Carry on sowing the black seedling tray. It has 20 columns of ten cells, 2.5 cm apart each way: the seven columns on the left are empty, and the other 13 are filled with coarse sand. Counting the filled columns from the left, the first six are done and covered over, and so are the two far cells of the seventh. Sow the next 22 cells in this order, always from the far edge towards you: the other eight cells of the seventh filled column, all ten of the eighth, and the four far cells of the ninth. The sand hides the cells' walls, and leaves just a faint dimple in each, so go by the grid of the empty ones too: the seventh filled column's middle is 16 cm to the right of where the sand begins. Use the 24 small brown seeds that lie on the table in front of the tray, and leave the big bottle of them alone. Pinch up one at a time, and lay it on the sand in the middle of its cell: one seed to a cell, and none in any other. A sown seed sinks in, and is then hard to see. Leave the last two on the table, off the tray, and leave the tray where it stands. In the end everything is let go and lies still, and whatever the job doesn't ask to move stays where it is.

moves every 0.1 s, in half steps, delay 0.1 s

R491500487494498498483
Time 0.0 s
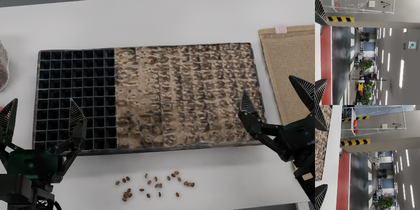C565 R550667344465507593593507535096e585652196 L448658332498490599600496501096e455653182

R481502477490498493484
R459512450483494487470e551482477
R438526427473490485476e565476477
R423544412465486480469
R423556410461486478478
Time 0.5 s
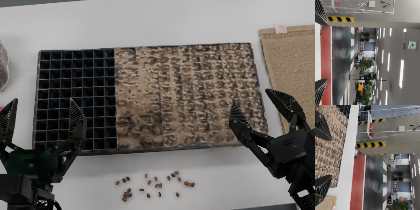C565 R540674330463531588592503538060e591650195 L448658332498490599600496501096e455653182

R426564416461486478469e515504525
R430566422461486478478e501514548
R426566422463484478469
R424562424465486480478
R426558428471490486486
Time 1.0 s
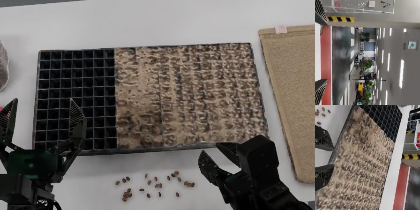C565 R524694308465568565588499548018e590651200 L448658332498490599600496501096e455653182

R431556436477492489494
R456550458486496493500e481506515
R473534483494498498500e503502512
R494520496
R496506500
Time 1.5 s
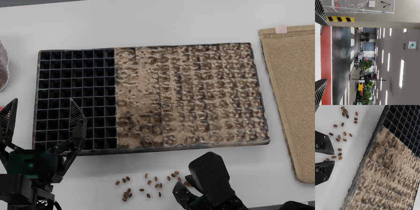C565 R515704299467577555586500551013e584654205 L448658332498490599600496501096e455653182

hold
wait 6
R498502502
R496506506
R495512510
R493516512e513500519
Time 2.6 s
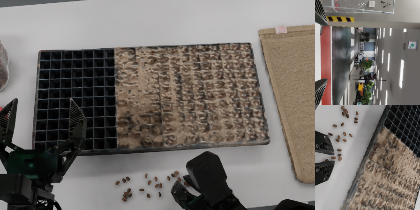C565 R514705300467576556586500551013e584654206 L448658332498490599600496501096e455653182

R496518508e519500519
R504518506
R502512502
R500508500
R500504498500500500487
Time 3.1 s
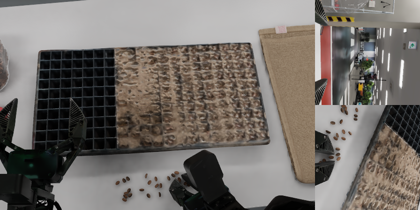C565 R513709301467576556586500551013e586654209 L448658332498490599600496501096e455653182

R502504498500500500487e516498509
R502504496500498498492e515498511
R504504498
R502504498
R502504498
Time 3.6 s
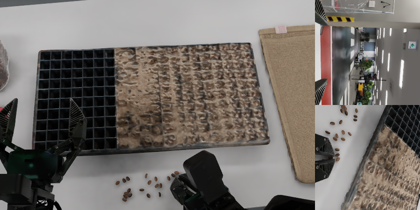C565 R513709301467576556586500551005e588654210 L448658332498490599600496501096e455653182

R502504498
R502504498
R502504498
R502504498
R502504498
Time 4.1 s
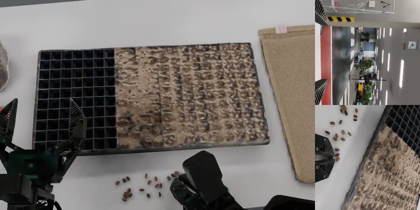C565 R513709301467576556586500551005e587654211 L448658332498490599600496501096e455653182

R502504498
R502504498
R502504498
R502504498
R502488500
R502470504498502500496
R500434536
R496402572504504504496e462510568
R500404616508506504496e463504602
R505424638508506504496
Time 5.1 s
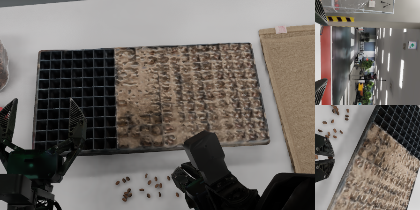C565 R514698308468578554586500551005e582655219 L448658332498490599600496501096e455653182

R506448647506506504496
R504462646504504504496
R504480648504504502496
R506488651506506500496e520448617
R509506631504506498496e525448599
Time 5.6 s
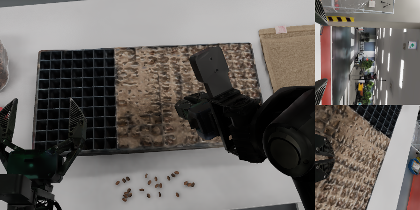C565 R515691346469576557588501547005e578649248 L448658332498490599600496501096e455653182

R512516615
R502518574
R503516548504502500496
R499512524504502502507
R499508512
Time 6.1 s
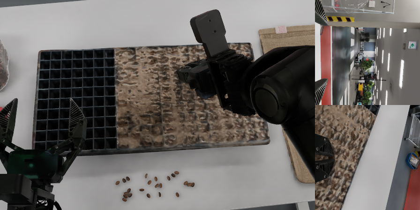C565 R517697363471576558589500545005e580641262 L448658332498490599600496501096e455653182

R496498506e510492509
R498496504e510492509
R498496502
R498496502
R498496502
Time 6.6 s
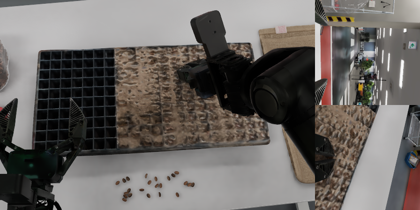C565 R517697363470575559590500545005e581640262 L448658332498490599600496501096e455653182

R496496502
R496496502
R498496502
R498496502
R498496502
R498498502
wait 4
R500500500500500500514
R500500498500500500507
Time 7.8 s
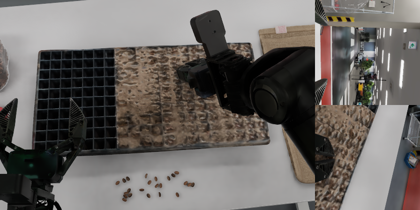C565 R517697363470575559589500545006e581640262 L448658332498490599600496501096e455653182

R499488488
R499476476
R496474432498498500500e524518467
R496478394e531530444
R497492368498494498500
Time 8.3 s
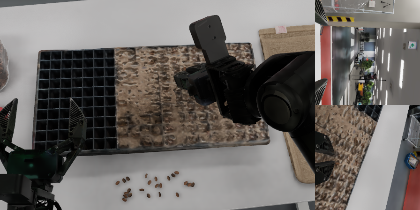C565 R516692351470575559589500545012e584644255 L448658332498490599600496501096e455653182

R496500358498494500500
R496508352
R496516352498496500500
R496528352498494500500e553510405
R494534353498494500500e563498407
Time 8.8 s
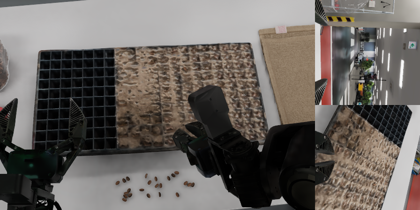C565 R514693317468575558588500548012e591651233 L448658332498490599600496501096e455653182

R497550360496494498500
R495556372
R497554412
R495546446
R501524482
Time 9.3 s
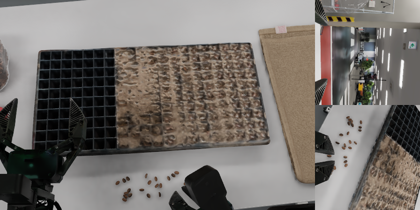C565 R513704292467576556586500550012e601650216 L448658332498490599600496501096e455653182

R502512492
hold
hold
hold
hold
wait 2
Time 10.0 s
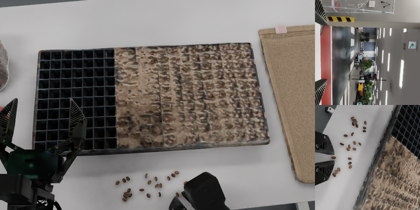C565 R513706291467576556586500551012e602649215 L448658332498490599600496501096e455653182

hold
R498506502
R494510506
R493514510
R491512512
R494508508
R496502504
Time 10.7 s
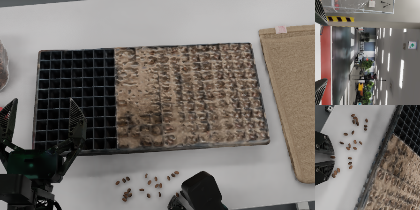C565 R512709293467576556586500550012e601650216 L448658332498490599600496501096e455653182

R498502500500498500487
R500502500500498500487
R500502500500500500493
hold
hold
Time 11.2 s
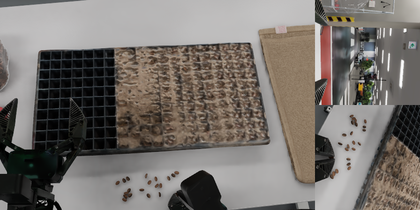C565 R512709293467576556586500551004e601650218 L448658332498490599600496501096e455653182

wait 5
R502486504
R502472508
R502442544
R500420580
R505420624506506504496
R507434639506506504496
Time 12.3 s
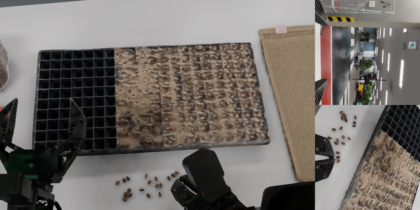C565 R513698305468577555586500551004e596650226 L448658332498490599600496501096e455653182

R508454645504506502496
R506464645504506502496
R506476645504504502496e492464608
R510484645e498454606
R513500627504504500496
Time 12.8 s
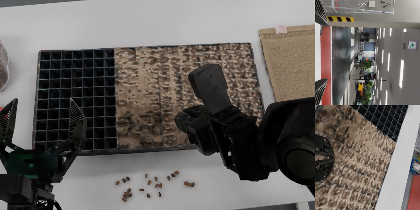C565 R516693339468576557588501548004e590646249 L448658332498490599600496501096e455653182

R510508611
R502514572
R499510548
R495508522502502502508
R495506512
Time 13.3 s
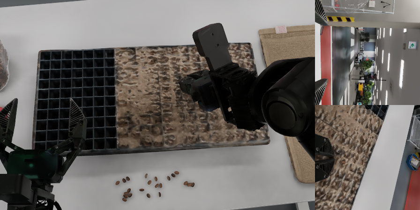C565 R518697357470575559589500545004e588640260 L448658332498490599600496501096e455653182

R492500504
R494498500
R494498498
R494498498
R494498498
R496498498
R496498500
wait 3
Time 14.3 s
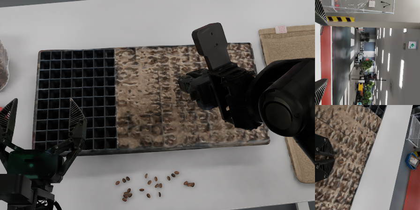C565 R517697357470575559589500545004e588640260 L448658332498490599600496501096e455653182

hold
R498500500500500500514
R498500500500500500508
R495488490500498500506
R489474477498494500500
R481468441500492500500
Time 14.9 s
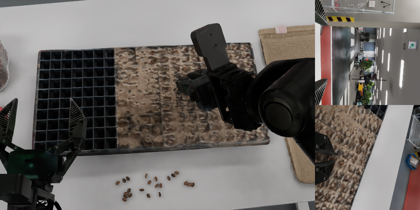C565 R516696354469576558588500547012e588642258 L448658332498490599600496501096e455653182

R477468411500492500500
R468486378498488502500
R467492372500488502500
R467506364498486500500
R467514366498484500500e529516439
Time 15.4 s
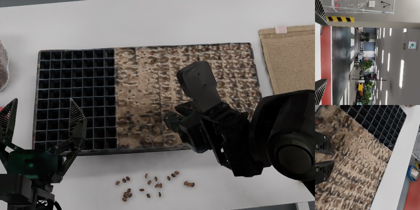C565 R508691326464575555583500556012e591647246 L448658332498490599600496501096e455653182

R467526366498486500500e533512442
R469536366498486498500
R471548374498488498500
R474556388500490498500
R484552425498494500500
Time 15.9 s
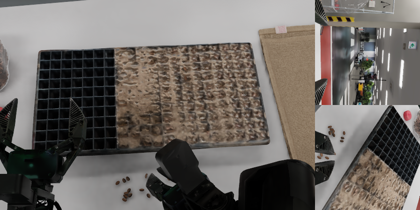C565 R499700296458576551577499564012e596650233 L448658332498490599600496501096e455653182

R492544458
R503524490
R504512494
R506502502
R506502504
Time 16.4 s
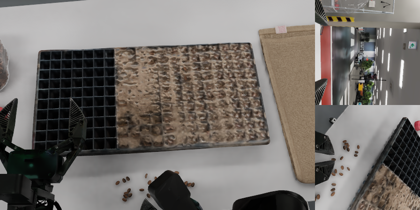C565 R498705290457576549576501565012e598650229 L448658332498490599600496501096e455653182

R506502504
R504502502
hold
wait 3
R498504506
R496510508
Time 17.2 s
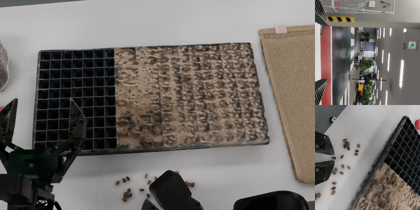C565 R498706291458576549576500565012e598650229 L448658332498490599600496501096e455653182

R491510510
R490510507
R492506506
R494502502
R496500500500498500488
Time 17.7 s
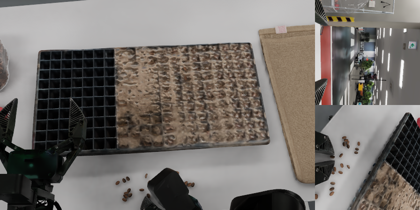C565 R498709292458576549576500565012e597650230 L448658332498490599600496501096e455653182

R496500500500498500488
R498500500500500500492
hold
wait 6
R502480506
R503462512
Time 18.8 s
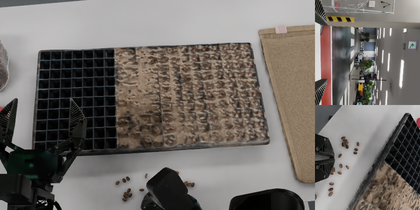C565 R498708292459577549576500565005e596650232 L448658332498490599600496501096e455653182

R515434557502506502496
R527420598502508502496
R541426636506512502496
R546442651506512502496
R550466651502512502496
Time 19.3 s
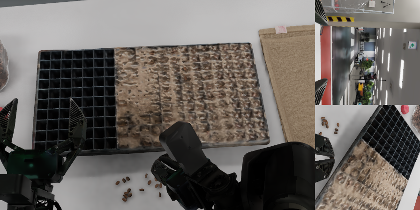C565 R505694314461576551580500561005e594648241 L448658332498490599600496501096e455653182

R552476655502512502496
R552494645504512500496
R553506639504512498496
R535518596502508500496
R525520563502508500496
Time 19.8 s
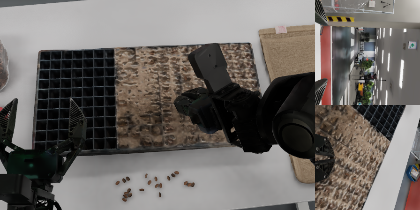C565 R516694347465575556585500553005e594641256 L448658332498490599600496501096e455653182

R512520529500504500507
R503512514
R498502508
R500498504
hold
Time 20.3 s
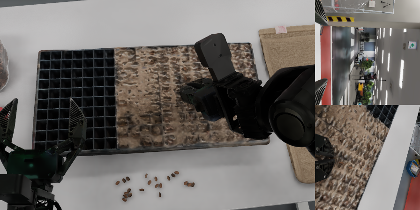C565 R517697351466575556586500552005e593640259 L448658332498490599600496501096e455653182

hold
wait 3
R500498502500500500514
R500500504500500500507
R497486490
R495472478
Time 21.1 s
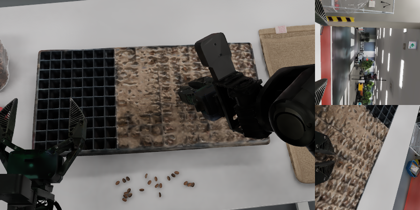C565 R518697351466575556586500552013e594640258 L448658332498490599600496501096e455653182

R480470429
R472474388
R460494354496498502500
R462504350
R460518346
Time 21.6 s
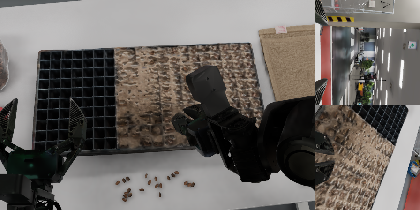C565 R512692325468575557586499551012e594647243 L448658332498490599600496501096e455653182

R462528346
R464546356496500500500
R469558364
R477556407
R487550445
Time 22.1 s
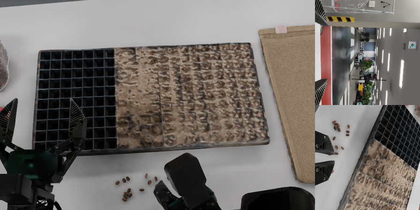C565 R504702293467576556586500551012e595652223 L448658332498490599600496501096e455653182

R497528482
R501512490
hold
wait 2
R498506504
R496512508
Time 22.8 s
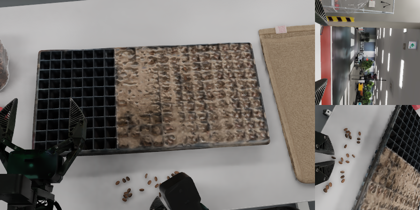C565 R504706291467576556586500551012e596652221 L448658332498490599600496501096e455653182

R493514510
R494512508
R496508506
R496504504
R496500502500500502487
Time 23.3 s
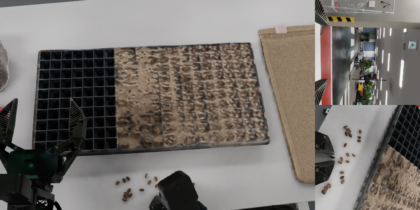C565 R504709293467576556586500551012e596652221 L448658332498490599600496501096e455653182

R496500502500500502487
R500500502500500500493
hold
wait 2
R502484504
R501468510
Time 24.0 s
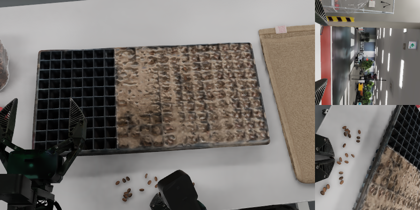C565 R504708293468577555586499551005e595652223 L448658332498490599600496501096e455653182

R509440549
R518422581502502502496
R532424622506506502496
R533440634504506504496
R540464644504506502496
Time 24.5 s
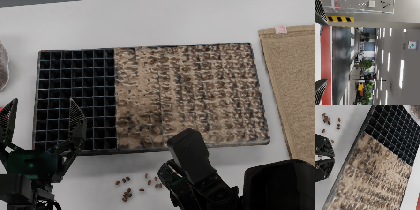C565 R509694312467576556587500550005e592650234 L448658332498490599600496501096e455653182

R540476646
R541496632
R542508620502506498496
R528520580
R515524549
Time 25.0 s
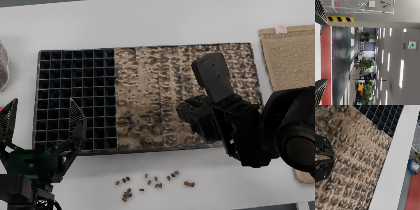C565 R517694342468575558588501547005e593645251 L448658332498490599600496501096e455653182

R507520520502502500507
R503514510
R500510500
R500506498
hold
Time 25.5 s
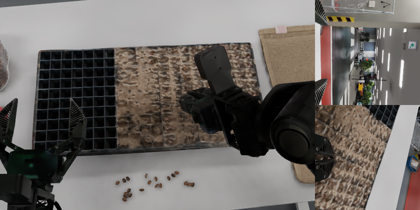C565 R518697345469575559588500547005e593643253 L448658332498490599600496501096e455653182

hold
R502502500500500500514
R502504500500500500508
R498490492500500500505
R495476486498502500500
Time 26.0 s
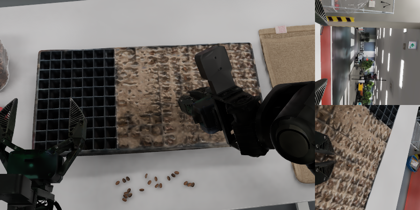C565 R518697345469575559589500547013e592644252 L448658332498490599600496501096e455653182

R473464450500504502500
R454460419500506502500
R434480386498506504500
R432492382500508504500
R431516372498506504500e476530421
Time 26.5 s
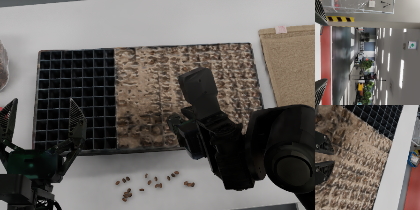C565 R510691325475575561592498540013e586650241 L448658332498490599600496501096e455653182

R431530372498506504500e488520425
R444554387
R451568403498502502500
R471560440
R482550467
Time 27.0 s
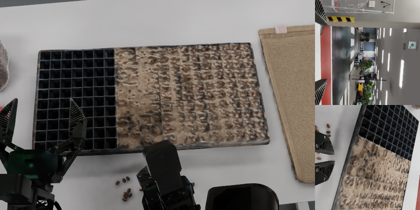C565 R497703301477575562593500536013e583655226 L448658332498490599600496501096e455653182

R494522494e508498508
R500508496e507498510
hold
hold
hold
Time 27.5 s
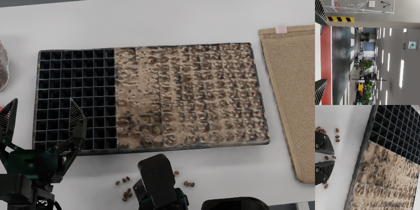C565 R497706301477575562593499536013e584654225 L448658332498490599600496501096e455653182

R496504506
R493510510
R495514510
R495512510
R496508508e505496518
R498504504e507496520
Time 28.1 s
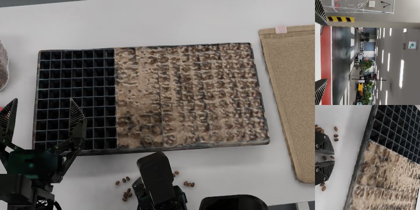C565 R496708302477575562593500536013e584654227 L448658332498490599600496501096e455653182

R500502502500500500487
R500500500498500500487
R498500500500500500492
R500500502500500500495
R500500502500500500495
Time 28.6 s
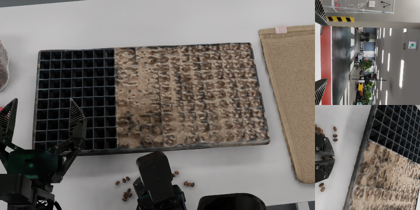C565 R496709303477575562593500535006e584654229 L448658332498490599600496501096e455653182

R500500500500500500495
R500484502
R502470504
R511436523500498502495
R522412541
R546412583504498502495
R559430601504496502495e536472574
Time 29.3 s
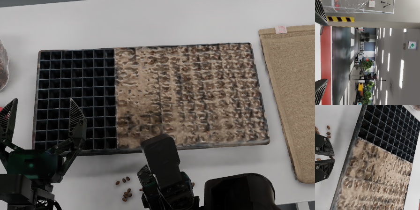C565 R499695309474576559592501539006e586652235 L448658332498490599600496501096e455653182

R576462618e550464577
R578486622504498498495
R571512602502496496495
R562522585
R541528554500500498495
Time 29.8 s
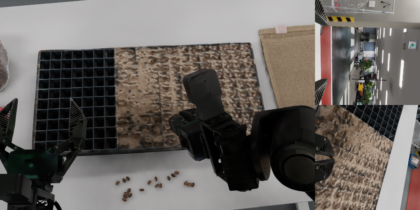C565 R515693334472575560591501542006e595645249 L448658332498490599600496501096e455653182

R526528531500498498495
R511522515500498498506
R508516508
R502508502
hold
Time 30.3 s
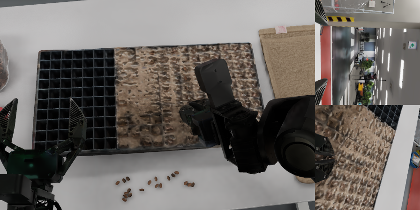C565 R518697339472575559591500542006e598643251 L448658332498490599600496501096e455653182

hold
hold
R504502502502500500514
R504502500500500500506
R498490492500490500500
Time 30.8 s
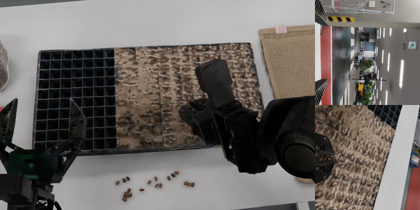C565 R519697339472575560591500542013e599642252 L448658332498490599600496501096e455653182

R493474486500482500500
R476466457502466500500
R458468426502454500500
R451488401502444498500
R448500393502438500500
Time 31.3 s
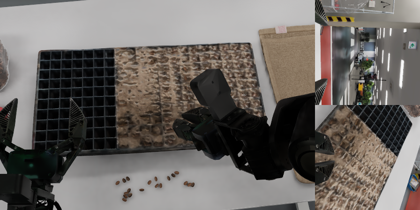C565 R510692325453575547572501570012e606637254 L448658332498490599600496501096e455653182

R448518387500438498500
R448528391502440498500
R451544401502448500500
R459556412500458498500
R475552445498474498500
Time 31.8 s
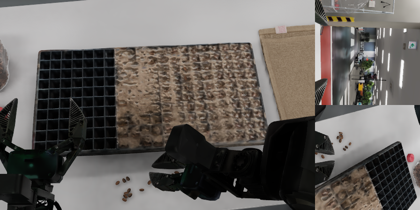C565 R498699301437575522533500594012e611632256 L448658332498490599600496501096e455653182

R483536473500488500500
R494518496e492510494
R496506496
hold
hold
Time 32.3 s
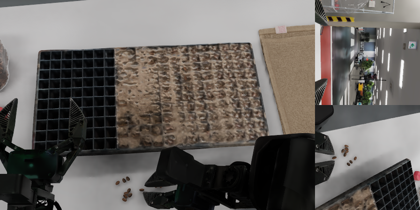C565 R496705295436575516525500597012e609633256 L448658332498490599600496501096e455653182

hold
R494504502
R490510503
R488514501
R490516497
R494512498
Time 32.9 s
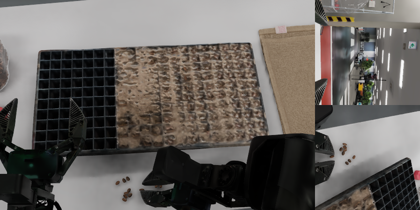C565 R494707297436575517525500597012e608634256 L448658332498490599600496501096e455653182

R496508496
R498504498498500500488
R498502496498500500488
R500502498500500500493
hold
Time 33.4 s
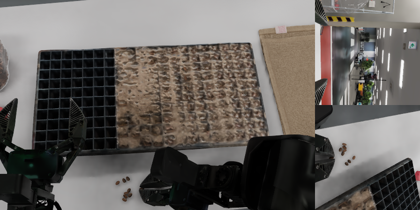C565 R493708297436575517525500597005e607634256 L448658332498490599600496501096e455653182

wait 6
R504482504500504500496
R508462508500510500496
R528434548500522502496
R550418579500528502496
R572428614502536500496
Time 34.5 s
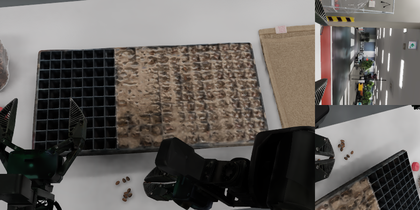C565 R497700301438575522535501594005e609634256 L448658332498490599600496501096e455653182

R578444624504540502496
R580478622502540502496
R578502614500538500496
R556518579500532500496
R529524550500526502496e481528481
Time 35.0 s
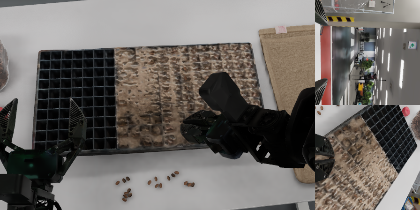C565 R517693329449575543563499577005e612632255 L448658332498490599600496501096e455653182

R509524519498516504507e483526483
R505516510498508502500
R502504506
R498498504
R498496504
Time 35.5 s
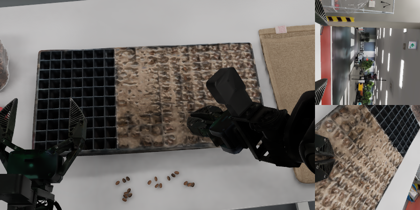C565 R519698332453575547571500571005e610635253 L448658332498490599600496501096e455653182

R498496504
R498496504
R498496504
R500496504
R500498504
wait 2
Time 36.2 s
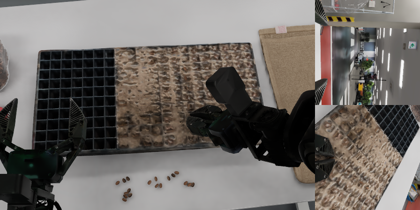C565 R519698333453575547571500571005e609635253 L448658332498490599600496501096e455653182

hold
R500500502502500500514
R500500502502500500509
R498488492500512500506
R497476484500522500500
R473470444502538504500
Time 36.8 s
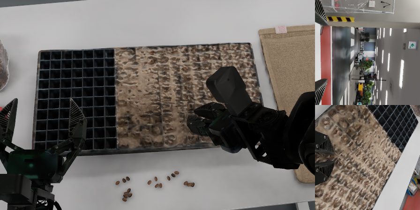C565 R520695333458574552577499564013e605639247 L448658332498490599600496501096e455653182

R465474414504554504500
R447502373500560508500
R445524365501564510500
R447554371500556508500
R448572379498546506500
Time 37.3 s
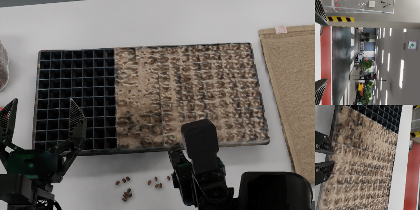C565 R512695309491569572599499514013e588653223 L448658332498490599600496501096e455653182

R468566424496526504500
R476554455494508502500
R499524490
R496510492e506500506
Re508500508
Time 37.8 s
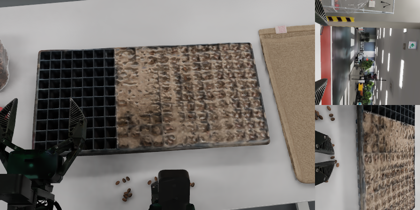C565 R507705299499570571600500501013e580655211 L448658332498490599600496501096e455653182

hold
hold
hold
R500506502
R500512508
R499514510
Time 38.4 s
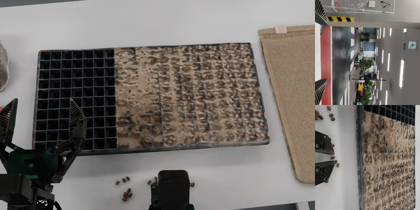C565 R507706300499571571600500502013e580655212 L448658332498490599600496501096e455653182

R499514510
R502508508e511500523
R502504506e513500523
R500502504502500500487
R498502500500500500487
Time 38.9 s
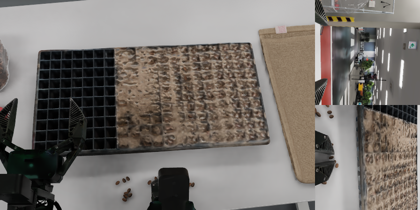C565 R507709301499570571600500501008e582655215 L448658332498490599600496501096e455653182

R500500500500500500492
hold
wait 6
R502480504500494500496
R504460508498490500496
R522424547500484500496
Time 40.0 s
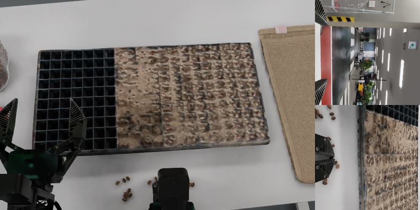C565 R507706301496572570600500505005e584654219 L448658332498490599600496501096e455653182

R536402578500478500496
R556422615502478500496
R559456627502476500496
R555498599500480496496
R539518566500482496496
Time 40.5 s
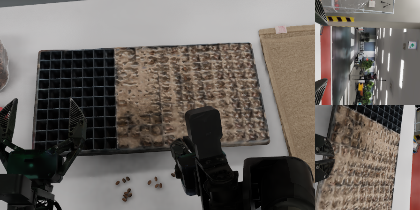C565 R517693323481573565596501527005e593651234 L448658332498490599600496501096e455653182

R519526527498488498507
R515518517
R502510506
R502504504
R500500502
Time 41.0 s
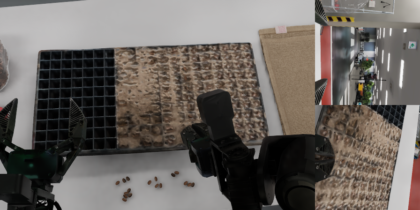C565 R519698326478574563595500533005e598648239 L448658332498490599600496501096e455653182

hold
R502500502502498500514
R502500504502498500509
R500486498500492498506
R494472492500484500500
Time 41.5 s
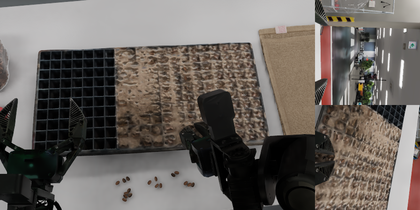C565 R519697326477574563594500535014e600647240 L448658332498490599600496501096e455653182

R478466469500472500500
R465470444498460498500
R446496417498452498500
R441520405498452498500
R447550407496458498500
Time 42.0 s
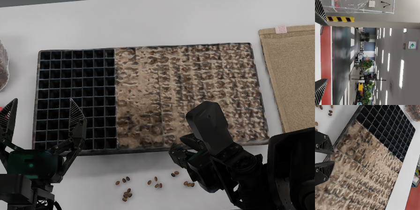C565 R509694311457575550576500565013e605643243 L448658332498490599600496501096e455653182

R456562424498464498500
R476556455498476498500
R489542477498488498500
R498520498
R500508496
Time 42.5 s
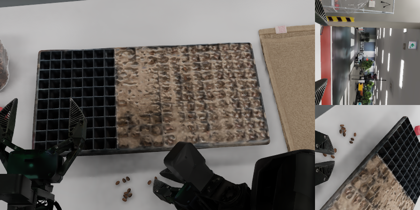C565 R503705300450576541564500577014e607642244 L448658332498490599600496501096e455653182

hold
hold
R496506504
R492512506
R490514503
R490514503
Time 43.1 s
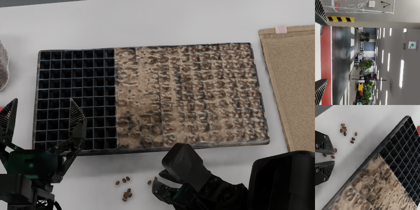C565 R502707301450576541563500577014e606642244 L448658332498490599600496501096e455653182

R494510504
R498506502
R498502500500500500486
R498502500500500500486
R498500498500500500492
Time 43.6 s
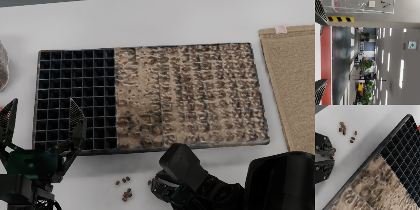C565 R501708302450576541564500577006e605643244 L448658332498490599600496501096e455653182

R498500498500500500494
R498500498500500500495
R498502498500500500494
hold
hold
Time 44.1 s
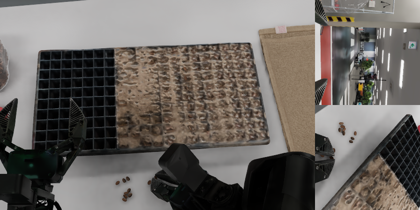C565 R501708302450576541564500577006e605643244 L448658332498490599600496501096e455653182

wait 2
R504482502500502502494
R508464506500506502494
R534432536502512502494
R557412561504516502494
R578430586506520502494
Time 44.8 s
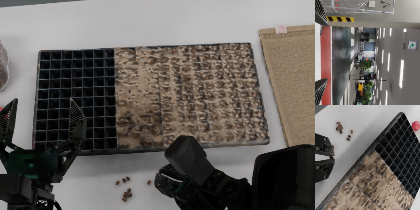C565 R507698306453576545569500572006e607641244 L448658332498490599600496501096e455653182

R583456593506522504494
R567496568504520504495
R544522540502516502495
R521530513500510500506
R512520507e497508486
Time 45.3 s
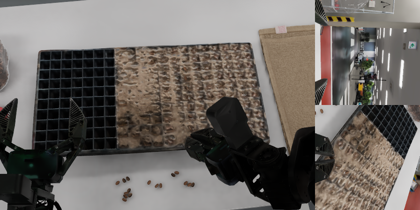C565 R520696321458573554579500561006e612638243 L448658332498490599600496501096e455653182

R504510502
hold
R502496504
R502496504
R500498504
R500498502
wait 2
R500500500500500500514
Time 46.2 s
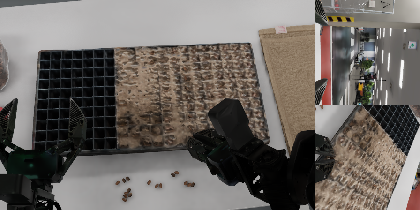C565 R520698321458573554579500561006e612639242 L448658332498490599600496501096e455653182

R500500500500500500510
R498486498500502500507
R494474494
R468472470498506500500
R451478451496510500500
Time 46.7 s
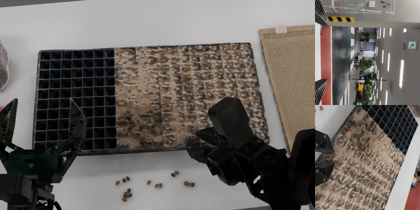C565 R520694319462574556581498558015e609641240 L448658332498490599600496501096e455653182

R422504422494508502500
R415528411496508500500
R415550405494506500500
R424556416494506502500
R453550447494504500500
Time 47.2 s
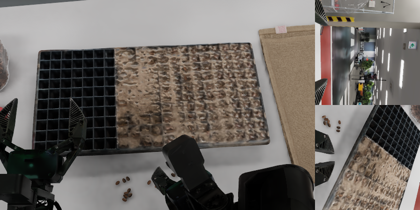C565 R503699303467575557586499552015e596650234 L448658332498490599600496501096e455653182

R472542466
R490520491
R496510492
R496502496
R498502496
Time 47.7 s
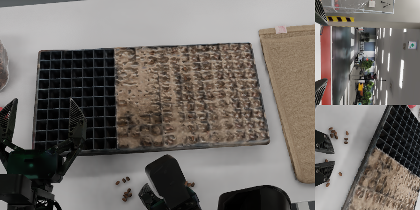C565 R499705298467576556586500551015e592652230 L448658332498490599600496501096e455653182

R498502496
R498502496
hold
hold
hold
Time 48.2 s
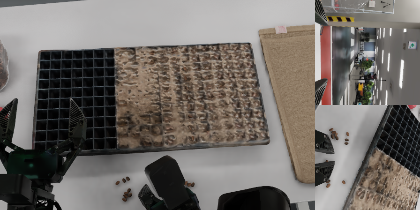C565 R498705297467577555586500551015e595650232 L448658332498490599600496501096e455653182

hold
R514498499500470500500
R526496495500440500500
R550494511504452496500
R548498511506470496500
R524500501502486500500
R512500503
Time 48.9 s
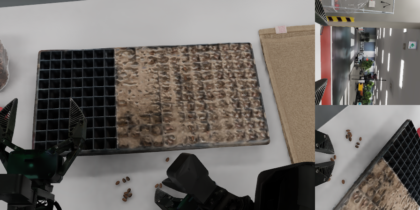C565 R505706297450576541564500577015e609642240 L448658332498490599600496501096e455653182

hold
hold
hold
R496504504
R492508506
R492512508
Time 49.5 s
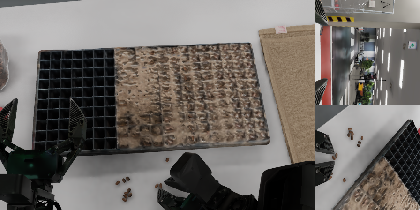C565 R505706297450576541564500577015e609641241 L448658332498490599600496501096e455653182

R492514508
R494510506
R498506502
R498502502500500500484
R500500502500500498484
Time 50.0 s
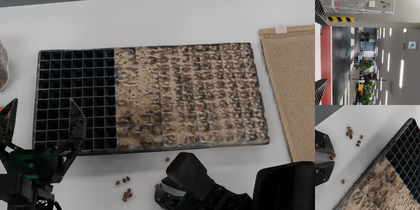C565 R503709298450576541564501577010e608642241 L448658332498490599600496501096e455653182

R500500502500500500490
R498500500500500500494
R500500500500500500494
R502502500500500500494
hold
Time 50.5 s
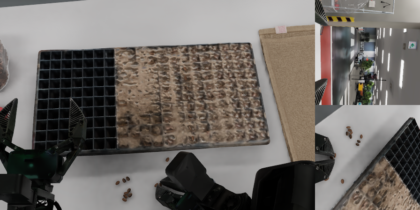C565 R503708298450576541564500577007e608642242 L448658332498490599600496501096e455653182

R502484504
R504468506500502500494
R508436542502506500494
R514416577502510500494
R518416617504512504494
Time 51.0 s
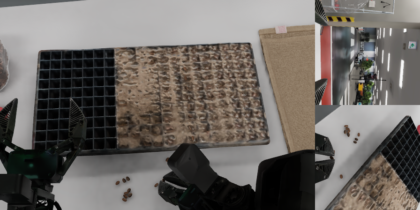C565 R506699304453577542566500575007e607641246 L448658332498490599600496501096e455653182

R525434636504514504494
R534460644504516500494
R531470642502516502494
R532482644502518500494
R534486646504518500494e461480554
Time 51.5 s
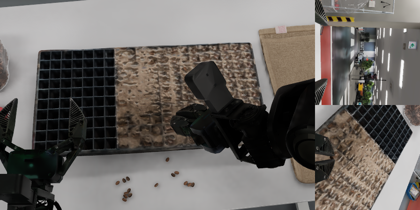C565 R513690337457576549575500566007e601636259 L448658332498490599600496501096e455653182

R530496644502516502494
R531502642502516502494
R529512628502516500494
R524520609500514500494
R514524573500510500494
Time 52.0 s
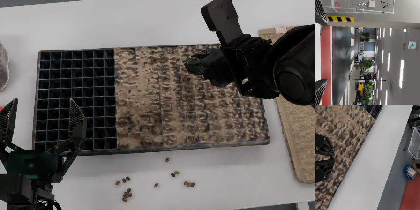C565 R521693370463575555583501555007e592630271 L448658332498490599600496501096e455653182

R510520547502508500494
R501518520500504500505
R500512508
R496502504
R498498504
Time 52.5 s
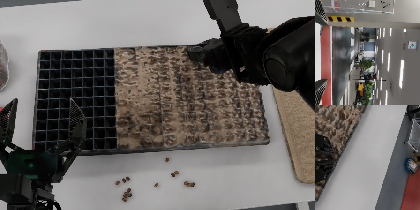C565 R522697376466575556585500552007e587628274 L448658332498490599600496501096e455653182

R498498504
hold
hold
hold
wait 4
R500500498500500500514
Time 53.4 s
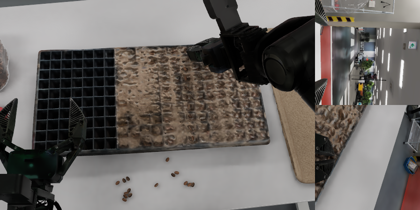C565 R522697376466575556585500552007e587628274 L448658332498490599600496501096e455653182

R498500498500500500510
R497488490500498500507
R495476480
R487468439500494500500
R479468403500492500500
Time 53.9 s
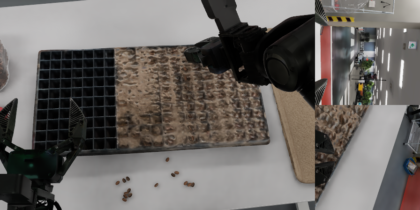C565 R521692371465575556584499554015e589630271 L448658332498490599600496501096e455653182

R471482374498488502500
R467488366498488502500
R469498362498488500500
R467502360498486502500
R469510360498486502500
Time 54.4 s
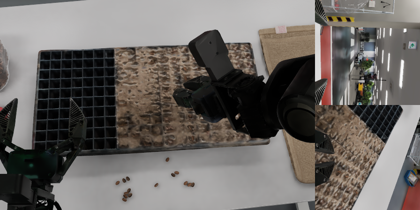C565 R512689339459575552578499562015e597638258 L448658332498490599600496501096e455653182

R471516360498486500500
R469528358496486500500
R469536358496486500500
R473552372498490500500
R476564387498492498500e512518433
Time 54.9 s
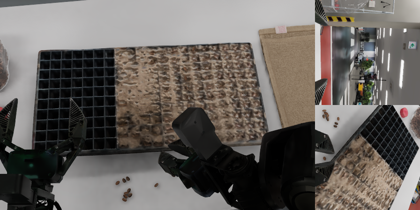C565 R505696307454575548572499570015e602644243 L448658332498490599600496501096e455653182

R486562421496494498500
R488546457
R501526488
R502512492
R504504498
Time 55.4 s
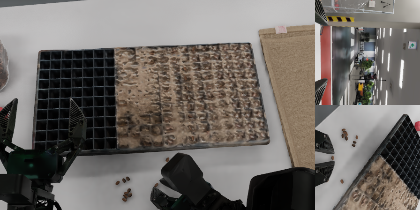C565 R502705297454576545570500572015e603646236 L448658332498490599600496501096e455653182

R504502498
R504502498
R502504498
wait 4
R498506504
R494510506
R492512508
R490512507
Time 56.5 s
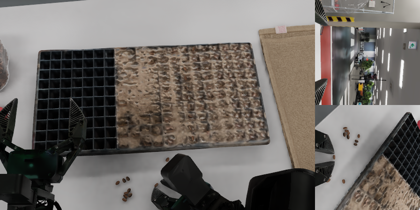C565 R502707297454577545570500571015e603646236 L448658332498490599600496501096e455653182

R494508506
R494504502
R496498504500500502484
R496498502500500502484
R498500502500500500490
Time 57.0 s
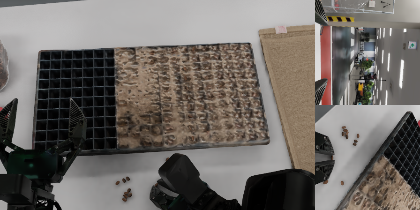C565 R501709298454576545570500571009e602647236 L448658332498490599600496501096e455653182

R500500502500500500492
R500500502500500500492
R500500500500500500492
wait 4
R500484504
R502468506
R506436536502506502492
R515418565502508502492
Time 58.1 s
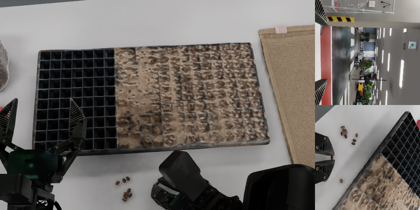C565 R503704300455577545571500571009e601646239 L448658332498490599600496501096e455653182

R523420603504510502492
R529434624504512502492
R537456632502514502492
R537468634502514502492
R539484634502514500492
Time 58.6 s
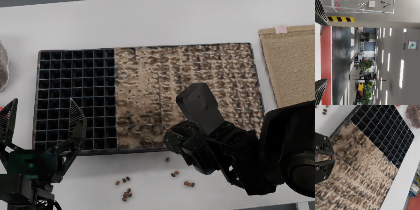C565 R510691328459576550577501563009e597642252 L448658332498490599600496501096e455653182

R539490636502514500492
R539498634502514500492
R537506630502512500492
R532516612500512500492
R529522596500512500492
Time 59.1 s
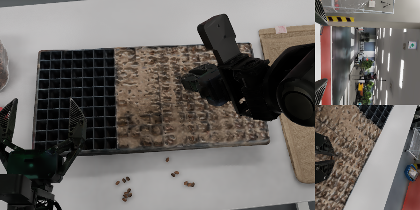C565 R520692360464575555584500554009e593635265 L448658332498490599600496501096e455653182

R515524563500508500492
R510524537500506500492
R501518516
R502514506
R498506502
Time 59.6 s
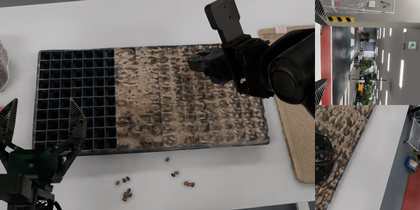C565 R523697370467575557587501550009e590632270 L448658332498490599600496501096e455653182

hold
R496498502
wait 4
R500500500502500500514
R500500500502500500508
R501490486500498500506
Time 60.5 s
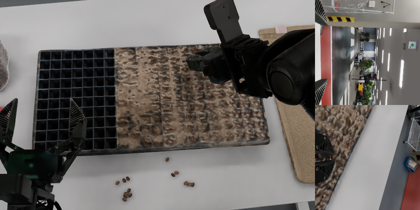C565 R522697370466575557586500550015e591632269 L448658332498490599600496501096e455653182

R503476476498496498500
R500468432500490500500
R500466394500486502500
R503486364498482500500
R504492358500480500500
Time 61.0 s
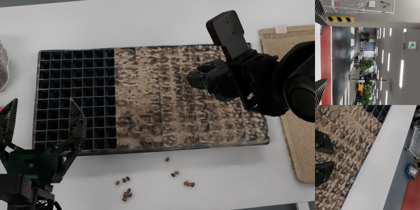C565 R522690351462575553581500558016e600634261 L448658332498490599600496501096e455653182

R502504350498478500500
R504510350498476500500
R504522352498478500500
R502532350498480500500e556498417
R501552360498482498500e546498418
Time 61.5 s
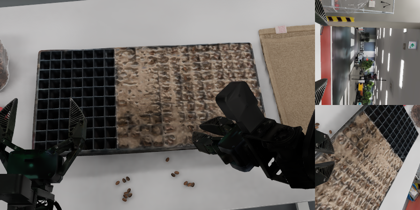C565 R522693315453576545568500573016e616635244 L448658332498490599600496501096e455653182

R501562374498486500500
R501560414496492500500
R499552448496496498500
R501526484
R499510490
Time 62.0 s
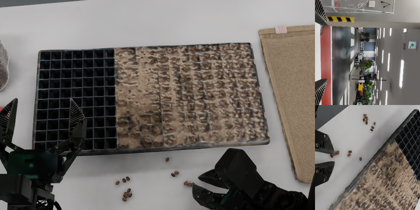C565 R522705298451576541564499577016e622635232 L448658332498490599600496501096e455653182

hold
hold
R496506502
R492512506
R490514505
R490512505
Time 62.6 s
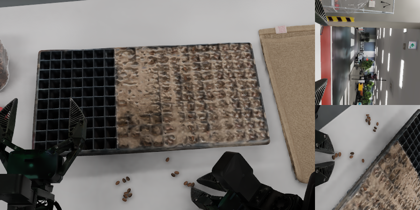C565 R521707298451577541564499577016e621636232 L448658332498490599600496501096e455653182

R494508504
R496504504
R498500502500500502484
R498500502500500502484
R502500500500500500490
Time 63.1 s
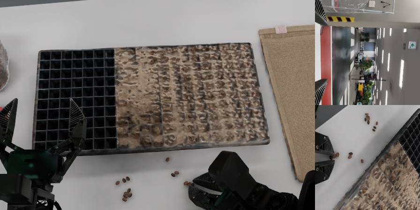C565 R520708299450576541564500577008e620636233 L448658332498490599600496501096e455653182

R502500500500500500492
R502500500500500500492
R502500500500500500492
R502484502
R500468506500502500492
R498438542500508500492
R498416576502512502492
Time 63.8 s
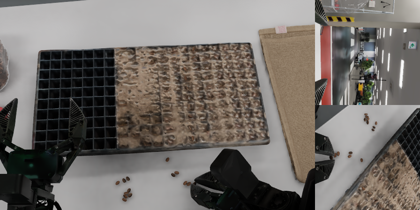C565 R522704300452578540565501576008e618636236 L448658332498490599600496501096e455653182

R496416620506514504492
R499434634504514502492
R502456646504518502492
R500470648504518504492
R502488644502518502492
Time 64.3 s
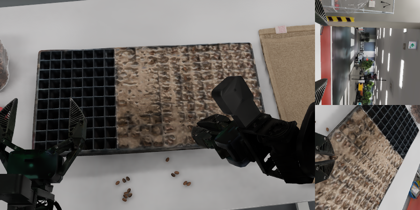C565 R522691332457576549575500566008e607638250 L448658332498490599600496501096e455653182

R502496644502518500492
R497508626500516502492
R496518612500514502492
R496524574500512500492
R496522544500508500492
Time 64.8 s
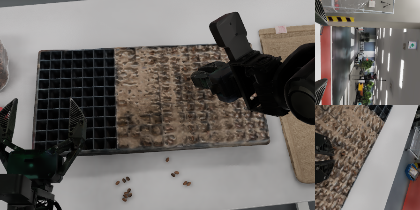C565 R523694361464576555584500555008e596635264 L448658332498490599600496501096e455653182

R495518520
R497512512502502502492
R496504504
R494502498500500500504
R494500498500500500490
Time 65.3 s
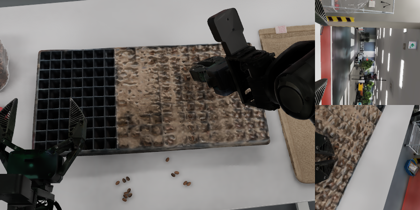C565 R524697364465575556585500553008e593635265 L448658332498490599600496501096e455653182

R494498500
R496498500
R494498500
R496498500
hold
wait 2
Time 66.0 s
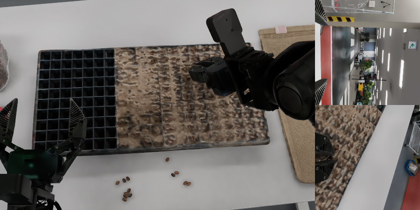C565 R523697364465575556585500553008e593635265 L448658332498490599600496501096e455653182

R498500500500500500514
R498502500500500500508
R498488492498498500506
R499476482
R499464444500494500500
R499466406500490500500
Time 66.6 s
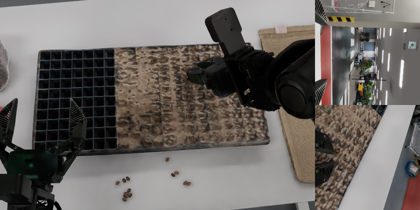C565 R522693358464575555583500555015e595636262 L448658332498490599600496501096e455653182

R498484378500488500500
R499492368500486500500
R499506360498484500500
R499512362498486498500
R499524362498486498500
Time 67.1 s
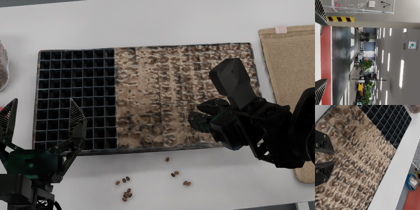C565 R521691326458575550576499565015e607640246 L448658332498490599600496501096e455653182

R497534362498486500500
R501552376498488498500
R498566386496490498500
R498560426496494498500
R500550458
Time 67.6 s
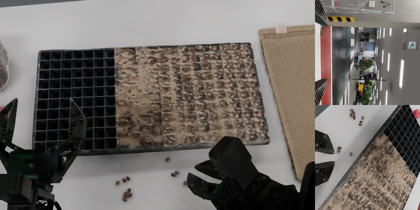C565 R520702299453576545570500571015e616639231 L448658332498490599600496501096e455653182

R503526488
R504514494
R504504500
R504502500
R504502500
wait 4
R498506504
R494512508
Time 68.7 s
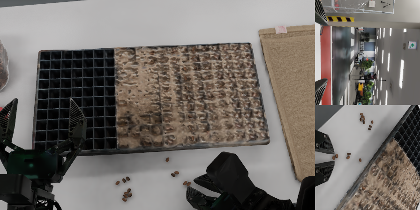C565 R520706298454577545570500571015e617639229 L448658332498490599600496501096e455653182

R490514507
R490512507
R492508506
R494504504
R496500504500500502484
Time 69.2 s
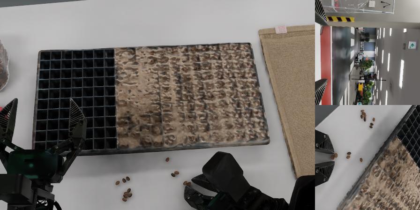C565 R519709299454577545570500571015e615640230 L448658332498490599600496501096e455653182

R496500502500500502484
R498500502500500500490
R498500500500500500492
R498500500500500500492
R498500500500500500492
R500480504
R501462510500504500492
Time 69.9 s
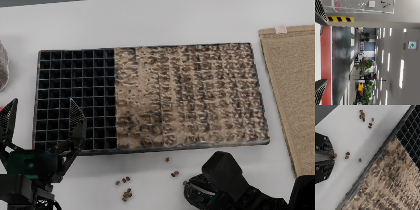C565 R519708299454577544570500572009e614641232 L448658332498490599600496501096e455653182

R501428552502508502492
R501408588502510502492
R507414635506514502492
R508436653506516504492
R512466657504518502492
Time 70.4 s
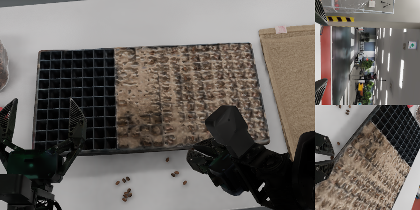C565 R520692321458576549576500565009e607641243 L448658332498490599600496501096e455653182

R512482657502518502492
R512502645502516500492
R509514635502516502492
R505524590500512502492
R505526556500510500492
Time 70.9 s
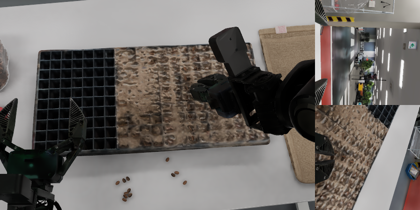C565 R523694354465575556585501553009e597638259 L448658332498490599600496501096e455653182

R501522526
R497514512
R498506506
hold
hold
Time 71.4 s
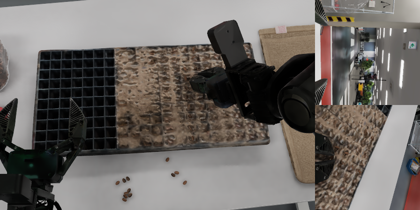C565 R523697357466576556586500551009e594638261 L448658332498490599600496501096e455653182

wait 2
R500498502502500500514
R500500500502500500508
R499486488500500500506
R499474476
R494464432500496502500
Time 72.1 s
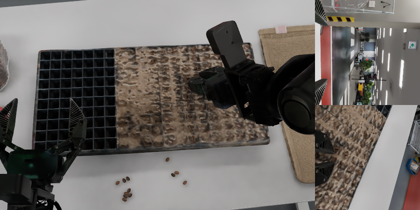C565 R523695355466575556586500552016e595639258 L448658332498490599600496501096e455653182

R490466387
R488486357498494500500
R486498349498492500500
R488516349498494500500
R488528347498494500500
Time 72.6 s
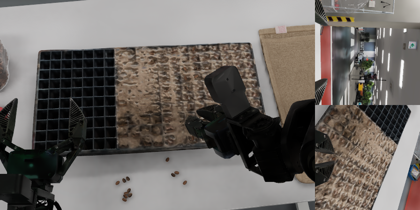C565 R520691323464575555583499555016e601645241 L448658332498490599600496501096e455653182

R488550357496494502500
R491568369496494500500
R493566411496496498500
R493554448
R499528482
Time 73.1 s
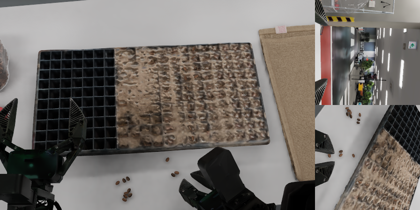C565 R517703299462576553582500558016e608646224 L448658332498490599600496501096e455653182

R503514490
hold
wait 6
R498506502
R496512508
R493514510
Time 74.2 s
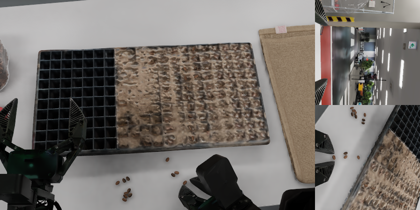C565 R518707298463577552581500558016e608646223 L448658332498490599600496501096e455653182

R491512510
R492508506
R494504504
R498500502500500502484
R498500502500500500484
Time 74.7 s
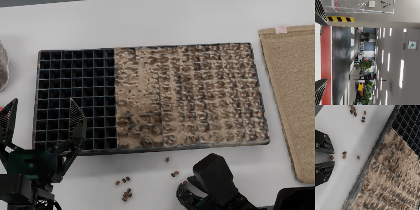C565 R516709299462576553581500558010e607647224 L448658332498490599600496501096e455653182

R500500500500500500490
R500500500500500500492
R500500500500500500492
R502500500500500500492
R502482504
R502466508
R502432544502504502492
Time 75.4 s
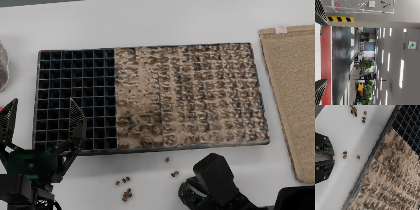C565 R517707299463577552581500558008e606647225 L448658332498490599600496501096e455653182

R504408574502508502492
R510412619506510502492
R513432639506508504492
R520462647504510502492
R520478649504510502492
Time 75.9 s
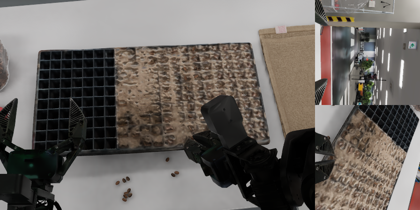C565 R520692325466576555585500553008e599647240 L448658332498490599600496501096e455653182

R517500635502510502492
R514514619502508500492
R506524578502506500492
R503524548
R499520518500502500492
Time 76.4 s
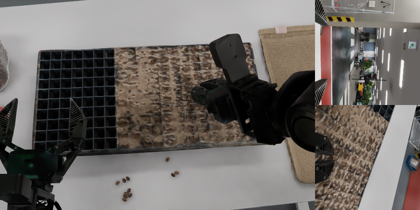C565 R524695349469575558588500547008e595642254 L448658332498490599600496501096e455653182

R499512510
R494504504
R496500502
R494496502
R494496502
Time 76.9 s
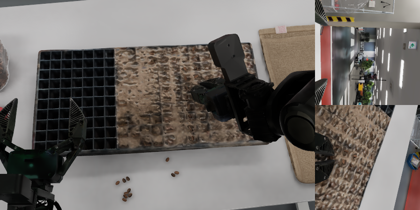C565 R524697351470575558589500547008e594642255 L448658332498490599600496501096e455653182

R496496500
R496498500
R496498500
R496498500
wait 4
R502500502500500500514
R502500502500500500505
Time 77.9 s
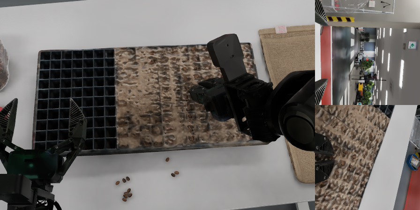C565 R524697351469575558588500547009e595641255 L448658332498490599600496501096e455653182

R500486496500492500500
R499472488500484500500
R493456450500468500500
R485452413500456500500
R484470385500446498500
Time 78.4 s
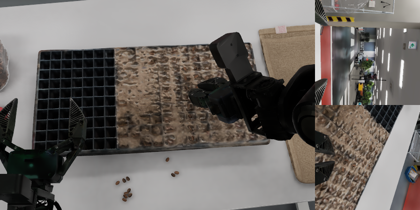C565 R521689342457575551577501564013e603636256 L448658332498490599600496501096e455653182

R481488371500440498500
R485518369502442496500
R485536369502444498500
R490568387498450498500
R495590410498460496500
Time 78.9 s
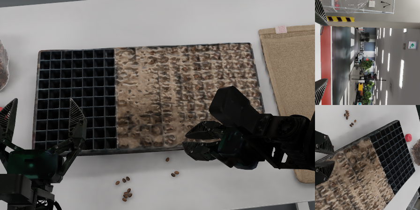C565 R515693312437574524535499594013e619628252 L448658332498490599600496501096e455653182

R499582448496478496500
R499560474496490498500
R500528494
R500512494
R500502498
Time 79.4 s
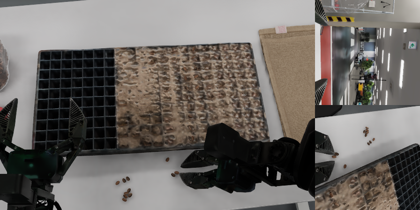C565 R514705306436575517525500597013e620628251 L448658332498490599600496501096e455653182

hold
R500502498
R500502498
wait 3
R496508498
R492514500
R490516499
R490514501
R494510502
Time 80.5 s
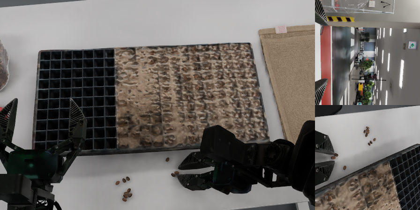C565 R513708305436575516525500597013e619629251 L448658332498490599600496501096e455653182

R496506500
R498502500500500500487
R498500500500500500487
R500500502500500500492
hold
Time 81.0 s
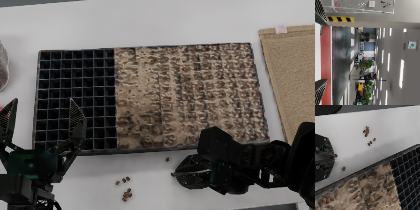C565 R512709305436575516525500597005e618630251 L448658332498490599600496501096e455653182

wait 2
R502486502500506500496
R502470504500510500496
R505430520500516502496
R510404541502522502496
R520406581504528502496
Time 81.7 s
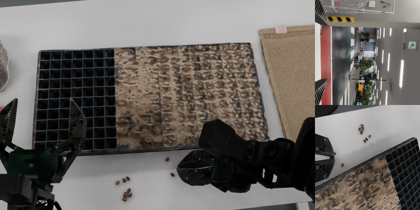C565 R514698309439576523536501593005e618629252 L448658332498490599600496501096e455653182

R526424606502532502496
R531456626502536502496
R531480634502538502496
R530512612500536500496e451528517
R523526593500532502496
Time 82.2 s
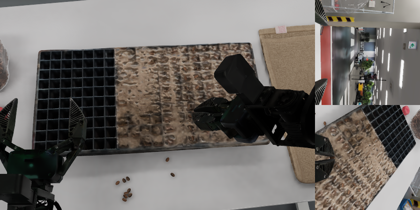C565 R522690337449575542563499578005e612631256 L448658332498490599600496501096e455653182

R513534557498526502496
R508532532500522502496
R499522512500512502507
R500516504
R500504506
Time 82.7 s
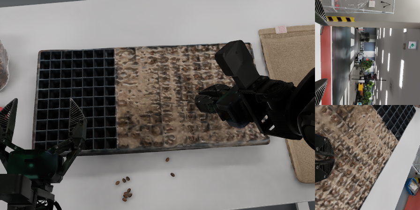C565 R524697346455575548574500567005e605636256 L448658332498490599600496501096e455653182

hold
hold
R498496502
R498496502
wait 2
R500498500500502500514
R500500500500502500508
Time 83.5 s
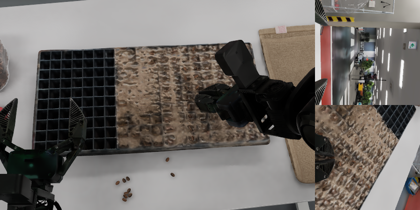C565 R524697346456575549574500567007e604636256 L448658332498490599600496501096e455653182

R498488492500502500505
R497476486
R482464453500504500500
R474462421498506500500
R460478386498506502500
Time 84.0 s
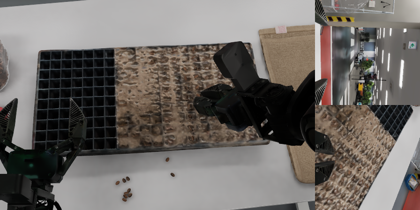C565 R523692340458576550576499565013e604638253 L448658332498490599600496501096e455653182

R462492378498508502500
R459520368496506502500
R463532374498506502500e495532412
R470558390496506502500e508516422
R473576404494504500500
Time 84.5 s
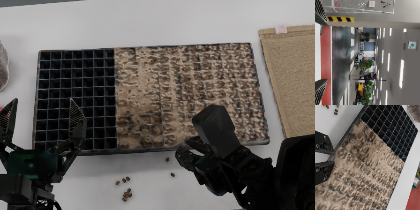C565 R513695309461575553581501559013e599648234 L448658332498490599600496501096e455653182

R489568443
R492552468
R502528492
R504514494
R504504498
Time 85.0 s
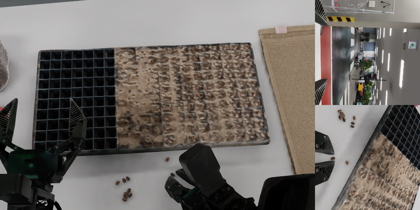C565 R510705302462576552581501558013e600649227 L448658332498490599600496501096e455653182

R504504500
R504504500
R504502500
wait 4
R498506502
R496512506
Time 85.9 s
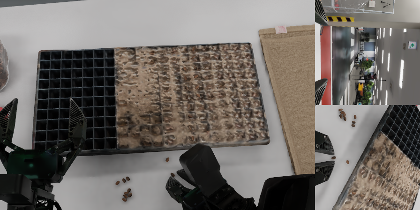C565 R511706302463577552581500558013e600649227 L448658332498490599600496501096e455653182

R493516510
R491512512
R492508508
R494504504
R496502502502500502487
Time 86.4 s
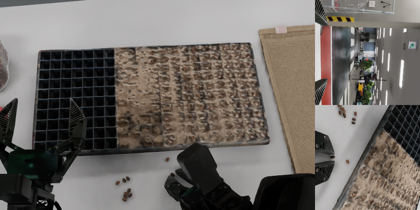C565 R510709304463577552581500558013e600650227 L448658332498490599600496501096e455653182

R498500500500500500487
R500502498500500500492
R498502498500500500495
R500502498500500500495
R500502500500500500495
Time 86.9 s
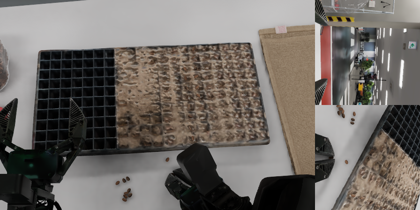C565 R510709304462576553581500558005e600650228 L448658332498490599600496501096e455653182

R500482502
R502464504
R510424535502506502495
R519394565502508502495
R532404610506510504495
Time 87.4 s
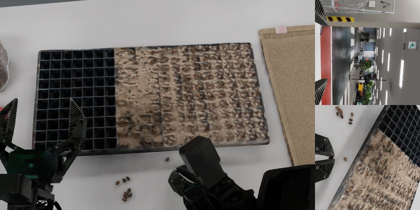C565 R513698307465578552582500557005e598649232 L448658332498490599600496501096e455653182

R545430639506512504495
R553478635504512502495
R547504627504510502495e526464569
R540528584502508498495e526472543
R525530551502506498495
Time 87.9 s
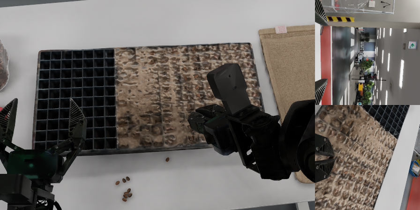C565 R524694337468575557587500549005e598646245 L448658332498490599600496501096e455653182

R505524520500502500507
R503516512
R500504508
R500498504
R500496502
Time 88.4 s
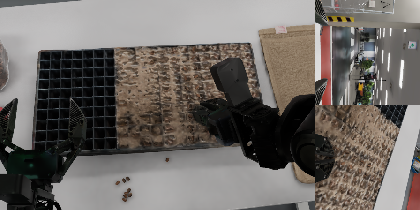C565 R524698339468576557588500548006e599644247 L448658332498490599600496501096e455653182

R502496504
R500496502
R500496502
R500496502
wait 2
R500498502502500500514
R500500502502500500508
R494488496500494500505
R489474487498488500500
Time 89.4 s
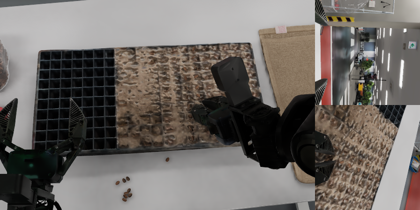C565 R524697339468576557587500550013e599644248 L448658332498490599600496501096e455653182

R458460458500476502500
R431458432502466502500
R411478405500456500500
R405492397500452500500
R407514397500454498500
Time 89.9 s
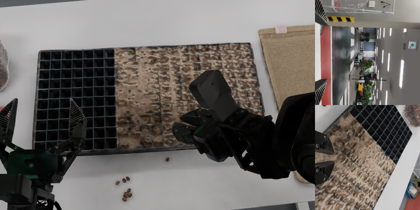C565 R508690321451575544567501574013e601641251 L448658332498490599600496501096e455653182

R409530399500456498500
R419552410500460500500
R430568420500468500500
R461566450500482498500
R476550471498490500500
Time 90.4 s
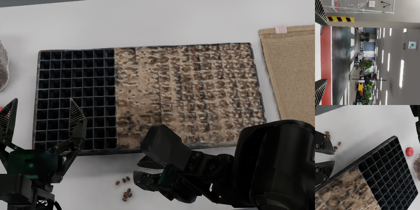C565 R489702302441576528543500590013e600640254 L448658332498490599600496501096e455653182

R490524493
R496508498
R496498502
hold
hold
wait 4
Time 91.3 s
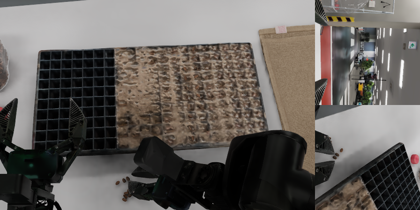C565 R488705301440576526541501591013e598641254 L448658332498490599600496501096e455653182

R496506502
R492512504
R490516501
R490516501
R494510500
R498506500
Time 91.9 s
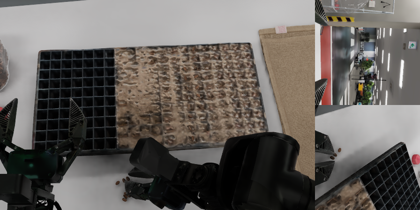C565 R486708301440576526541501591013e597642254 L448658332498490599600496501096e455653182

R500502500500500500486
R500502500500500500486
R500500500500500500492
R502500500500500500495
R502500500500500500495
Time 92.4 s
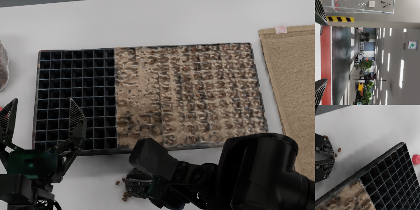C565 R486709302440575527541501591006e597641254 L448658332498490599600496501096e455653182

R500500500500500500495
R504484502500504500495
R508468504500506500495
R527438523500512500495
R552422545500518500495
R578426572502524502495
R596444583502528502495
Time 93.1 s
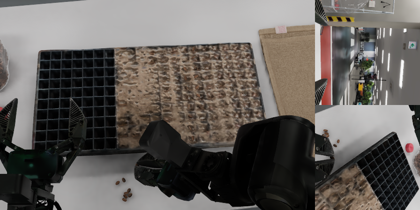C565 R494696308443576532550500587006e599641253 L448658332498490599600496501096e455653182

R607472588502530500495
R607488588502530502495
R600510577500528502495
R590524569498526500495
R562530543498522500495
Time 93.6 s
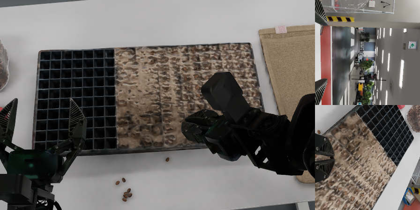C565 R520693330453575547571500570006e609637250 L448658332498490599600496501096e455653182

R539530528500518500495
R518526509500510500506
R508518504
R502508500
R500504498e494508494
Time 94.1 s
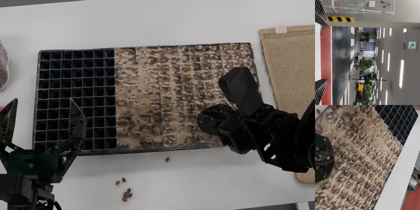C565 R525697334457574552577500564006e610638247 L448658332498490599600496501096e455653182

hold
hold
hold
hold
R500502498500500500514
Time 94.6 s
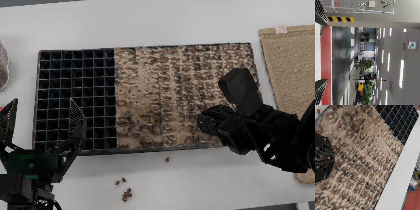C565 R525697334457574551577500564006e609639247 L448658332498490599600496501096e455653182

R500502498500500500508
R494488494498498500505
R487472489498496500500
R454462467500490502500
R425464444500484500500
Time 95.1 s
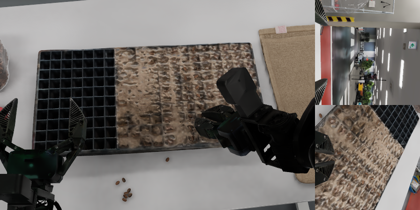C565 R522694330456575550575500566013e607640247 L448658332498490599600496501096e455653182

R400482419500480500500
R393494412500478502500
R393518404498478500500
R399532408498480498500
R406550413496482500500
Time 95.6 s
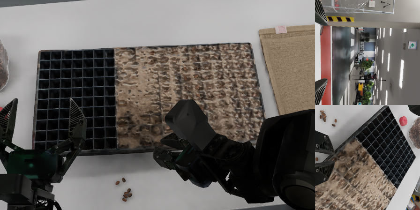C565 R500693312450575542564499577013e598644248 L448658332498490599600496501096e455653182

R420562424496484500500
R451558449498490498500
R471546472
R491524489
R496510492
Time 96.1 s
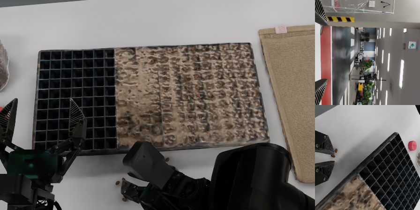C565 R486705300447576537557500582013e591647246 L448658332498490599600496501096e455653182

hold
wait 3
R496508502
R492514506
R492516506
R492514508
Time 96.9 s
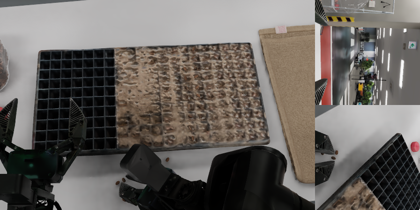C565 R484707300447576537557500582013e590648246 L448658332498490599600496501096e455653182

R496510504
R498506504
R498502502500500500486
R500500502500500500486
R502500500500500500492
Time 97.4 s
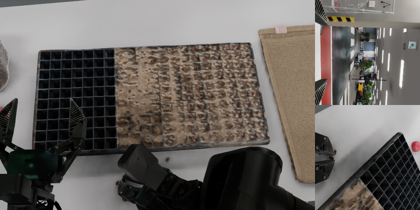C565 R483709301446576537557500582006e589648246 L448658332498490599600496501096e455653182

R502500500500500500495
R502500502500500500495
R502500500500500500495
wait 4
R504486502
R508470506500504500495
R533446526500510502495
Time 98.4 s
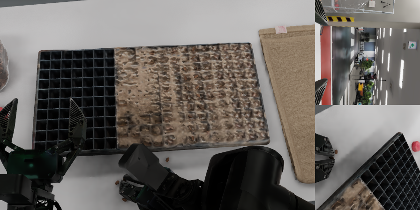C565 R485706301448576537558499582006e591647246 L448658332498490599600496501096e455653182

R556430539500514502495
R587434561504518502495
R600446569504520504495
R614470572502522500495
R614482574502522500495
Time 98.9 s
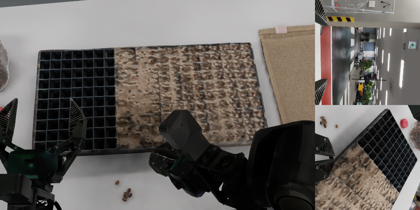C565 R506693315452575546569500572006e600645245 L448658332498490599600496501096e455653182

R601502563502520502495
R589514555502518502495
R564526535500516500495
R541526524500514500495
R518522509500508500506
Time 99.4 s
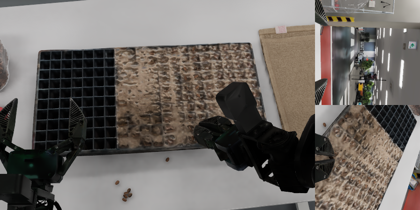C565 R524696327459574553579500561006e609641241 L448658332498490599600496501096e455653182

R510516505
R504508502
R502506500
hold
hold
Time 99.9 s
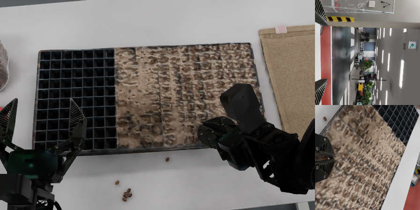C565 R526697327460574554580500560006e609641240 L448658332498490599600496501096e455653182

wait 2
R500502498500500500514
R500502498500500500511
R492488494498498500508
R484474491
R447466471500494502500
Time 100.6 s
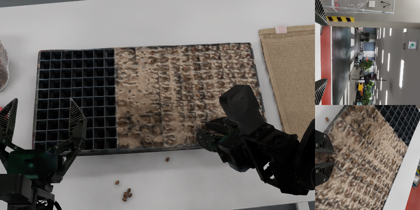C565 R525696326460575553580500560015e607643240 L448658332498490599600496501096e455653182

R416468451500490502500
R390486428498488502500
R382498424498488500500
R378516417496486502500
R382526420498486502500
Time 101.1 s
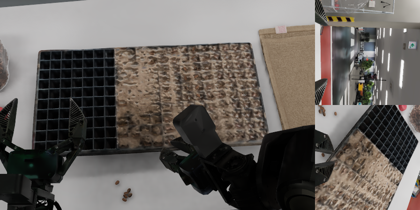C565 R504694312457575550575499566016e596648240 L448658332498490599600496501096e455653182

R398540426498490500500
R404548431496490500500
R436544455496494500500e470506504
R463534476
R488516495
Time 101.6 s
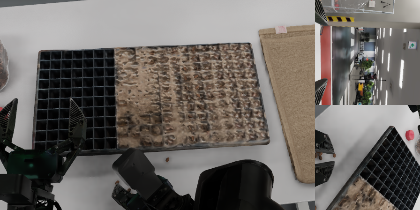C565 R482705298453576545570501571016e584652239 L448658332498490599600496501096e455653182

R496506498
R496496502
R496496502
R496496502
R498496502
hold
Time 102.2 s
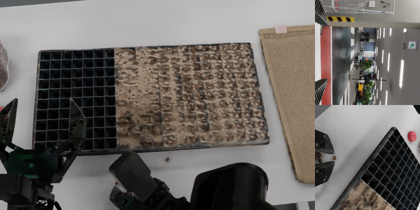C565 R482705298454576545570501571016e583652239 L448658332498490599600496501096e455653182

hold
R496504504
R492510508
R492516508
R494516506
R496512502
R498506502
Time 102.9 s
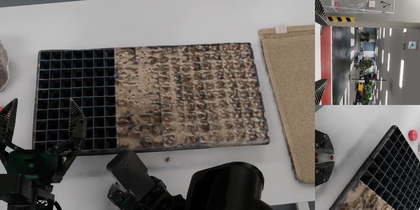C565 R481708299454576545570501571016e583651240 L448658332498490599600496501096e455653182

R498502500500500500484e507494514
R500500500500500500484e507494516
R502504500500498498490
R502504500500500500492
R502504498500500500492
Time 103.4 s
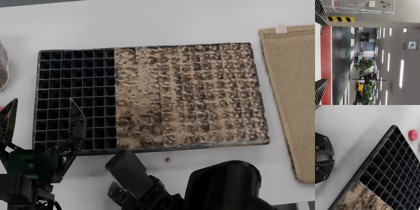C565 R480708299453576545570500572009e583651242 L448658332498490599600496501096e455653182

R502504498500500500492
R502502498
R502502498
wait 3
R508488502
R512474505500504500492
R541448524502508502492
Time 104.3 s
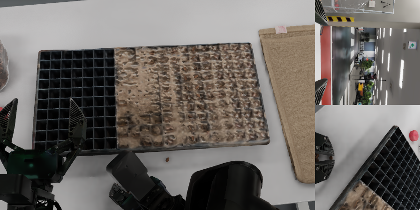C565 R482707300455577546571499571009e586650242 L448658332498490599600496501096e455653182

R564430535502508504492
R597434557504512504492
R609442562504514504492
R619460562504514502492
R619468562504514504492
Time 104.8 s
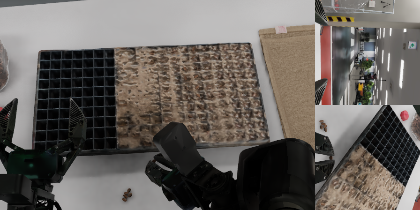C565 R505694310457575550576500565009e599646241 L448658332498490599600496501096e455653182

R609490556504514504492
R595506551504514502492
R564518531502512500492
R539520522502510500492
R514516509
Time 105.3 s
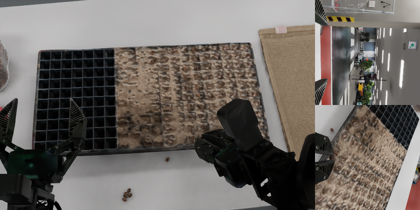C565 R525696320462574556582500557009e612641238 L448658332498490599600496501096e455653182

R508512506
R500504502
hold
R498496502
R498496502
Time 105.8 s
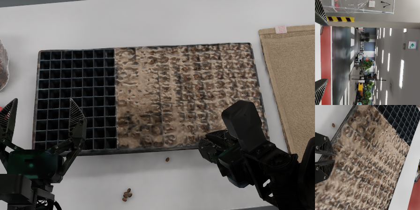C565 R526698321462573556583500556009e613641236 L448658332498490599600496501096e455653182

R498496502
R498498502
R498498502
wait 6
R500500502500500502514
R500500502500500500507
R498488498500504498505
R490472493500508500500
R454468467500514504500
R429478442500520502500
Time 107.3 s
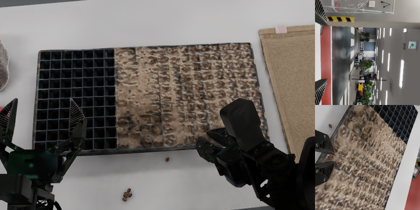C565 R525694320468573560587498549015e607644234 L448658332498490599600496501096e455653182

R394500414498522504500
R383516404498524506500
R377528397496524506500
R381536396496524504500
R389542404496520504500
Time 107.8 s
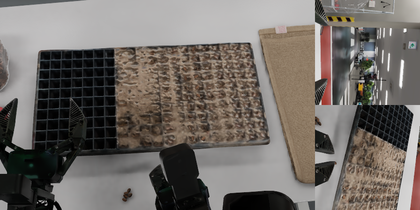C565 R500696300483571568597498526015e584654221 L448658332498490599600496501096e455653182

R395548408496514504500
R431542440496508502500
R458536462e480500505
R485518489e499500516
R492508496
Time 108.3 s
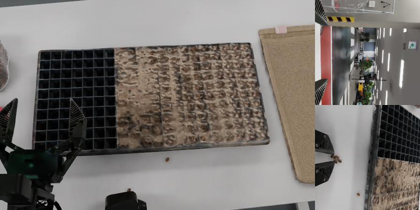C565 R485705288487573567598500519015e571656213 L448658332498490599600496501096e455653182

hold
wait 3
R498508502
R498512508
R499516510
R499514510
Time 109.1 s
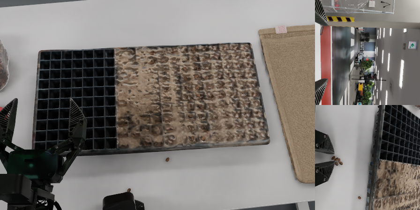C565 R484707288486573567598501519015e571656215 L448658332498490599600496501096e455653182

R500510508e507500526
R500504508e508500528
R500502504502500498485
R500500500500500500485
R500502498500500500490
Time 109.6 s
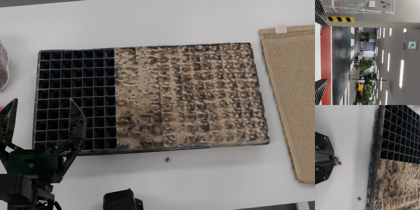C565 R484709290487573567598500518008e572656218 L448658332498490599600496501096e455653182

R500502500500500500493
R500502500500500500493
R500502500500500500493
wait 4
R504484504
R506468508
R520442547500498502493
R536428582
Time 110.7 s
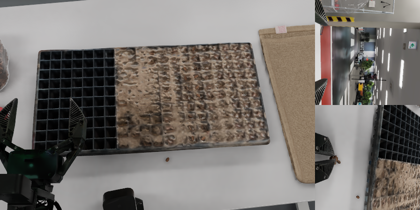C565 R485705291486574565598500521008e573656222 L448658332498490599600496501096e455653182

R556428619504500500493
R559440627
R567454638502500500493e535480592
R567462638e541472596
R573472642504498498493
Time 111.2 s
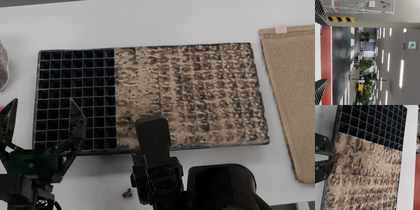C565 R500694320485575565597500522008e578652239 L448658332498490599600496501096e455653182

R567476638
R571484638502498500493
R569486636
R573494634500500498493
R569496634500498498493
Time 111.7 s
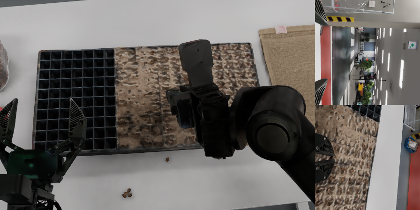C565 R515693353482575564596501526008e585642258 L448658332498490599600496501096e455653182

R564502622
R556508607502500496493
R536514570
R524512545500498498493
R509510522500498500504
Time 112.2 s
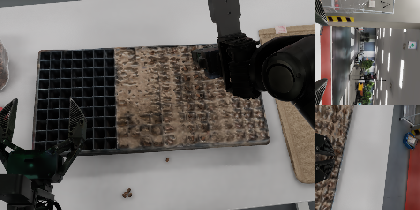C565 R527697374481576563596501528008e586632270 L448658332498490599600496501096e455653182

R505504516
R498500506
hold
R496500498
R496500498
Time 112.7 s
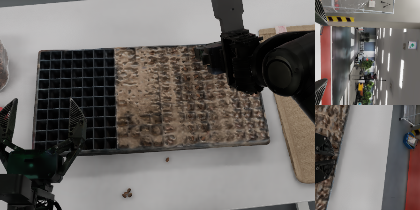C565 R528697376482575563596500528008e586631272 L448658332498490599600496501096e455653182

R496500498
R496500500
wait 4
R498500498500500500514
R498500498500500500508
R493488486500496500505
R487474473500492500500
R471466434500484500500
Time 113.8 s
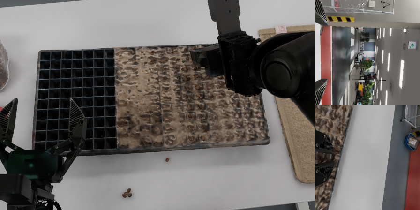C565 R526696373480576562595500531015e588632270 L448658332498490599600496501096e455653182

R459464402502480500500
R445476375502472502500
R443486367500468502500
R445496365500466500500
R441500363500464500500
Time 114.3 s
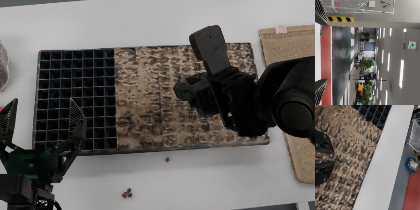C565 R512690343465575556585500553015e596637261 L448658332498490599600496501096e455653182

R441508361498462500500
R441512361498462500500
R445520365500466498500e506522462
R445528365500470498500e498526460
R441540369500476500500
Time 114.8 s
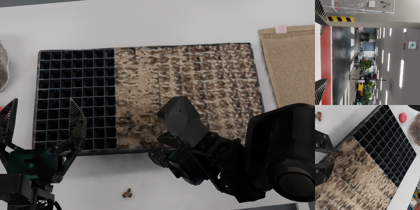C565 R498695309450576541564500577015e600641253 L448658332498490599600496501096e455653182

R444550379500480500500
R462550418498488502500
R478542457
R495524490
R498508496
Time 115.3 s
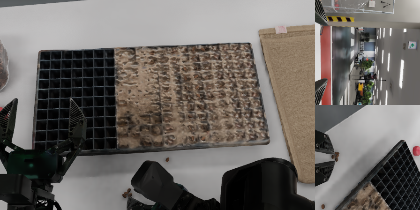C565 R489706291447577536556501583015e599644247 L448658332498490599600496501096e455653182

R500496506
R500496506
R500496506
R502496506
R502496504
R500498504
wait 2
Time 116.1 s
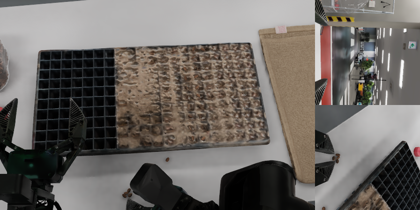C565 R489706292446576536557500582015e598645246 L448658332498490599600496501096e455653182

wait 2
R498506504
R494510506
R490514503
R490514501
R494512500
R496508498
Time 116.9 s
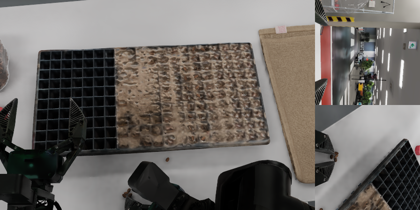C565 R488708293447576537557500582015e597645247 L448658332498490599600496501096e455653182

R496504498500498500485
R496500498500498500485
R498500496500498500490
R498500496500498500492
R498500496500500500492
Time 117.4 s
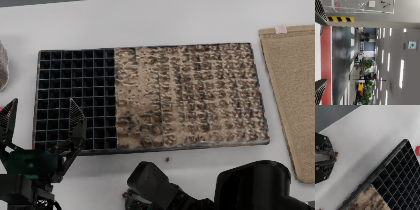C565 R487709293446576537556500583009e597645247 L448658332498490599600496501096e455653182

R500500498500500500492
R502482502
R506466508500502500492
R523440551500510500492
R540424582500512500492
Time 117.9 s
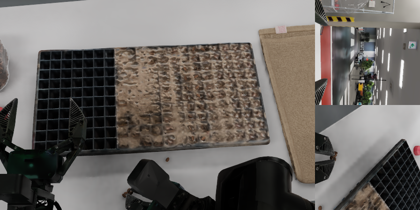C565 R490704295448577536558501581009e598644249 L448658332498490599600496501096e455653182

R554426621504516502492
R565444632504518502492
R575466636502520500492
R573474636502520500492
R575484638502522500492
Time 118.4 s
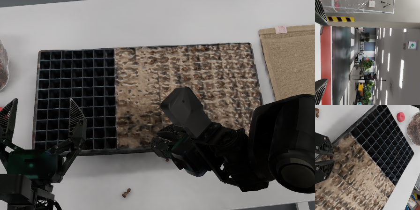C565 R505691325453576545569501572009e600638257 L448658332498490599600496501096e455653182

R575490638502522500492e494478532
R577498640502522498492e488480533
R569504634500520500492
R563512626502518502492
R560520613502516500492
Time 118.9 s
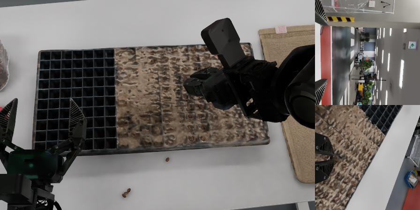C565 R522692359460575553580500559009e599632265 L448658332498490599600496501096e455653182

R542526574500512498492
R526522547500510500492
R509520521498506500492
R505516510
R500506504
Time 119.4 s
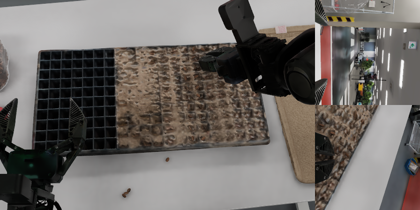C565 R528697370465576555584500554009e595629270 L448658332498490599600496501096e455653182

hold
hold
hold
R500500502502500500514
R500502502502500500506
R493490488500502500500
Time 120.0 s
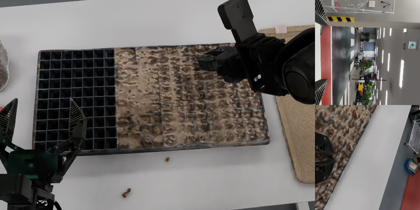C565 R528697371465575556584500554015e595630269 L448658332498490599600496501096e455653182

R487478475
R459468434500506504500
R445470401500510502500
R425484372500510504500
R421490368500510506500
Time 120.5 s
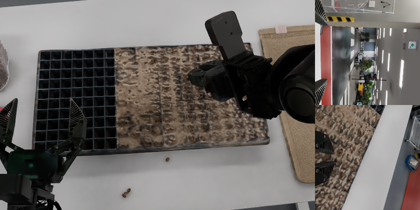C565 R520691353471575560589498546014e593638260 L448658332498490599600496501096e455653182

R419500360498512506500
R421502362500514504500e443564403
R419510360498512504500
R419516360498512504500
R421524360500512504500
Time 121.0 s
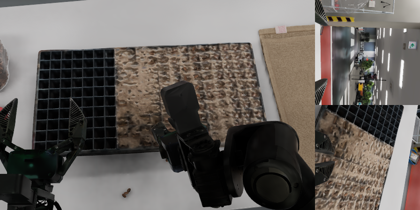C565 R502692320478574564594498534014e582652238 L448658332498490599600496501096e455653182

R421530358498510504500
R427544364496508504500e480512429
R430552376498506504500e485506443
R456554416
R473548448
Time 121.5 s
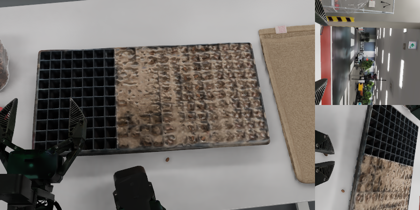C565 R486702291481574565596500527014e575656222 L448658332498490599600496501096e455653182

R491524485
R496508492
hold
hold
R500504502
R498510504
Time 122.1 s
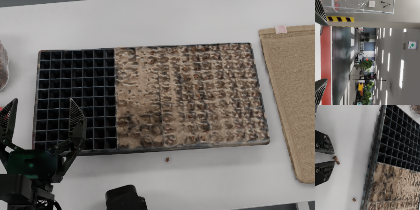C565 R485706290481574565596500527014e574656220 L448658332498490599600496501096e455653182

R500516504
R500516506
R497510510e505498526
R497506510e506498532
R500504508
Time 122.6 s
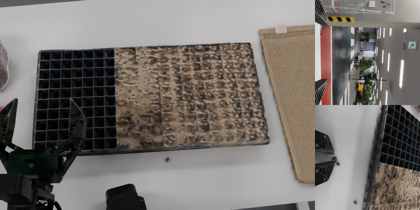C565 R484708291481574565596501527014e575656221 L448658332498490599600496501096e455653182

R502504504
R502502502498500500486
R500502500498500500486
R502500502500500498491e505498516
R502502500500500500495e505498516
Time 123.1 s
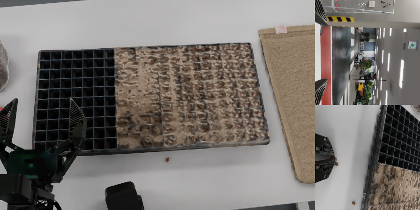C565 R484709291482574565596500527006e575656224 L448658332498490599600496501096e455653182

R502502502500500500495
R500502500500500500495
R504484504
R508468508
R526442547
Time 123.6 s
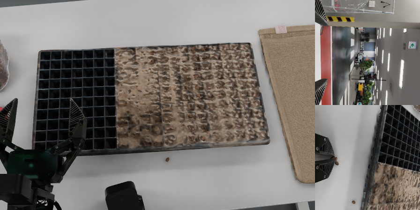C565 R485706292482574564596500528006e577655227 L448658332498490599600496501096e455653182

R544428578
R564430616504502500495
R571442626502500500495
R581458634
R581468636504500500495
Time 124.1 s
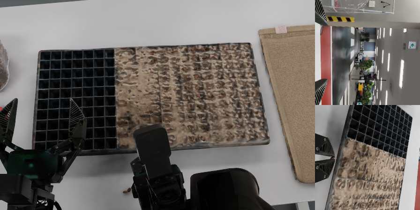C565 R497694312480575563596501529006e582652238 L448658332498490599600496501096e455653182

R583482635
R585486635502500498495
R583494633
R583498633
R578506622502502496495
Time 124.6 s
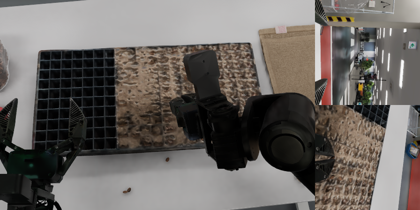C565 R517693347478575562595502532005e592642255 L448658332498490599600496501096e455653182

R572512610
R550516575500500498495
R534518548
R517514527502500498507
R509510515
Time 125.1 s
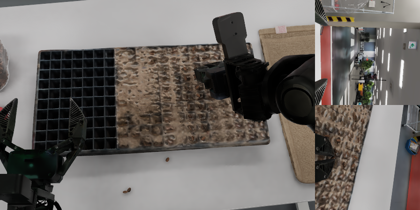C565 R528697363478575562595501532005e594636264 L448658332498490599600496501096e455653182

R504502508
R504500504
R504500504
R504500504
R504500504
R504500502
R504500502
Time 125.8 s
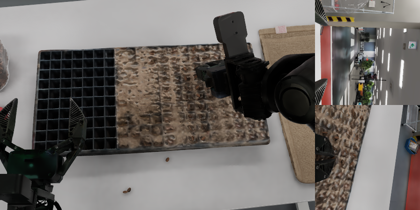C565 R528697364478575563595500532006e594635264 L448658332498490599600496501096e455653182

hold
R504502502
R506502502
R506502500500500500514
R504504500500500500510
R496490492498494500507
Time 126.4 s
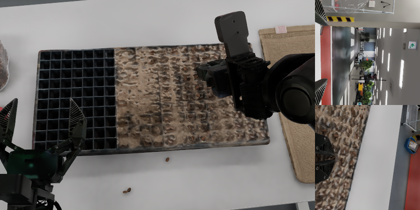C565 R529697365479575563595500532011e595635264 L448658332498490599600496501096e455653182

R487478481498488500500
R465464448500476502500
R444460419502464504500
R434472392500454502500
R430484380500448502500
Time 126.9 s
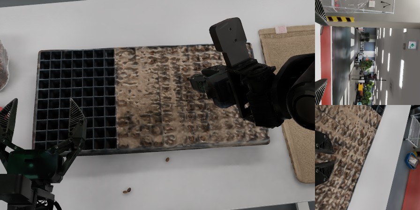C565 R521691350465575556584500553015e602632263 L448658332498490599600496501096e455653182

R426492376500444502500
R432500378500442500500
R432504380500440500500
R432506384502442500500
R432520382502448500500e498500502
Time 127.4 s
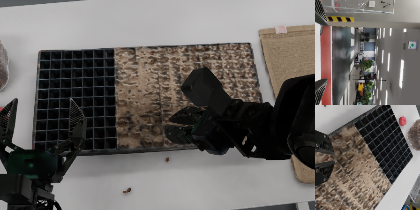C565 R504692320441575531547501588015e608629262 L448658332498490599600496501096e455653182

R430528380500450500500e488508499
R434544388498460502500
R439552403500468502500
R461548434498482502500
R474540461498490502500
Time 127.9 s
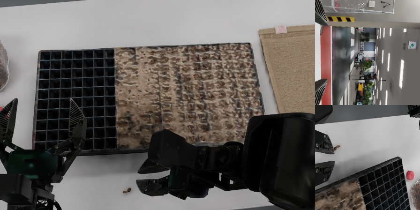C565 R491702299435575513519499598015e606630262 L448658332498490599600496501096e455653182

R489520487
R491504489
R492494496
R492494498
R494496498
R494496496
R494496498
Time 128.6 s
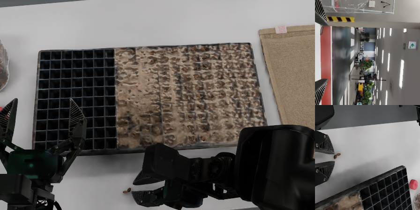C565 R489706296434575511516500599015e605632261 L448658332498490599600496501096e455653182

R496496498
hold
hold
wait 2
R496506500
R490512501
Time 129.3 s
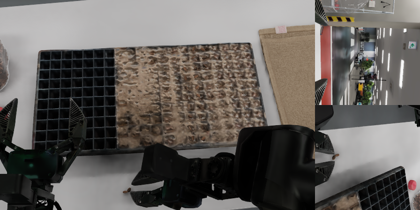C565 R489705296434574511516500599015e604632261 L448658332498490599600496501096e455653182

R488516501
R490518499
R496514498
R498510498
R498506498500500500485
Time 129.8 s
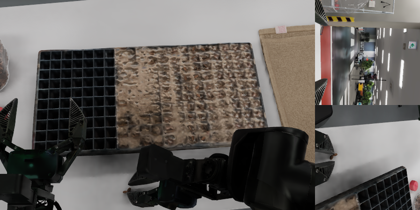C565 R487708296434574511516500599015e602633261 L448658332498490599600496501096e455653182

R500504498500500500485
R500504498500500500491
R500504500500500498493
R502504500500500498493
R502502500500500498493
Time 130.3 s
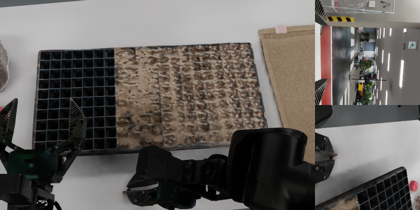C565 R486708296434574511516500599008e602634261 L448658332498490599600496501096e455653182

hold
hold
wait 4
R504488504500504500493
R506472506500506500493
R520442533500512502493
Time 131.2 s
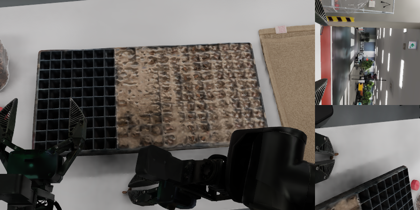C565 R488708296435575512518500598008e603633262 L448658332498490599600496501096e455653182

R533420560500516504493
R551422593502524502493
R560434609504528502493
R566452616504530502493
R572466618502532502493
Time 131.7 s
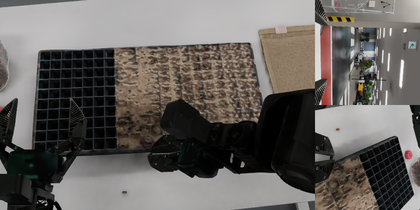C565 R500694314439576523536500593008e608629263 L448658332498490599600496501096e455653182

R574478616500532502493
R574486618502534502493
R574494618502532502493e494506500
R572500616500530502493e486508503
R561512599500528502493
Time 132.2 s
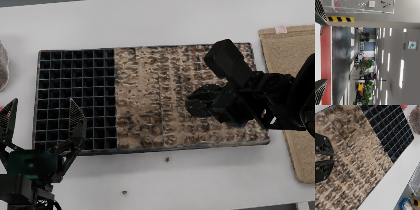C565 R522692345449576541563500578008e609627263 L448658332498490599600496501096e455653182

R550518585502526502493
R529516560502520502493
R516514537502516502493
R503508520502508504504
R499506510
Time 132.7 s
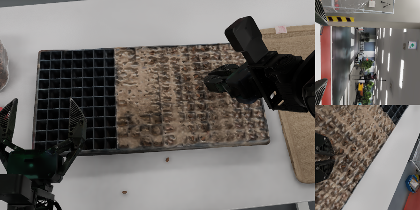C565 R530697357456576548574500567008e605629264 L448658332498490599600496501096e455653182

R498502506
R496500502
hold
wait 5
R498500500500502500514
R498502498500502500507
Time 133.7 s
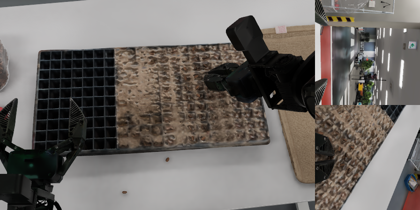C565 R530698359456575549575500566010e606630263 L448658332498490599600496501096e455653182

R502482494506510502500
R509462490510520505500
R532428468517534511533
R557406449523546515533
R576410428521546515540
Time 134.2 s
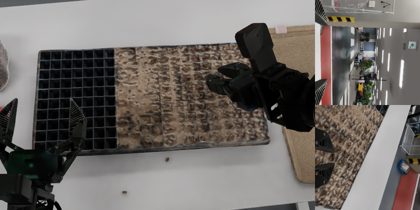C565 R534688354464568564586498551030e609634254 L448658332498490599600496501096e455653182

R580420418519542513540
R563444439514526507540
R538468456506512504535e523498439
R523480483502506502522e507500472
R508490494502502500511
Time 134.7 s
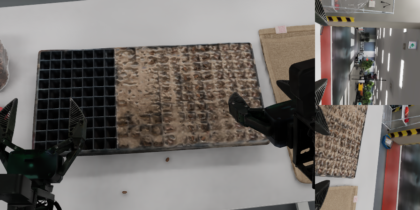C565 R549674340477558579596500527092e619637231 L448658332498490599600496501096e455653182

R502494502
R500494502
R500494502
R502492504
R502494504
R500496502
R500496502
hold
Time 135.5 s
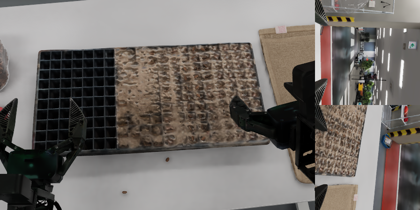C565 R549673340478557579596500527096e619638230 L448658332498490599600496501096e455653182

hold
hold
hold
hold
hold
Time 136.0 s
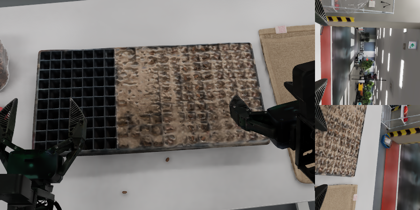C565 R549673340478557579596500527096e619638230 L448658332498490599600496501096e455653182

hold
hold
hold
hold
hold
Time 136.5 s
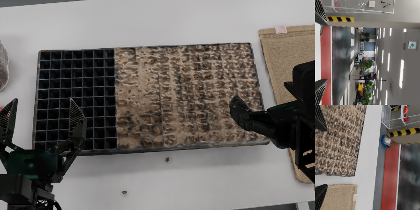C565 R549673340478557579596500527096e619638230 L448658332498490599600496501096e455653182

hold
hold
hold
hold
hold
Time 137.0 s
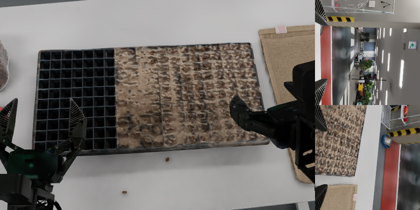C565 R549673340478557579596500527096e619638230 L448658332498490599600496501096e455653182

done
